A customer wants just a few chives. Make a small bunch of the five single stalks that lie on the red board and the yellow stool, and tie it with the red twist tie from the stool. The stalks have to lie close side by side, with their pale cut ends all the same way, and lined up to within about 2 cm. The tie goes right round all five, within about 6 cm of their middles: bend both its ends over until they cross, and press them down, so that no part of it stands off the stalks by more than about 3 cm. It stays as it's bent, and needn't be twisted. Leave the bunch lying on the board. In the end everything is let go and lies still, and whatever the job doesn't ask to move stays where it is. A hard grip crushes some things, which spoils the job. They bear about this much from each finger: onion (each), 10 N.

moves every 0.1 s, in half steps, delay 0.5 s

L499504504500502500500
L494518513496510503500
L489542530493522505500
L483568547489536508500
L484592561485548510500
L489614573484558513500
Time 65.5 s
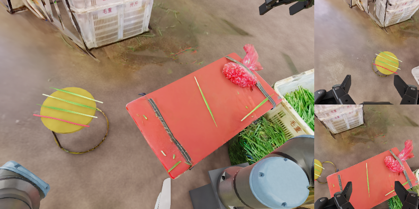C559 R585564365490589545598501519087 L378563320490589545598500521088

L503636581482566515500
L518656584482572517500
L536674583481580517500
L553688577481584517500
L569698566479588518500
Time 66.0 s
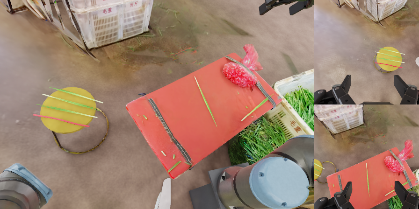C559 R585564365490589545598501519087 L375575329495591540600506497088

L585700549481588517500
L596698533480588515500
L603692514482586513500
L605682497482582513500
L602666481484576511500
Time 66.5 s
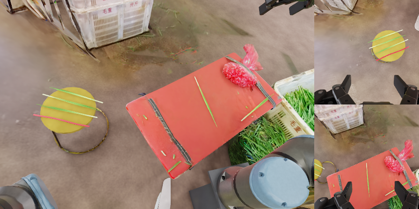C559 R585564365490589545598501519087 L381612347503596527579514440088

L595644471485568510500
L581622465487560508500
L565598463491550508500
L548572470492538503500
L529544479496524503500
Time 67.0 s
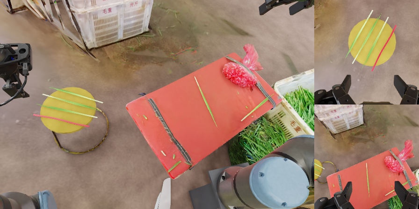C559 R585564365490589545598501519087 L401651352504599511528510404088

L513520492498510500500
L504506497
hold
hold
hold
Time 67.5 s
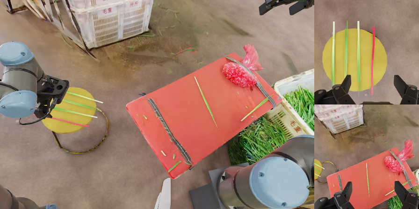C559 R585564365490589545598501519087 L419679345500600501482501402088

L494526501
L480580503
L468630501
L471624495
L485568492
L495520497
hold
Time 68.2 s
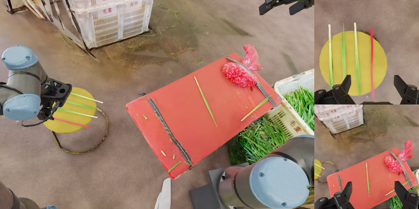C559 R585564365490589545598501519087 L420681344500600500479500402088

hold
hold
L500502500500500500460
L500504500500500500460
L500506500500500500460
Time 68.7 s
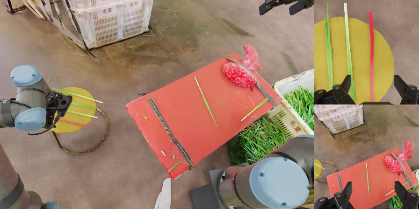C559 R585564365490589545598501519087 L415700344500600500479500402088

L500506500500500500460
L500502500500500500462
L500502500500500500472
L500504500500500500487
hold
L500504500
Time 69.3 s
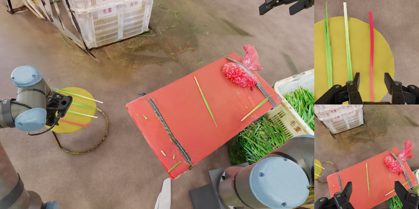C559 R585564365490589545598501519087 L415701344500600500479500402054

L500504500
hold
L500504500
L500504500
L500506500
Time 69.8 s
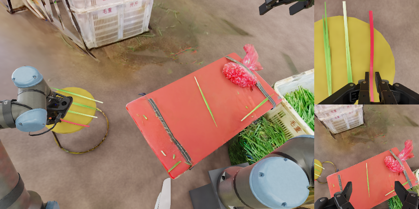C559 R585564365490589545598501519087 L415702344500600500479500402016

L500506500
L500504500
hold
hold
L500502500
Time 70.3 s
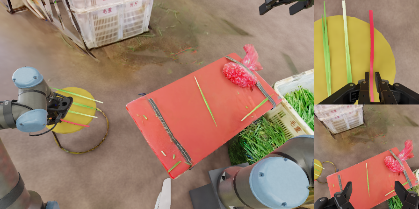C559 R585564365490589545598501519087 L415703344500600500479500402016

hold
hold
hold
L500502500
hold
hold
hold
L500502500
hold
hold
hold
L500502500
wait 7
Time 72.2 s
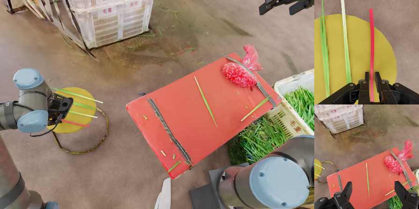C559 R585564365490589545598501519087 L415704344500600500479500402016

hold
hold
hold
hold
hold
L500500500500500500491
L500500500500500500491
L500500500500500500492
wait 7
L500482500
L500462500
L506426501
L514406502
L541394504
L563400502
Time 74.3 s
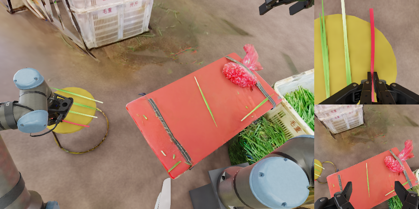C559 R585564365490589545598501519087 L415704344500600500479500402007

L580402503
L580404505
L582402507
L582404505
L574412504
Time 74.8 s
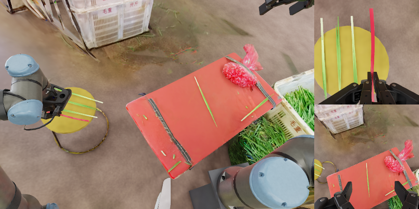C559 R585564365490589545598501519087 L419687344500600500479500402007

L565422504
L539452502
L518478501
hold
hold
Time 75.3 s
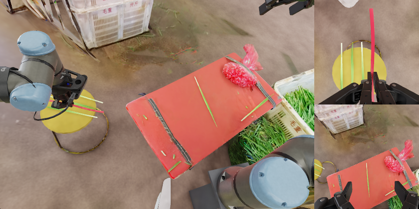C559 R585564365490589545598501519087 L437666345500600500479500402007

hold
L511498508
L547498529500506500500
L604498556500512500500
L666502575500518500500
L719508576500520500500
L765518559498522500500
L795526532498524500500
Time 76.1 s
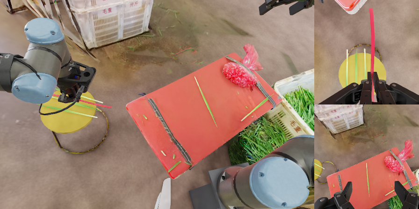C559 R585564365490589545598501519087 L445658347500600500479500402007

L807534497498524500500
L794538465500524500500
L762540440500520500500
L704536435500516502500
L630524449500510502500
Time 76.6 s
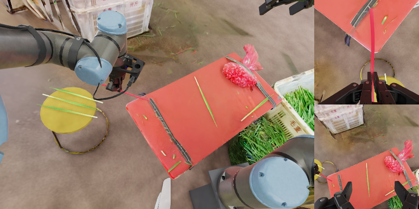C559 R585564365490589545598501519087 L481658361500600500467501406007

L557512475
L513504492
hold
hold
hold
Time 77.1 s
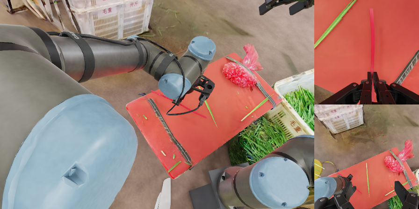C559 R585564365490589545598501519087 L546667353500600500451500413007

L500504500
L500506500
L500516500
L500524500
L500528498
L500524500
L500516500
L500514500
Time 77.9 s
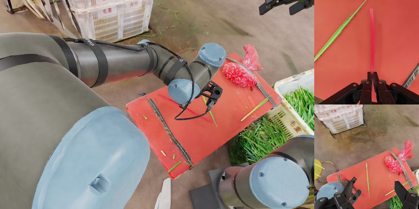C559 R585564365490589545598501519087 L551668351500600500450500414007

L500508500
L500508498
L500502500500500500507
L500502500500500500507
L500500500500500500506
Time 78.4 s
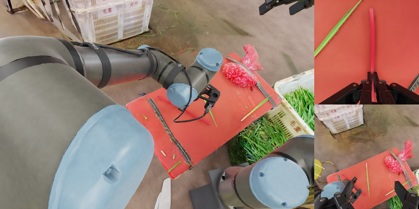C559 R585564365490589545598501519087 L551673351500600500450500414007

hold
hold
hold
hold
hold
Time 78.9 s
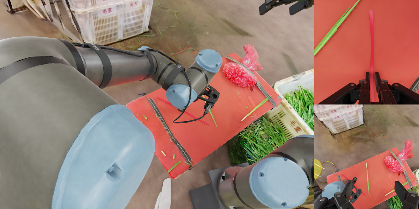C559 R585564365490589545598501519087 L550674351500600500450500414014

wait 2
L498478500
L496458501
L471426507500500500508
L448412515500500498508
L424400518500500498507
L422400519
L418398519
L418398519
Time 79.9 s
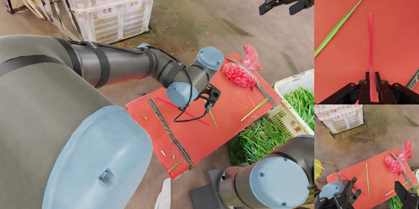C559 R585564365490589545598501519087 L550670351499600500450500414014

L416398520
L416398520
L424408518
L432416515
L459450509
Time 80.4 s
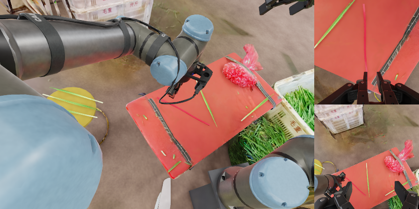C559 R585564365490589545598501519087 L536651354500600500450500414022

L483476505
hold
hold
hold
L490512512500498500500
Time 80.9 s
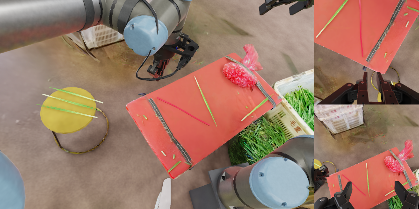C559 R585564365490589545598501519087 L517628358500600500450500414022

L456546540500496500500
L403596576500490500500
L346644600498486500500
L298674605498482500500
L264692593498482500500
L340628552500488500500
L335626531500486500500
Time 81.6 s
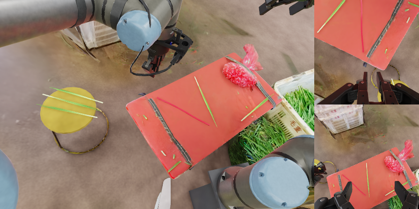C559 R585564365490589545598501519087 L511631363500600500451501413022

L320632513500484500500
L336618510498486500500
L355602493500490500500
L365592481500490500500
L341608471500486500500
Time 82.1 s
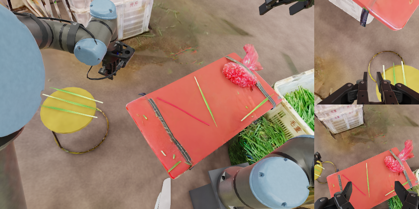C559 R585564365490589545598501519087 L472664381500600500461500408022

L401568475498492500500
L455532487
L489510494
hold
hold
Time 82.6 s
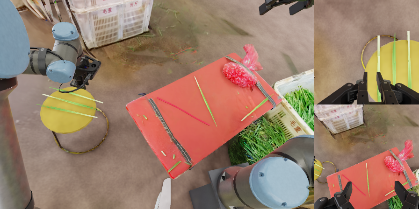C559 R585564365490589545598501519087 L435690381500600500471500404022

hold
R493518509498500498500
R479568532489498496500
R463642557479496493500
R454714566468492489500
R458764555462492488500
R470788529458492489500
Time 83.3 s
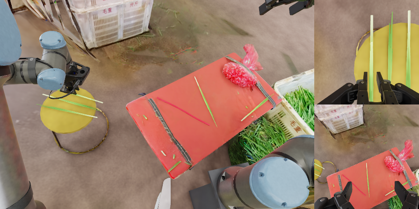C559 R585564365490589545598501519087 L426696379500600500473500404022

R489786496456492491500
R503756467460494492500
R513702455468494493500
R512628462479498495500
R507558481489498498500
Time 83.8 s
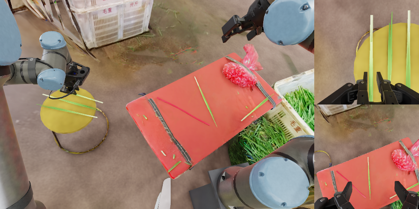C559 R577604376495597525597499523087 L426697379500600500473500404022

R501516494
hold
hold
hold
R502514498
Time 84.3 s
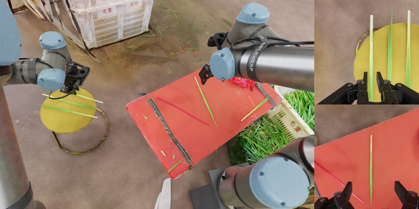C559 R577649371500600501596500527087 L426697379500600500473500404022

R501546496
R502584489
R505606481
R508600476
R509570478
R504534489
R501508496
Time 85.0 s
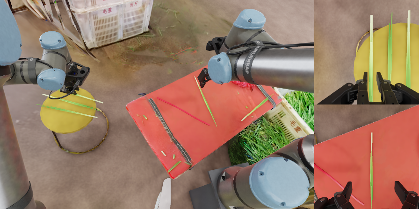C559 R578656370500600500596500527087 L426697379500600500473500404022

hold
hold
hold
R500502500500502500460
R500504500500502500460
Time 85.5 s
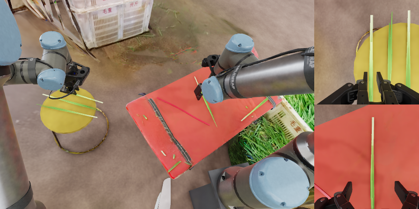C559 R579672366500600500596500527087 L426697379500600500473500404022

R500504500500502500460
R500504500500500500460
R500506500500500500468
R500504500500500500476
R500506500500500500487
R500504500
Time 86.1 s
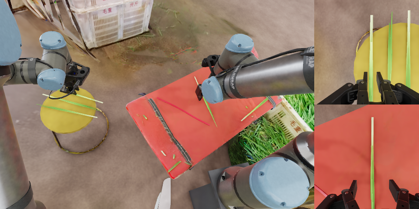C559 R579672366500600500596500527062 L426697379500600500473500404022

R500506500
R500506500
R500508500
R500508500
R500506500
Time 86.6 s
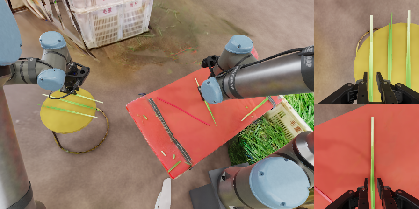C559 R579673366500600500596500527022 L426697379500600500473500404022

R500506500
R500504498
R500504498
R502502500
R500502502
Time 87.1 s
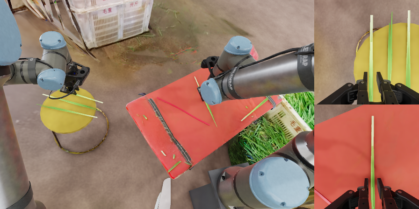C559 R579674366500600500596500527022 L426697379500600500473500404022

R500502500
R500502500
hold
hold
R500502500
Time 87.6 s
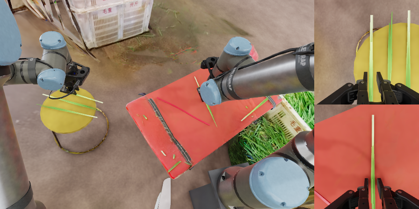C559 R579675366500600500596500527022 L426697379500600500473500404022

R500502500
R500502500
hold
R500502500
hold
hold
R500500500
R500500500
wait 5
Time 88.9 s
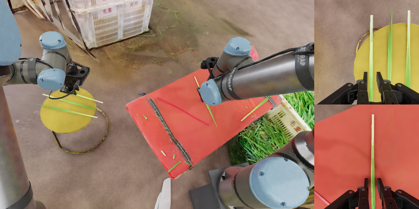C559 R579675366500600500596500527022 L426697379500600500473500404022

hold
hold
hold
R500500500500500500485
R500500500500500500485
R500500500500500500486
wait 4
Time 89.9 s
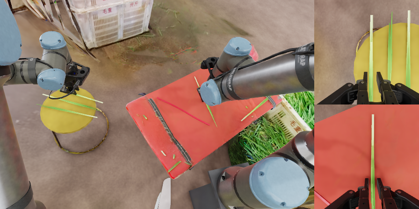C559 R579675366500600500596500527014 L426697379500600500473500404022

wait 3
R500486500
R500472500
R498444500
R496428501
R479414493
R463414484
R452424479
R454434479
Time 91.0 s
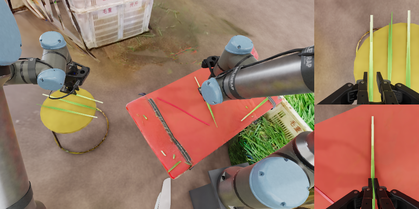C559 R579672366500600499596500527007 L426697379500600500473500404022

R472464488
R487482496
hold
hold
hold
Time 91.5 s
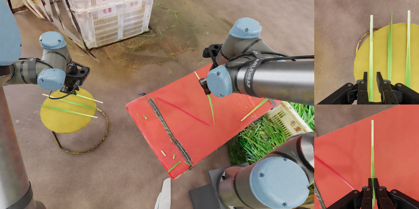C559 R573655362500600499596500527007 L426697379500600500473500404022

hold
R498500500500496500500
R496502501500490500500
R494502499500482500500
R492502499500476500500
R492502499502472500500
R491502497502466500500
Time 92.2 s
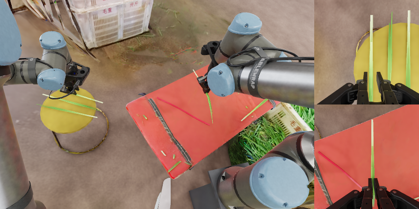C559 R571651361500600500596500527007 L426697379500600500473500404022

R489504498502462502500
R489504496500456502500
R487504496500454502500
R487506494500448500500
R485506492500446500500
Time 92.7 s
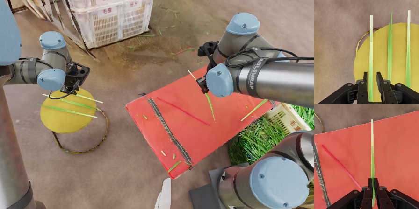C559 R569652361500600500591500542007 L426697379500600500473500404022

R485506492502442500500
R485506492502440500500
R485506492502438500500
R485506492500436500500
R485506492500434500500
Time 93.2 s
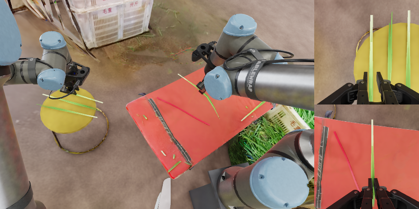C559 R566652361499600501570501571007 L426697379500600500473500404022

R485508492500432500500
R482508491502432500500
R482508491502430500500
R484506490502430500500
R484504490500430500500
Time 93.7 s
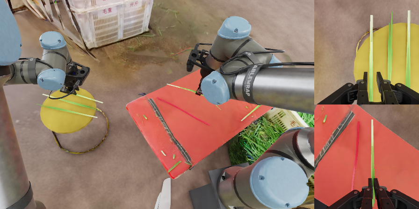C559 R563653359498600501530500596007 L426697379500600500473500404022

R484506490500432498500
R484506490500432498500
R486508490502432498500
R486506490502434500500
R486506490502436500500
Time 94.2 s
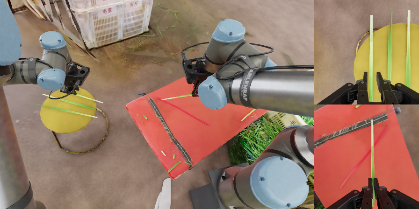C559 R559654358498600501481499598007 L426697379500600500473500404022

R487504492500438500500
R488506490500440498500
R489506492500444498500
R489506492500446498500
R491504493500450500500
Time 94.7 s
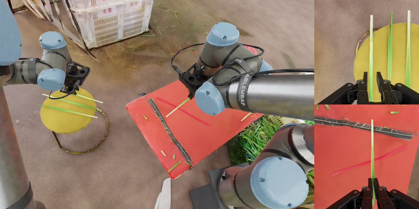C559 R556655356498600500434499575007 L426697379500600500473500404022

R492504491500454498500
R492504491502458498500
R493504493502462498500
R495504495500468500500
R495502497500474500500
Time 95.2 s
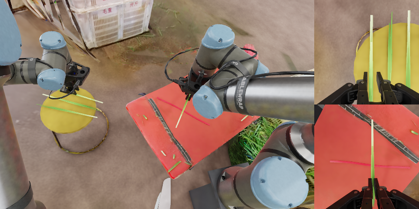C559 R552656354499600500406499534007 L426697379500600500473500404022

R495504495500478500500
R497502496500484500500
R500502498500490500500
hold
hold
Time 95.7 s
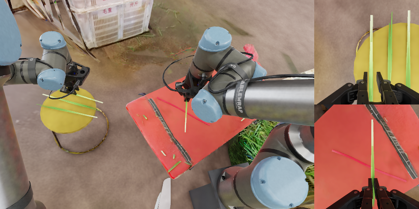C559 R551657353500600500400500504007 L426697379500600500473500404022

hold
hold
hold
R501512496
R505524495
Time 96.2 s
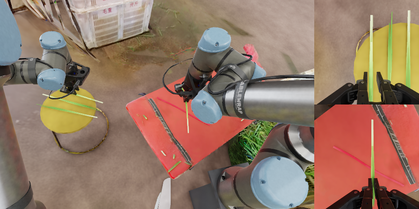C559 R550657352500600500400500495007 L426697379500600500473500404022

R507534493
R507534495
R505524495
R502524498
R500526500
R500524500
R502522500
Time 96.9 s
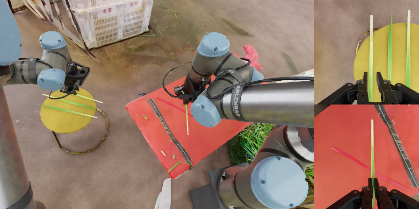C559 R551660352500600500400500495007 L426697379500600500473500404022

R502524500
R502528500
R500524500
R500518500
R500514500
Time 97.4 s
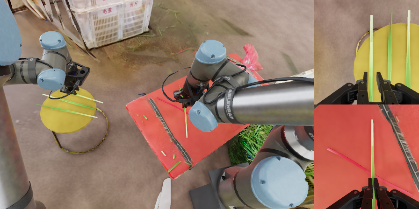C559 R551666351500600500400500495007 L426697379500600500473500404022

R502510500
R502506500
R502504500500500500507
R500502500500500500507
R500500500500500500506
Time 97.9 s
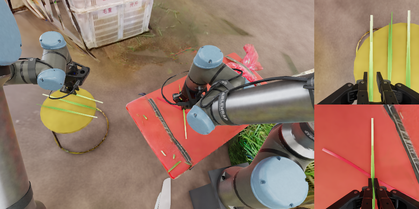C559 R551671351500600500400500495007 L426697379500600500473500404022

hold
hold
hold
hold
hold
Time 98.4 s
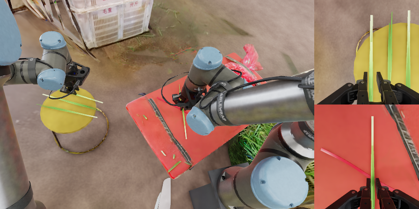C559 R551672351500600500400500494014 L426697379500600500473500404022

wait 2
R502482500
R504462499
R525432504500500500508
R548420508500500500508
R569408511500500500508
R575406510
R579404512
R581404511
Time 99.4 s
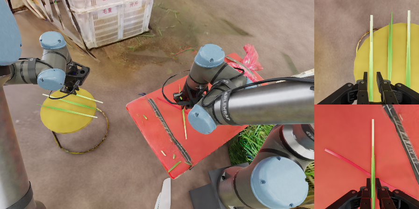C559 R552668351500600500400500495014 L426697379500600500473500404022

R579404512
R579404510
R570414509
R566422508
R537454506
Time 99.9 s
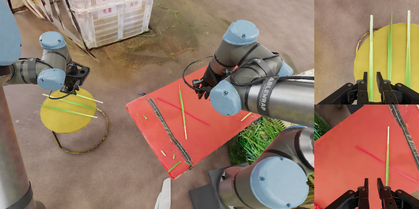C559 R568648353500600500400500495021 L426697379500600500473500404022

R517480503
hold
hold
hold
R509510507500506500500
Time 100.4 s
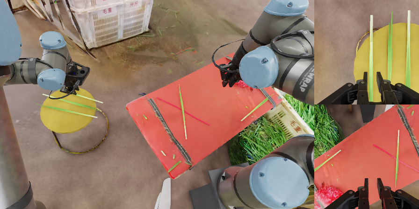C559 R584629355500600500400500495021 L426697379500600500473500404022

R537530527500524500500
R583562549500548500500
R630594562500568500500
R671618556500582500500
R698634535498588500500
R708638507498588500500
R693630479498580500500
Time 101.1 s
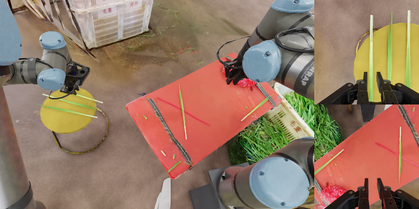C559 R588630359500600500400500503021 L426697379500600500473500404022

R656606465500566500500
R600570466500542500500
R545532481500518500500
R511508494
R502502498
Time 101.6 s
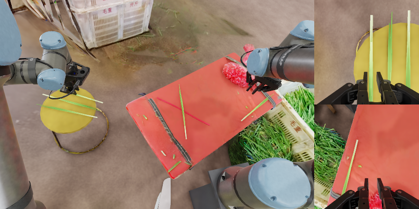C559 R628657367500600500421500562021 L426697379500600500473500404022

hold
hold
R500502500
R500504500
R500506500
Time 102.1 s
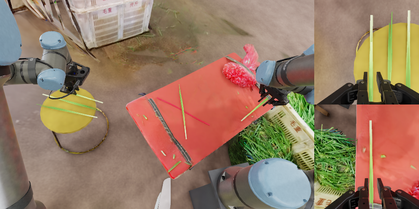C559 R645669362500600500439500579021 L426697379500600500473500404022

R502506500
R502506498
R502506498
R500504498
R500504500
R500504500
R500506500
R500506500
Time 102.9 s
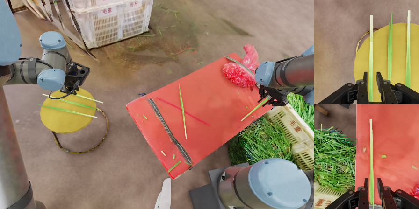C559 R645670362500600500439500579021 L426697379500600500473500404022

R500506498
R500506498
R500506498
R500506500
R500506500
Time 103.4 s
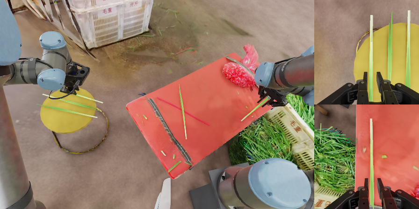C559 R645671362500600500439500579021 L426697379500600500473500404022

R500506500
R500506500
R500506500
R500506500
R500506500
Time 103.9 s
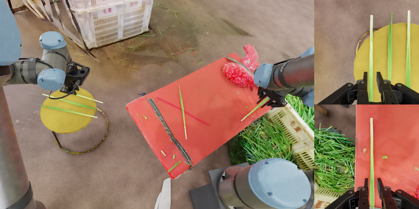C559 R645672362500600500439500579021 L426697379500600500473500404022

R500506498
R500506498
R500506498
R500506500
R500506500
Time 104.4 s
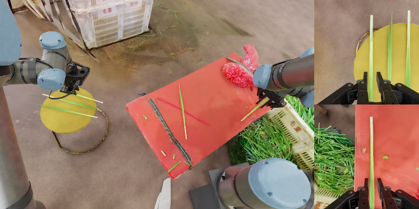C559 R645673362500600500439500579021 L426697379500600500473500404022

R500506500
R500504500
R500504500
hold
hold
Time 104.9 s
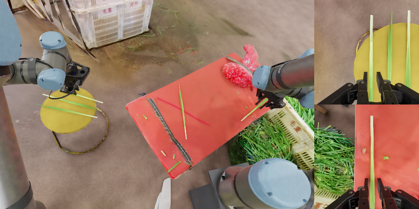C559 R645674362500600500439500579021 L426697379500600500473500404022

hold
R500502500
hold
hold
hold
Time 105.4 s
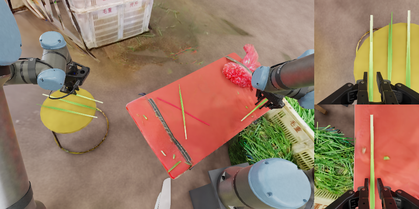C559 R645675362500600500439500579021 L426697379500600500473500404022

R500502498
hold
hold
hold
R500502500
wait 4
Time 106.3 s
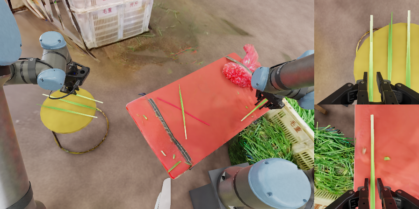C559 R645676362500600500439500579021 L426697379500600500473500404022

R500498498
R500496498
R500494498
R500496498
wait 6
R500486500
R500472500
R500460500
R501460504
R501474504
R500488502
hold
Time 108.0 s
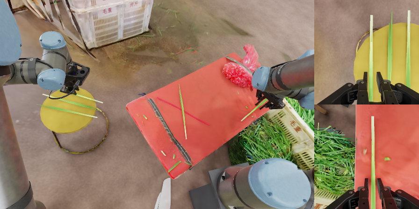C559 R645674361500600500439500579021 L426697379500600500473500404022

hold
hold
hold
R500510500
R502520502
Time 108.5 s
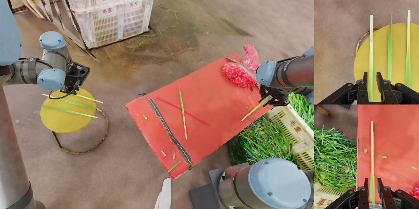C559 R645668362500600500439500579021 L426697379500600500473500404022

R502528502
R502528500
R500522498
R500518498
R500514498
R500512498
R500510498
R500508498
R500506500500502500485
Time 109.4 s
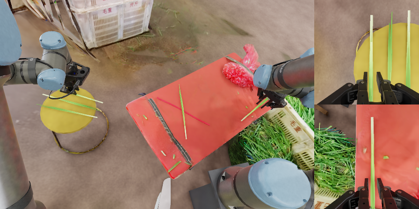C559 R645673362500600500439500579021 L426697379500600500473500404022

R500502500500502500485
R500502500500500500486
hold
hold
hold
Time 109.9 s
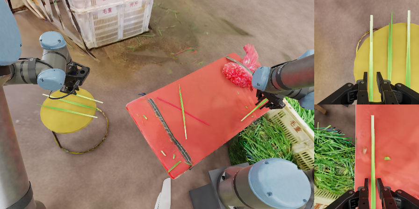C559 R645675362500600500439500579021 L426697379500600500473500404022

hold
hold
hold
hold
R500480498
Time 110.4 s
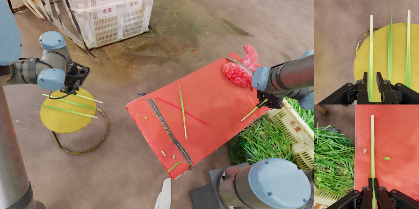C559 R645675362500600500439500579007 L426697379500600500473500404022

R500460498
R492422499
R484400503
R456388501
R433394497
R424406496
R432416495
R461450498
R482476501
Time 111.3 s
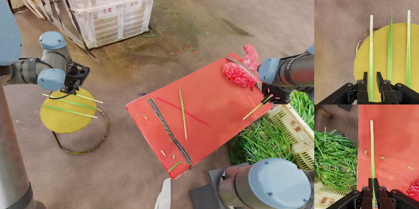C559 R643662361500600500439500579007 L426697379500600500473500404022

hold
hold
hold
R489500506500498500500
R460504515500486500500
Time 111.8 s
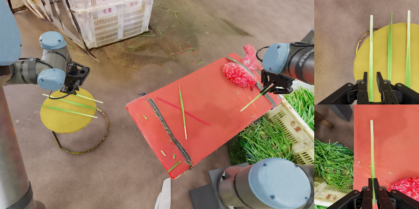C559 R630645360500600500439500579007 L426697379500600500473500404022

R415512524500472500500
R373520527500456500500
R337526520500444500500
R315530509500436500500
R302532491500432500500
R303530473500430500500
R315528457500432500500
R336526447500438500500
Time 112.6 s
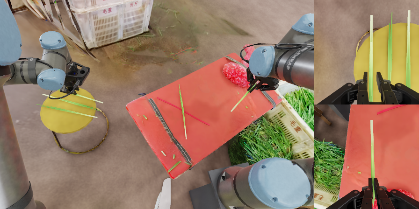C559 R613647364500600500425500566007 L426697379500600500473500404022

R363524443500446500500
R399518449500458498500
R438512465500474498500
R473504484500488500500
R493502495
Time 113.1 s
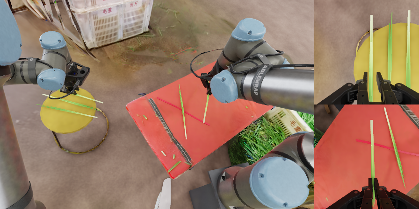C559 R575653361500600500403500524007 L426697379500600500473500404022

hold
hold
hold
R502512500
R502524498
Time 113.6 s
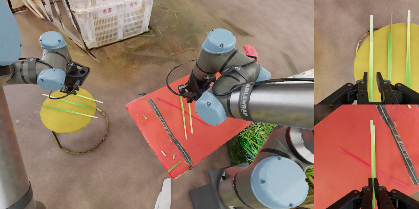C559 R554657352500600500400500495007 L426697379500600500473500404022

R502534498
R500534498
R500524498
R500524498
R500526500
R500524500
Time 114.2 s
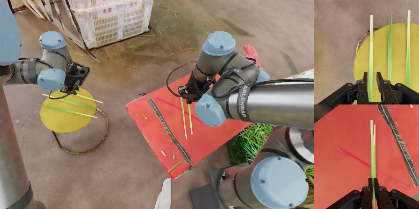C559 R554659351500600500400500495007 L426697379500600500473500404022

R500522498
R500524498
R502528498
R500524500
R500518500
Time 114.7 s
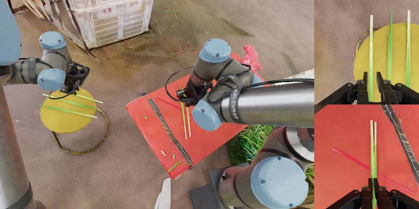C559 R554665351500600500400500495007 L426697379500600500473500404022

R500514500
R502510500
R502506500
R500504500500500500507
R500502498500500500507
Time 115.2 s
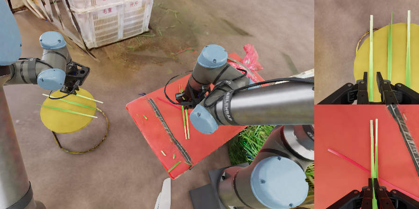C559 R554670351500600500400500495007 L426697379500600500473500404022

R500502498500500500506
hold
hold
hold
hold
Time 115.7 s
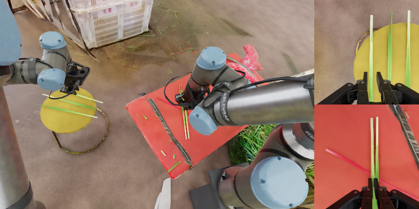C559 R554672351500600500400500495010 L426697379500600500473500404022

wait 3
R502480502
R502462502
R524432508500500500540
R545418513500500500540
R568404519500500500540
R574402520500500500540
R578402522500500500529
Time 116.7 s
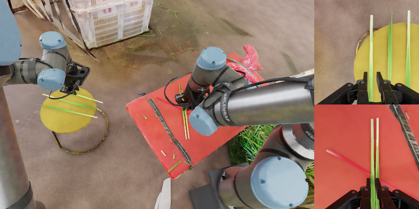C559 R554671351500600500400500495013 L426697379500600500473500404022

R578402520500500502517
R576402520
R576402520
R570410519
R563420516
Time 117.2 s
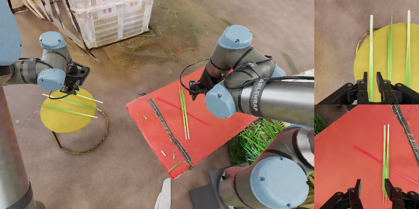C559 R566652354501600499400501495059 L426697379500600500473500404022

R538452510
R517478505
hold
hold
hold
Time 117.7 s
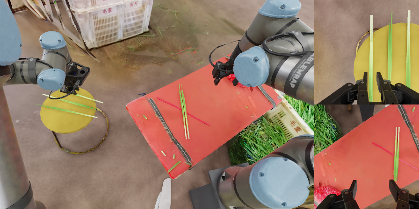C559 R582633358500600499400500494070 L426697379500600500473500404022

R509494509502506500500
R541482530502516500500
R588466555500532500500
R639456573500546500500
R682450572500558500500
R712452561500562498500
R728456542498560500500
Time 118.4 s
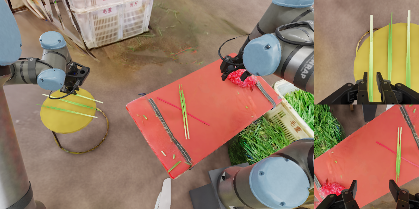C559 R587627359500600500400500495070 L426697379500600500473500404022

R718464520498554500500
R684472501500544500500
R620484493500530500500
R556494495500514500500
R514500500
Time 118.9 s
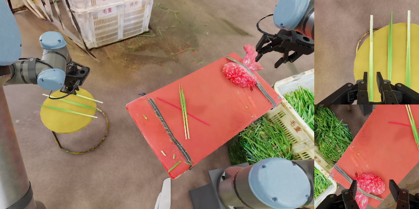C559 R623617374500600500406500535070 L426697379500600500473500404022

hold
hold
hold
hold
L498510500
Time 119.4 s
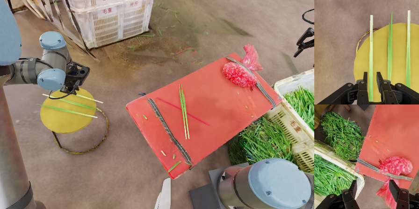C559 R653612375500600500418500558070 L426697379500600500473500404022

L496520503
L494526503
L492524503500498500500
L494520501
L498518500
L500514500
L500512500
L500508500
L500506502
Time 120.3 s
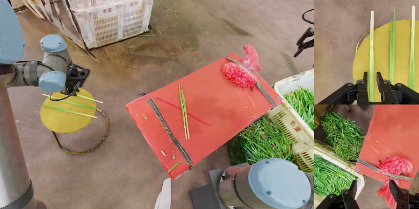C559 R654612375500600500418500558070 L425701379500600499474500403022

L500502502500500500485
L500502502500500500485
L500500500500500500487
hold
hold
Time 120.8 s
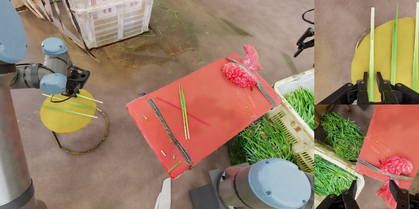C559 R654612375500600500418500558070 L425703379500600499474500403022

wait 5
L500484500
L500466500
L504432499
L510410498
L535400492
L557402487
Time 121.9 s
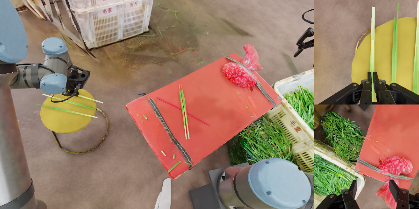C559 R653612375500600500418500558070 L425703379500600499474500403007

L574408482
L574406482
L574408482
L574408484
L575408486
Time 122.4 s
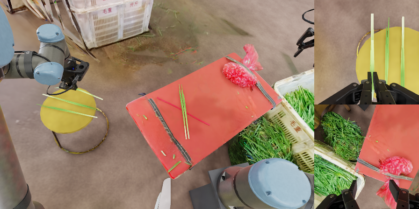C559 R653612375500600500418500558070 L428687379500600499474499403007

L574408484
L567416485
L561424486
L535454492
L516478497
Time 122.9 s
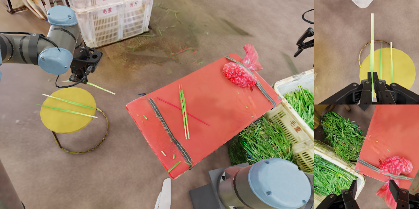C559 R653612375500600500418500558070 L445667375500600499474499403007

hold
hold
hold
L519500503500508500500
L572500507500530500500
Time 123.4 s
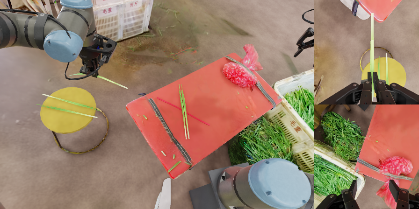C559 R653612375500600500418500558070 L457652372500600499474499403007

L651506506500562500500
L724510496500590500500
L775516474500610500500
L801520443500618500500
L697516452500578500500
L688516435500572500500
L682516420500572500500
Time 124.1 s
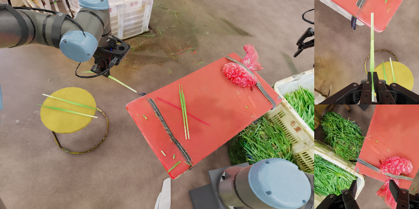C559 R653612375500600500418500558070 L474652373500600500452500412007

L721520398500586500500
L638516423498556500500
L563508462498526500500
L514504488500506500500
hold
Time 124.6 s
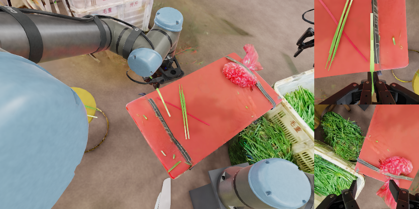C559 R653612375500600500418500558070 L525655363500600500407500464007

hold
hold
hold
hold
L500512500
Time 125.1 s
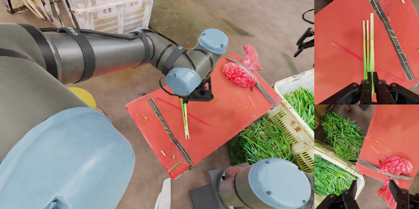C559 R653612375500600500418500558070 L549657351500600500400500497007

L498522502
L499532504
L496536503
L496528503
L496528503
L496530503
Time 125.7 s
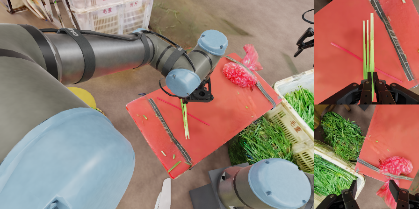C559 R653612375500600500418500558070 L549658351500600500400500496007

L496528503
L498526500
L498528500
L498532500
L498528500
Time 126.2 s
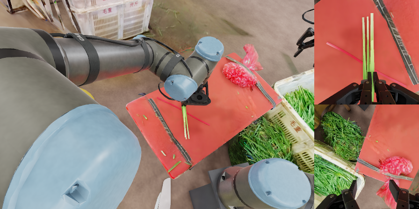C559 R653612375500600500418500558070 L549664351500600500400500496007

L498520502
L498516500
L498512500
L498510500
L498508502498500500507
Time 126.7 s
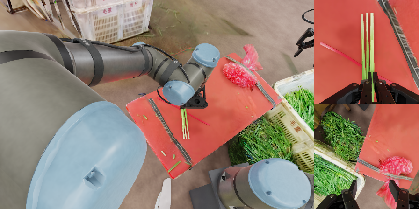C559 R653612375500600500418500558070 L549670351500600500400500496007

L498506502498500500507
L498504502500500500506
hold
hold
hold
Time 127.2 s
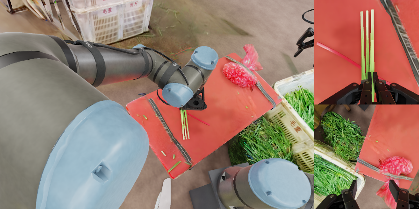C559 R653612375500600500418500558070 L549672351500600500400500496007

hold
hold
hold
hold
L500482500
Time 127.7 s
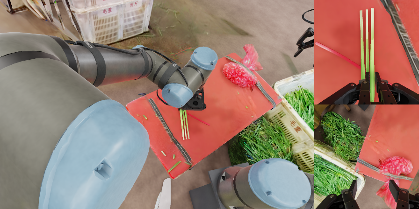C559 R653612375500600500418500558070 L549673351500600500400500496014

L498462500
L474432502500500500508
L453414508500500500508
L429404509500500500507
L425402510
L418402509
L420400509
L418402509
L421402511
L427412510
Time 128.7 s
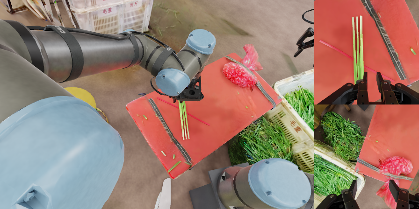C559 R653612375500600500418500558070 L540658353500600500400500496022

L434420507
L460452502
L482478501
hold
hold
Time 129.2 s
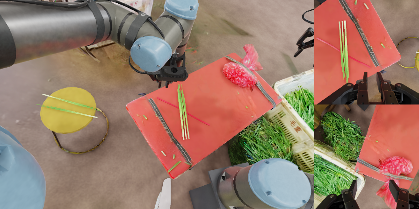C559 R653612375500600500418500558070 L522636355500600500400500496022

hold
L487512508500494500500
L451546534500478500500
L396598569500454500500
L338646591498432500500
L290678591498416500500
L256692572498406500500
L334626539500436500500
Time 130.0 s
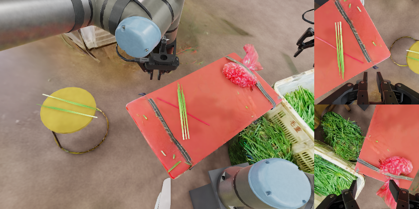C559 R654612375500600500418500558070 L514629357500600500400500494022

L330622515500434500500
L317626495500428502500
L261662476498406500500
L301632457500418500500
L349598453500436500500
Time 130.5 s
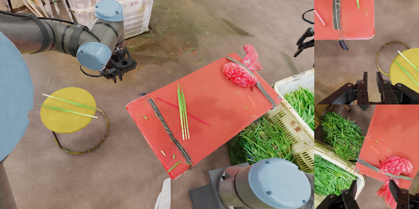C559 R654612375500600500418500558070 L479659373500600500415500447022

L407560464500458500500
L459528482500482500500
L491508493
hold
hold
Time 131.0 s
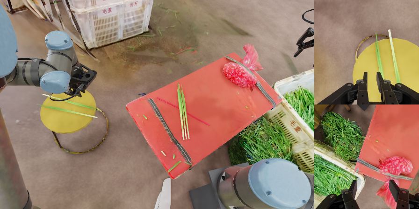C559 R654612375500600500418500558070 L432691371500600500464500407022

hold
L492510501
L485518505
L481520505
L479518507
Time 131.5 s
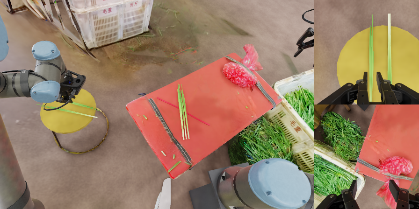C559 R654612375500600500418500558070 L424696367500600500476500403022

L479518505
L481514505
L490512504
L496512503
L500514502
L500510500
L500506502
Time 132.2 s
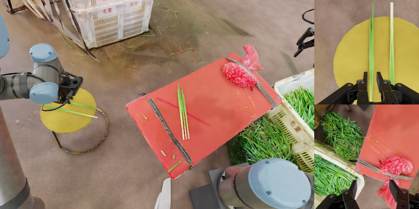C559 R654612375500600500418500558070 L420701368500600500476500403022

L500504502
L500504500500500500485
L500502500500500500485
L500502500500500500487
hold
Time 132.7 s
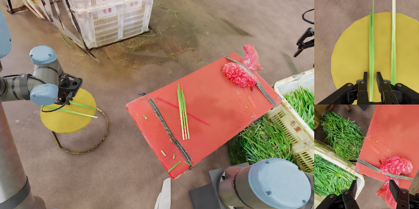C559 R654612375500600500418500558070 L419703368500600500476500403022

hold
hold
hold
hold
hold
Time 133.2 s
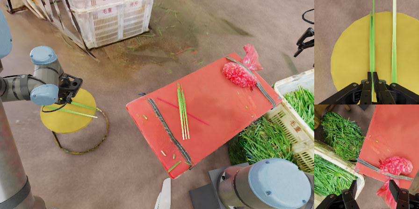C559 R654612375500600500418500558070 L419704368500600500476500403007

hold
L500482500
L500464500
L504430501
L510410500
L536398496
L558402493
L573406490
L573408490
L576408492
L576408492
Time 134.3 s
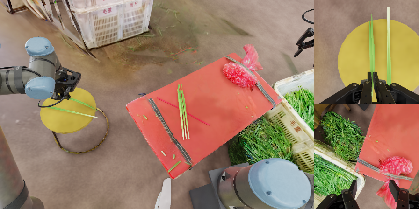C559 R654612375500600500418500558070 L420692368500600500476500403007

L576406492
L576406492
L568414493
L562424494
L536454496
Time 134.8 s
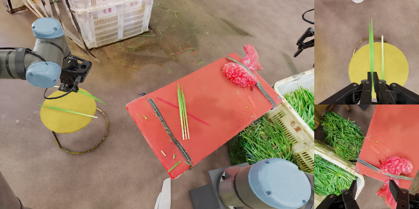C559 R654612375500600500418500558070 L436671366500600500476500403007

L516478499
hold
hold
hold
L500498500
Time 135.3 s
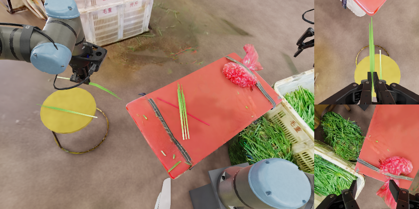C559 R654612375500600500418500558070 L450654364500600500476500403007

L506500501500496500500
L512500502500492500500
L521500505500486500500
L529502505498484500500
L535504506498480500500
L542504507500476500500
L548504507500472498500
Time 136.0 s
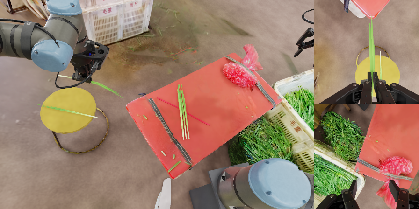C559 R654612375500600500418500558070 L453652364500600500477500403007

L554504508500468498500
L560504509498466498500
L566506508500464500500
L570504507500462500500
L573506502500460498500
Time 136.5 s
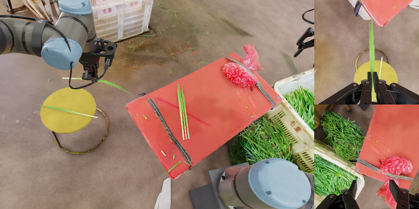C559 R654612375500600500418500558070 L459652366500600500492500400007

L575506502498456498500
L581508499498456498500
L585506498498454500500
L586506496498454500500
L586508492498452500500
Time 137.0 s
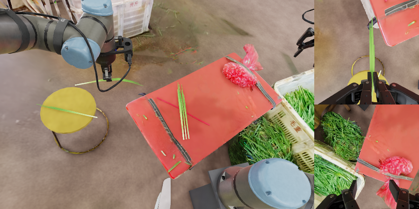C559 R654612375500600500418500558070 L473652368501600501520500402007

L588510490498452500500
L589510486500452500500
L589508486500454500500
L588510482498454500500
L586510480498454500500
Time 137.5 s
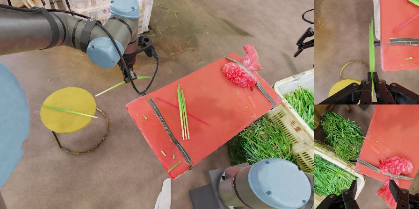C559 R654612375500600500418500558070 L491652368502600500553499415007

L585512476498454500500
L583510474500456500500
L581510473498458500500
L576510471498460500500
L572510470498462500500
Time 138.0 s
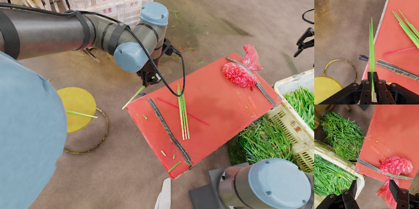C559 R654612375500600500418500558070 L510654365501600501580499440007

L566512471498464500500
L562510472498466502500
L556510473498468502500
L550508474500472502500
L543510477500476500500
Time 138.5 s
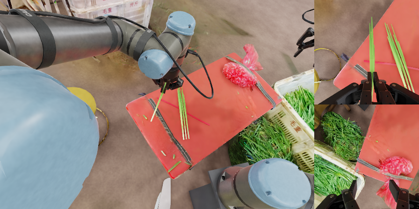C559 R654612375500600500418500558070 L528655360501600500595499470007

L537508480500482500500
L532508483498484500500
L522506486498488500500
L515506490498492500500
L507504495
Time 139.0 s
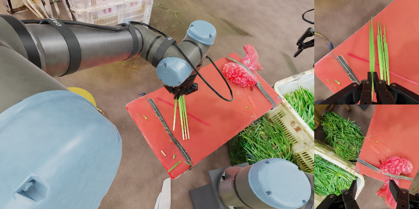C559 R654612375500600500418500558070 L541656354500600500600500495007

L504504497
L502504498
L502506498
L502506498
L502504498
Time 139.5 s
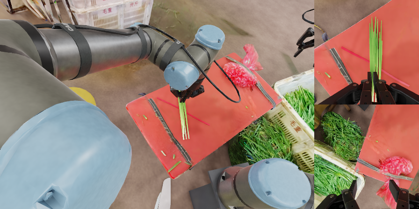C559 R654612375500600500418500558070 L546657352500600500600500505007

hold
hold
hold
L500512500
L500522500
L500532500
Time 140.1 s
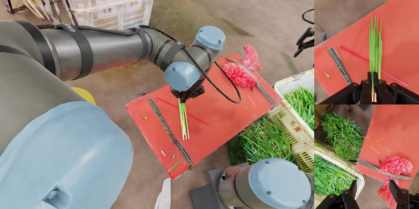C559 R654612375500600500418500558070 L546658352500600500600500505007

L500534498
L500526498
L500526498
L498528500
L498526500
L498524500
L498524500
L498528498
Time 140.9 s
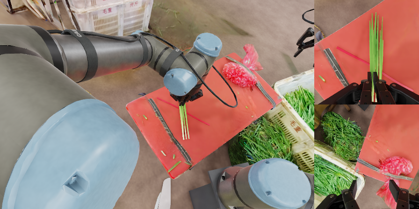C559 R654612375500600500418500558070 L547664352500600500600500505007

L498526498
L498520500
L500516500
L500510500
L500506500
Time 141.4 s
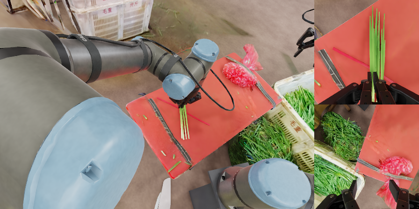C559 R654612375500600500418500558070 L547669352500600500600500505007

L498504500500500500507
L498502500500500500507
L498502500500500500506
hold
hold
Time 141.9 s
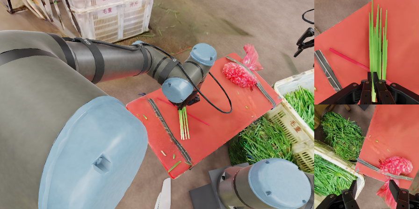C559 R654612375500600500418500558070 L547673352500600500600500505007

hold
hold
hold
hold
hold
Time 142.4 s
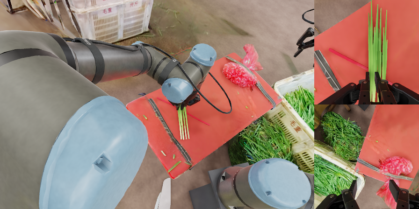C559 R654612375500600500418500558070 L547673352500600500600500505014

L498480500
L498462498
L474430500500500500508
L454412503502500500508
L430400505502500500507
L424400504
L420400505
L420400505
L420400505
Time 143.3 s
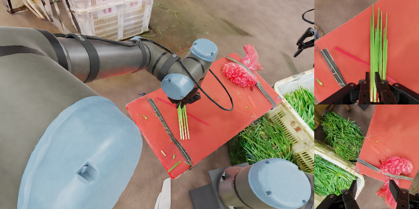C559 R654612375500600500418500558070 L545668351500600499600500505015

L419400503
L427408502
L434418503
L462450502
L482476501
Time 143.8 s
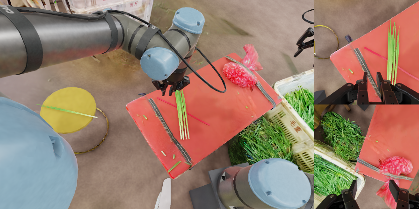C559 R653612375500600500418500558070 L527645352500600500600500505022

L500496500
hold
hold
hold
hold
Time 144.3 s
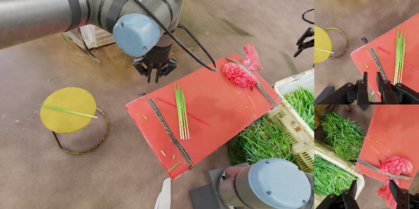C559 R653612375500600500418500558070 L513628353500600500600500505022

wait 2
L489510508500494500500
L454542532500480500500
L401588563500460500500
L343636582498438500500
L296666581498422500500
L261684563498410500500
L337622532500442500500
L331620509500438500500
L316626489500430500500
L334614486498436500500
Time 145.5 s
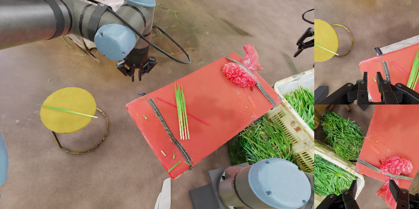C559 R653612375500600500418500558070 L494644364500600500595500532022

L349600470498442498500
L355592454500440500500
L323612429500424498500
L372580436500442500500
L424550454498464498500
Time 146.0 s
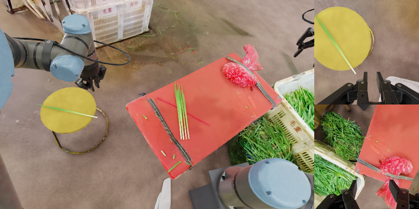C559 R653612375500600500418500558070 L450675369500600500562500578022

L466524477498484500500
L492508491
L499504496
L502504498
L500504498
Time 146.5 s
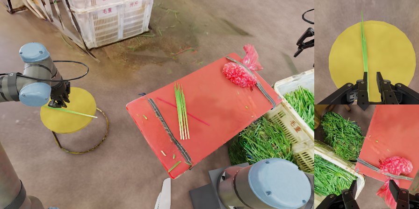C559 R653612375500600500418500558070 L420693360500600501524499597022

L500504498
hold
hold
hold
L508508497
L518516497
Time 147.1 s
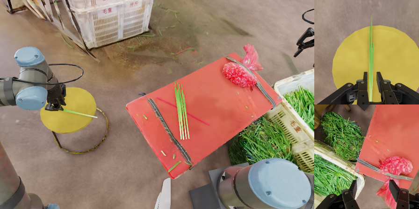C559 R653612375500600500418500558070 L416696357500600500518500598022

L520518497
L522518497
L522518497
L520516497
L510514498
L502512500
L502512500
L502510502
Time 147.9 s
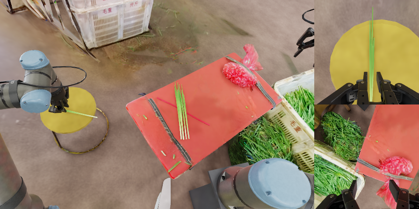C559 R653612375500600500418500558070 L419700356500600500517500598022

L502506502
L500504502
L500502502500500500485
L500502500500500500485
L500500502500500500487
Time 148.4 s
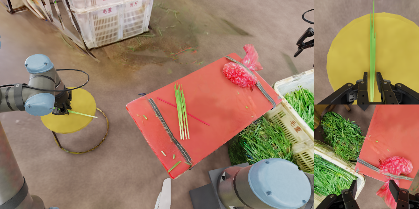C559 R653612375500600500418500558070 L421703356500600500517500598022

hold
hold
hold
hold
hold
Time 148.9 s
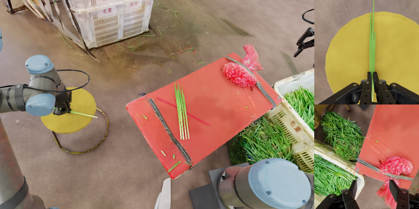C559 R653612375500600500418500558070 L421704356500600500517500598007

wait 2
L502482500
L500464500
L506432499
L510414498
L536402498
L557404499
L575408498
L573408498
L575410498
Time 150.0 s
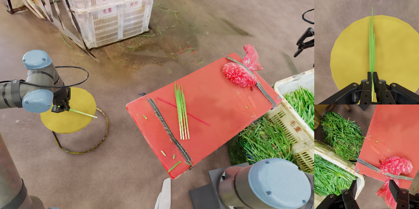C559 R653612375500600500418500558070 L421696356500600499517501598007

L575410498
L577410500
L577410498
L569418499
L561426498
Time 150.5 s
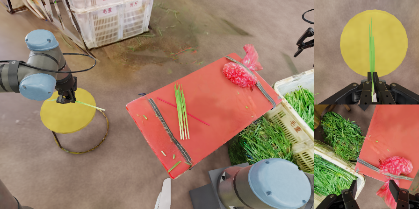C559 R653612375500600500418500558070 L433677355500600499517501598007

L535456501
L516480499
hold
hold
hold
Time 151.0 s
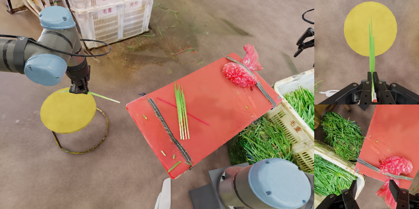C559 R653612375500600500418500558070 L451656355500600499517501598007

L511500504500506500500
L545500517500524500500
L596500531500548500500
L648502539500570500500
L690506536500588500500
L724512523500600500500
L746518503500606500500
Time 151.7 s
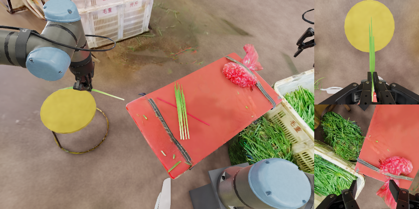C559 R654612375500600500418500558070 L455652355500600500518500598007

L752522478500604500500
L740524457500596500500
L710526444498584502500
L665524445498566502500
L605518461500544502500
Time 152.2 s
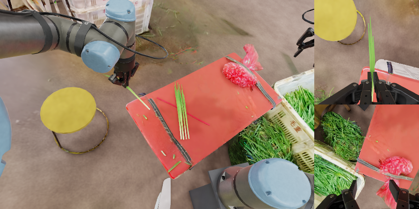C559 R654612375500600500418500558070 L494652362500600500572500569007

L547510480500520500500
L511504494
hold
hold
hold
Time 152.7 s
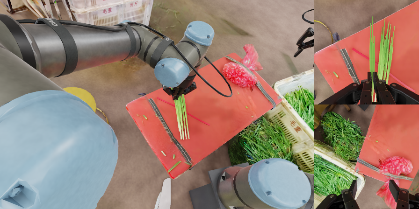C559 R654612375500600500418500558070 L541657353500600500599500510007

hold
hold
hold
L498512502
L498524502
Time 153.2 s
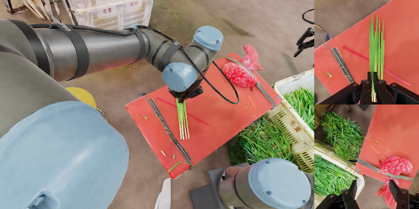C559 R654612375500600500418500558070 L544657351500600500600500505007

L498534502
L498534498
L498524498
L500524498
L500528500
L500526500
L500524498
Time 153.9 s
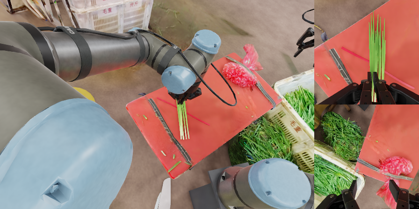C559 R654612375500600500418500558070 L544661352500600500600500504007

L500524498
L500528498
L500524500
L500518500
L500516498
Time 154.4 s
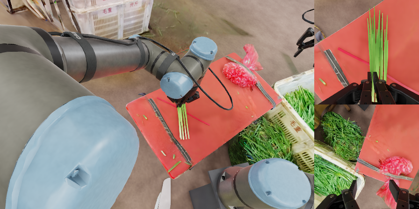C559 R654612375500600500418500558070 L544667352500600500600500504007

L498510498
L498508498
L500504500500500500507
L500504500500500500507
L500502500500500500506
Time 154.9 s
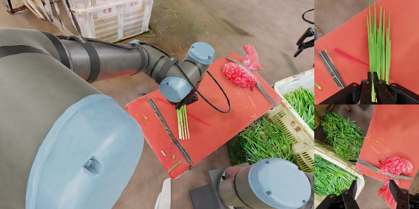C559 R654612375500600500418500558070 L544672352500600500600500504007

hold
hold
hold
hold
hold
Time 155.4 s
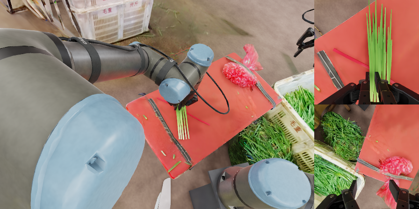C559 R654612375500600500418500558070 L544673351500600500600500504014

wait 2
L500488500
L500474500
L489450508500500500508
L482434517500500500508
L472432527500500500507
L470438529
L479462520
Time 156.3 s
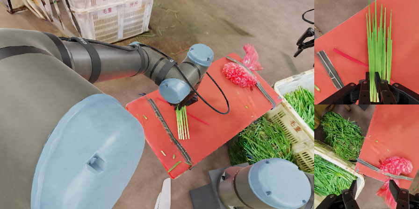C559 R654612375500600500418500558070 L544673351500600500600500504014

L491480509
L500494502
L500494502
L500494502
L500496502
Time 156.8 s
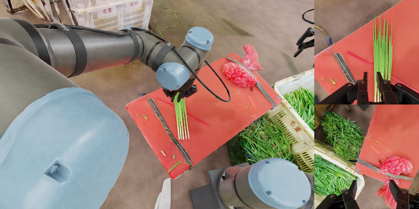C559 R654612375500600500418500558070 L539661355499600499600501504022

hold
hold
hold
L500500500502496500500
L500504500502490500500
L498508502500478500500
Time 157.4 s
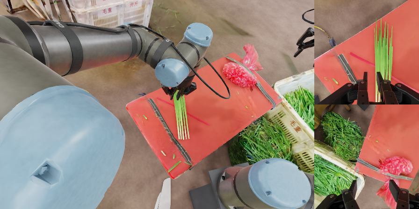C559 R654612375500600500418500558070 L539659356499600499600501504022

L496514503500468500500
L494520503500456500500
L492524503500448500500
L493526505498442500500
L493528505498440498500
L493530505500438500500
L490530504500438500500
L490528504498440500500
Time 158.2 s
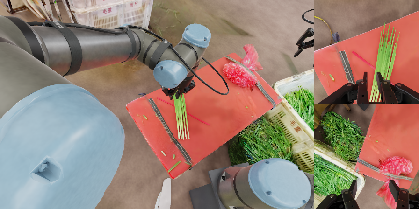C559 R654612375500600500418500558070 L538661357500600501596500527022

L490526502498444500500
L492524501498450500500
L494522501498458500500
L494518501498468500500
L496514499498480500500
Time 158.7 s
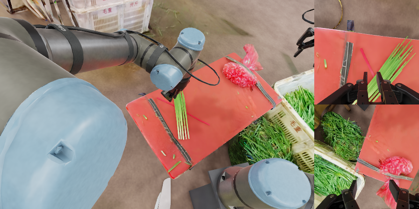C559 R654612375500600500418500558070 L537665358500600501577499564022

L498510498500492500500
L498508498
L500508498
L500506498
L500506498
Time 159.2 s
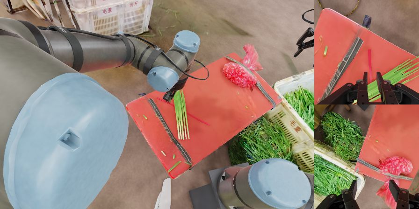C559 R654612375500600500418500558070 L535669359500600500547500588022

L500504498
hold
hold
L500504498500500500494
L500504498500500500494
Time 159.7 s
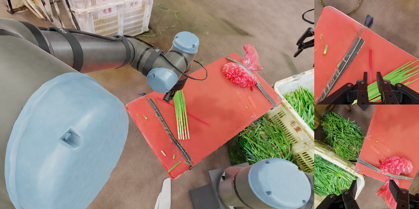C559 R654612375500600500418500558070 L535670359500600500545500589022

L500504500500500500495
L500504500
L500504500
hold
L500504500
L500506500
L500504500
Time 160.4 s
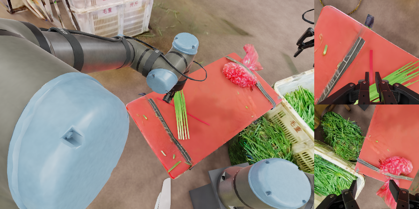C559 R654612375500600500418500558070 L535670359500600500545500589016

L500504500
L500504500
L500504500
L500504500
L500504500
L500506500
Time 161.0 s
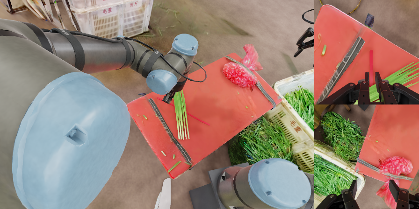C559 R654612375500600500418500558070 L535671359500600500545500589016

L500506500
L500504500
L500504500
L500504500
L500506500
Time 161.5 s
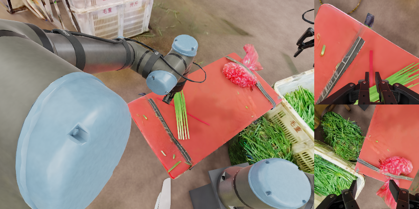C559 R654612375500600500418500558070 L535672359500600500545500589016

L500506500
L498504500
L498502500
L500502500
hold
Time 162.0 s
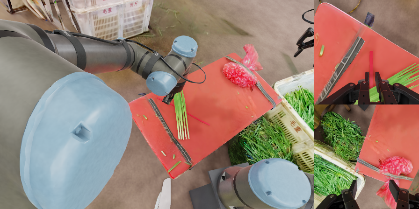C559 R654612375500600500418500558070 L535673359500600500545500589016

hold
L500500500
hold
hold
L500502500
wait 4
L500502500
L500502500
L500502500
L500502500
hold
hold
L500502500
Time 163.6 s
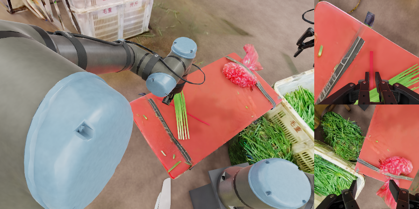C559 R654612375500600500418500558070 L535675359500600500545500589016

hold
hold
L500502500
hold
hold
hold
L500502500
hold
hold
L500502500
L500500500
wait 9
L500500500500500500490
L500500500500500500490
L500500500500500500491
L500496500
L500494502
L500494500
L500494502
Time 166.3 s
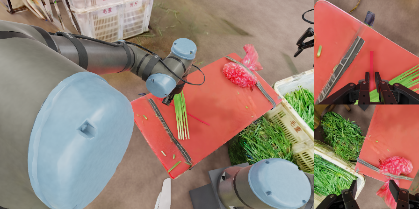C559 R654612375500600500418500558070 L535675359500600500545500589011

L502494502
L502496502
L502496502
L500492502508500515500
L500488502515500528500
L502488500520500539500
L502498498519500540500
L501500496521500541500
L502500498519500542500
L501500496519500542500
L504500497519500540500
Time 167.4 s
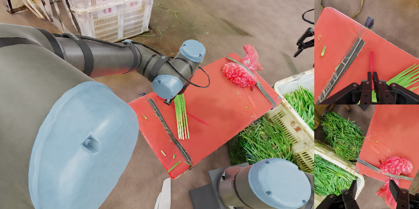C559 R654612375500600500418500558070 L534673359489599506545499589007

L503502495518500538500
L504502497518500534500
L502502498512500526500
L502502498512502526500
L501502496513502528500
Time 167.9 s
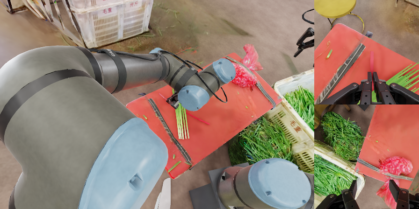C559 R654612375500600500418500558070 L535672359459589521545500589007

L503502495512500526500
L502504498506500515500
L502506498
L500506498
L499506496
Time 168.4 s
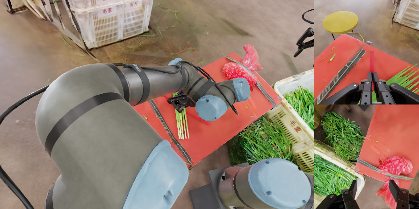C559 R654612375500600500418500558070 L535671359440574531545500589007

L500506498
L500506498
L500504498
hold
hold
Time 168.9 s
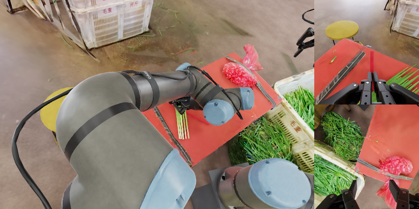C559 R654612375500600500418500558070 L536670359434567534545500589007

hold
hold
hold
L500500500500500500509
L500500500500500500509
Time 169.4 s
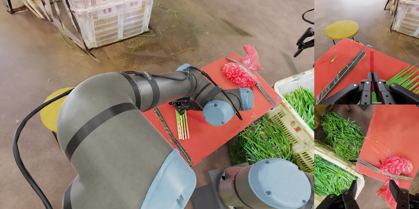C559 R654612375500600500418500558070 L536671358433566534545500589007

L494496503496500490509
L487494508491500481500
L480488511485498470500
L478482516482498464500
L476482514482498462500
L476482516482500462500
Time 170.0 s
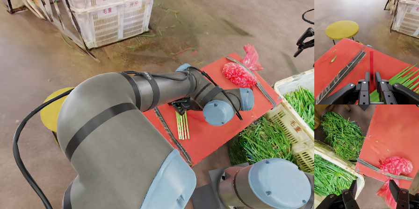C559 R654612375500600500418500558070 L536671358434567534545500589016

L476482516482500462500
L476482516482500462500
L476480514482500462500
L476482514482500462500
L476480514482500462500
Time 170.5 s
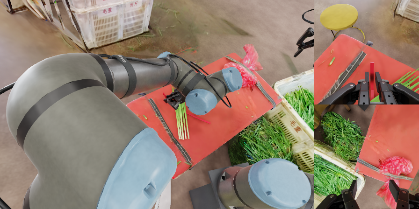C559 R654612375500600500418500558070 L532670360449582525545500589016

L476482516482498462500
L478482514484498466500
L480484513487498470500
L487488508493500483484
L495490505497500492484
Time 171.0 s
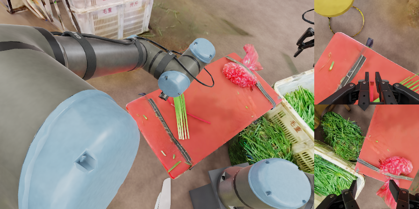C559 R654612375500600500418500558070 L527667363475596512545501589016

L508492499500500500485
L515492495
L525490492
L524490488
L526486488
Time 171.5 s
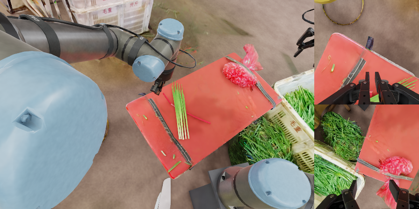C559 R654612375500600500418500558070 L522664365499600500545500589008

L524486488
L527484490
L528486487
L530488487
L530492487
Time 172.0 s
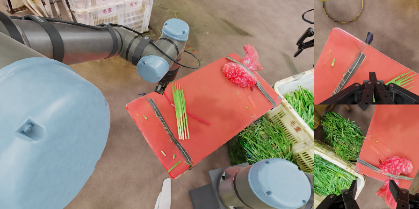C559 R654612375500600500418500558070 L526663364499600500545500589000

L528498487
L528500487
L528502487
L528504487
L528508485
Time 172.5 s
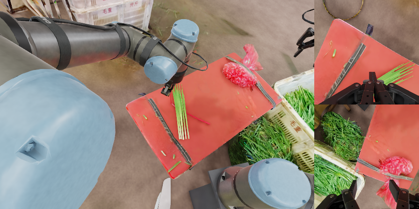C559 R654612375500600500418500558070 L532661360499600500545500589000

L528510485
L526514488
L525516490
L523520490
L523520490
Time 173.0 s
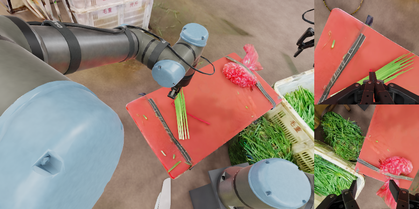C559 R654612375500600500418500558070 L538661357499600500545500589000

L519524493
L517524493
L517526493
L519524493
L514516496
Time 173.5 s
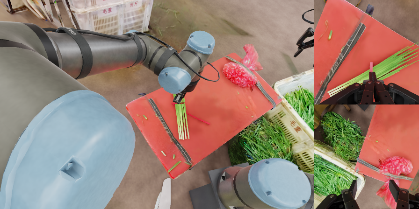C559 R654612375500600500418500558070 L543664354499600500545500589000

L514512496
L513510494
L513510494
L508496497
L506482499
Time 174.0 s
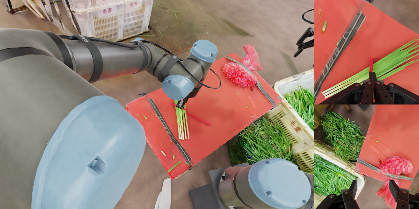C559 R654612375500600500418500558070 L547670352499600500545500589000

L521460491500500498516
L536440482502500498516
L530452485502500498514
L513476494
L500494502
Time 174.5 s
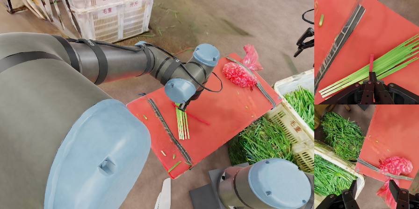C559 R654612375500600500418500558070 L549672351499600500545501589000

L500494502
L500494502
L500496502
hold
L500498502500544500500
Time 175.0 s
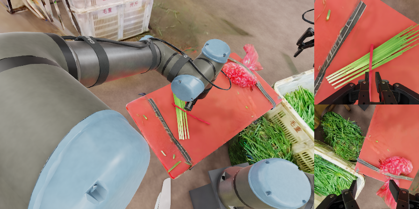C559 R654612375500600500418500558070 L554665348500600500545500589016

L500498502500590500500
L500500500500626500500
L500502500500628502500
L500504498500628502500
L502504498500628502500
L500506498498626500500
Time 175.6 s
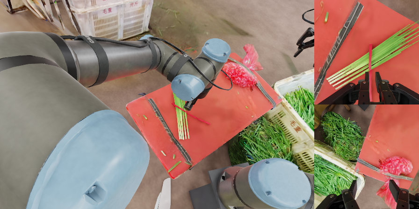C559 R654612375500600500418500558070 L554664349500600500557500582016

L500506498498626500500
L500506498500626500500
L500506498500626500500
L500504498500626502500
L502500498500628500500
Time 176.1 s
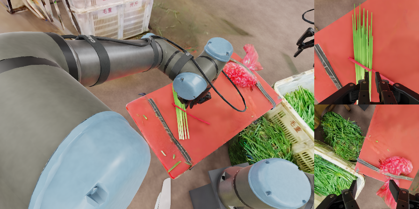C559 R654612375500600500418500558070 L554664349500600501600500496016

L502502498500628500500
L502504498500628500500
L500502500500626500500
L500502498500626500500
L502500498500580500500
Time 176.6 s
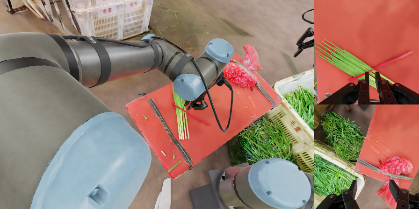C559 R654612375500600500418500558070 L554664349500600500560500420016

L500500500500536500500
hold
hold
L516514489
L548538470
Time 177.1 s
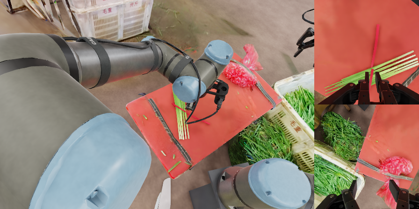C559 R654612375500600500418500558070 L554664349500600499458500409016

L563552462
L542538471
L513516490
L502504498
L500504498
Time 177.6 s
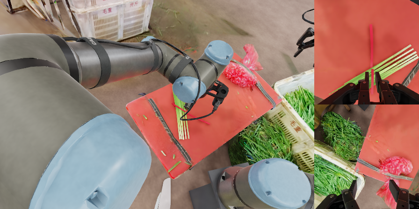C559 R654612375500600500418500558070 L555665348500600499451500413016

L500504498
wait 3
L500504500
L502504500
L502506498
L502504498
hold
L500504500502498500500
L500504500
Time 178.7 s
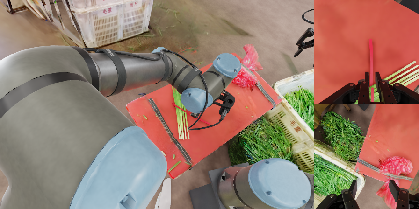C559 R654612375500600500418500558070 L562671344500600499451500413016

L500504498
L500504498
L500506500
hold
L500504500
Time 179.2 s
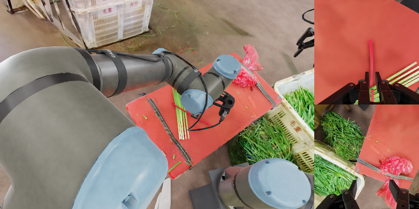C559 R654612375500600500418500558070 L562672344500600500451500413016

hold
L500504500
L500506500
L500506500
L500506500
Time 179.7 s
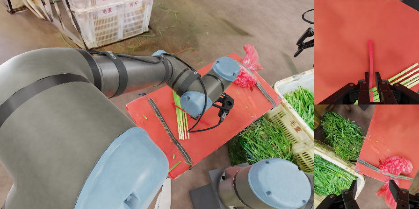C559 R654612375500600500418500558070 L562673343500600500451500413016

L500504500
L500506500
L500506500
L500506500
hold
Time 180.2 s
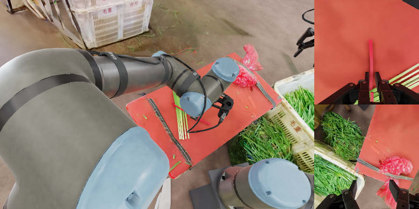C559 R654612375500600500418500558070 L562674343500600500451500413016

L500502500
hold
hold
L500502500
hold
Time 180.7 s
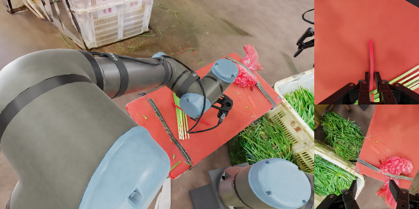C559 R654612375500600500418500558070 L562675343500600500451500413016

hold
hold
L500502500
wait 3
L500502500
hold
L500500500
hold
L500498500
L498496498
L498494498
L498494498
L500494500
L500494500
L500494500
L500494500
hold
hold
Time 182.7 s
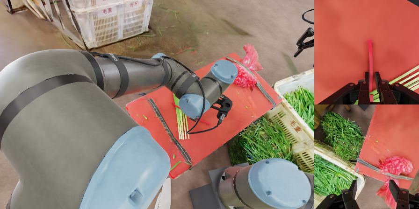C559 R654612375500600500418500558070 L562676343500600500451500413016

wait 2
L500502500
L500506500
L500506500500500500490
L500506500500500500490
L500506500500500500491
L500506500
L498506498
L498506498
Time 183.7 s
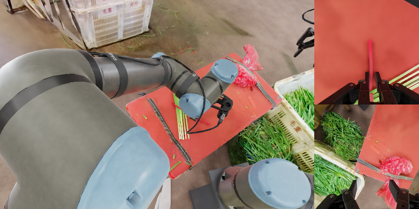C559 R654612375500600500418500558070 L562675343501600500451501413016

L498506498
hold
hold
hold
L500498500492500487500
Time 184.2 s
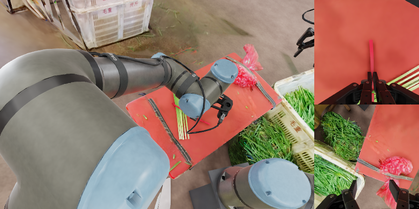C559 R654612375500600500418500558070 L562675343501600501451501413007

L500494500483500472500
L500490500478500461500
L498490500478500461500
L498488502480500461500
L499488504480500461500
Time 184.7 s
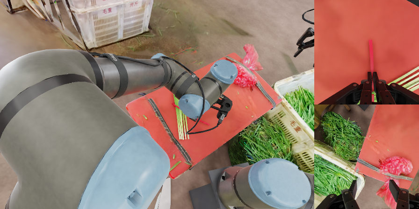C559 R654612375500600500418500558070 L562676343501600500451501413007

L499488504480500461500
L499488504480500461500
L496490503482500464500
L496494503483500468500
L498496502486500476500
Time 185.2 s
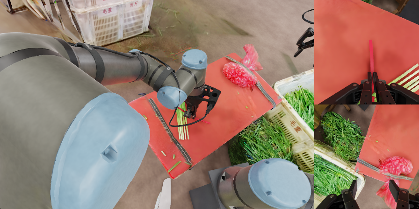C559 R654612375500600500418500558070 L562675343526596485451500413007

L498496502486500474500
L496496503485500472500
L494498503486500474500
L496498503486500476500
L496498503486500474500
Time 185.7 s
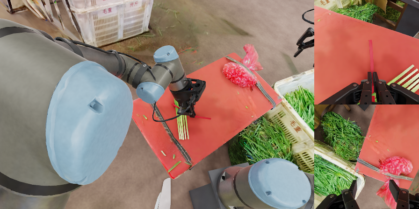C559 R654612375500600500418500558070 L561673343553580471451500413007

L496496503486500474500
L496498503492500485500
hold
hold
hold
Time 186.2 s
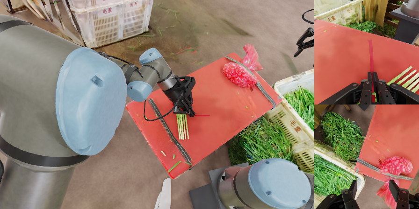C559 R654612375500600500418500558070 L561672343567564463451500413007

hold
hold
L500498502500500500509
L500498502500500500509
L506494497506500509509
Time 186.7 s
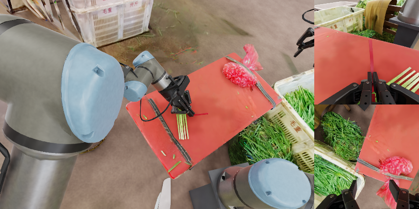C559 R654612375500600500418500558070 L561672344573556460451500413007

L513490492511500518500
L520482489517500530500
L524480486520500533500
L524476488522500535500
L526478486522500535500
L526478488520500535500
L526478486520500537500
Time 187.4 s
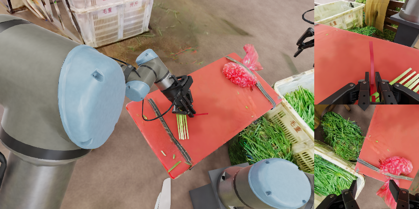C559 R654612375500600500418500558070 L561672343570561461452500413016

L524476486520500537500
L524476486520500535500
L524476486520500535500
L524476486520500535500
L524478486522500535500
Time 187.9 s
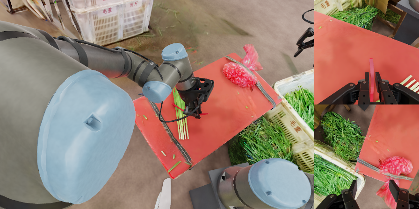C559 R654612375500600500418500558070 L567667340548584474452500412016

L524480486520500535500
L522486486518502534500
L520486487515502530500
L511492490509500517484
L505496493505500507484
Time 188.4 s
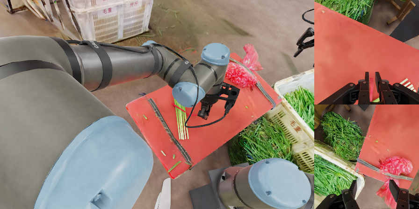C559 R654612375500600500418500558070 L572662338522597488452500412016

L492500501500500500485
L487498506
L478494512
L476488514
L474486514
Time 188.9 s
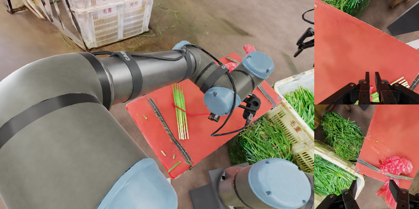C559 R654612375500600500418500558070 L575659336501600500451500413008

L474486514
L474488514
L474488514
L474490514
L472492517
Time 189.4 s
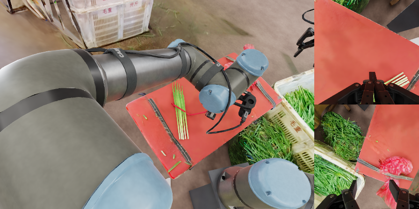C559 R654612375500600500418500558070 L571659338500600500451500413000

L472496517
L472496517
L472498515
L472498515
L474502514
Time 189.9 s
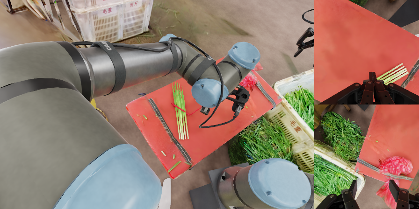C559 R654612375500600500418500558070 L565657341500600500451500413000

L474502514
L474506514
L474508514
L476512514
L476512514
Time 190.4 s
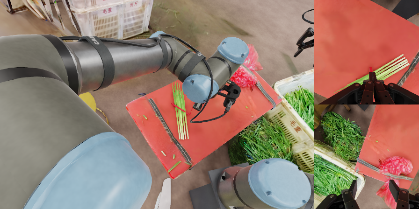C559 R654612375500600500418500558070 L559657345500600500451500413000

L478514512
L478516512
L480520511
L480522511
L483526509
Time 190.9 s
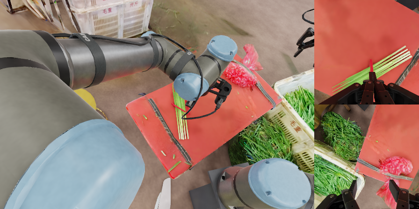C559 R654612375500600500418500558070 L554659348500600500451500413000

L483528507
L487530506
L487530506
L485528506
L481526509
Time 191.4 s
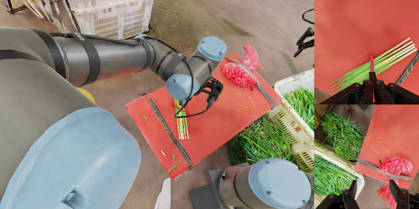C559 R654612375500600500418500558070 L549663350501600500451501413000

L479524509
L479522509
L487498506
L494476503
L500440498
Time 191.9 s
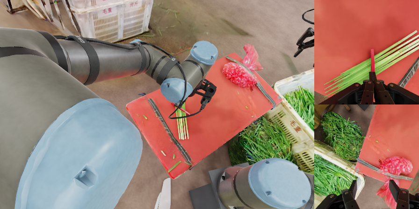C559 R654612375500600500418500558070 L546668352501600500451501413000

L502418500
L502398500500500500540
L504392499500500500540
L504396499502500500540
L504408499502500500540
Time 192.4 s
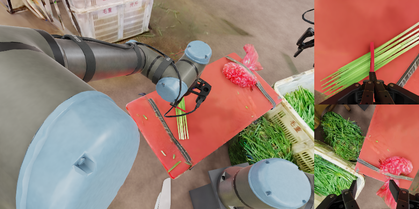C559 R654612375500600500418500558070 L542669354500600500451500413000

L504446497502500500540
L504474497500500500531
L502496498500500500518
L502498500500502500506
hold
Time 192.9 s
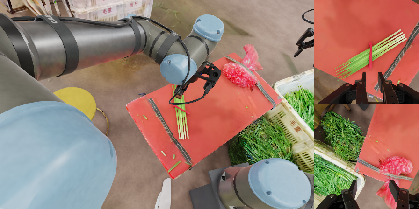C559 R654612375500600500418500558070 L542648354500600500452500412033

hold
hold
hold
hold
hold
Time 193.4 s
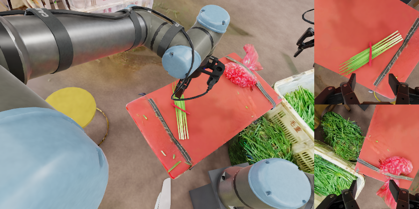C559 R654612375500600500418500558070 L542643354500600500451500413070

hold
hold
hold
hold
hold
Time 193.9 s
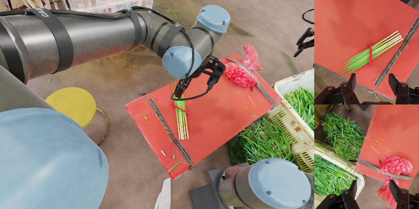C559 R654612375500600500418500558070 L543643354500600500451500413070

hold
hold
hold
hold
hold
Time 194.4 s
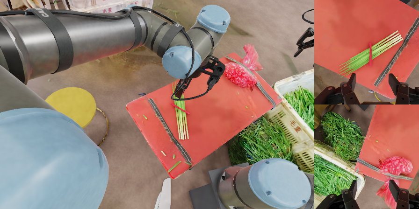C559 R654612375500600500418500558070 L543643354500600500451500413070

done
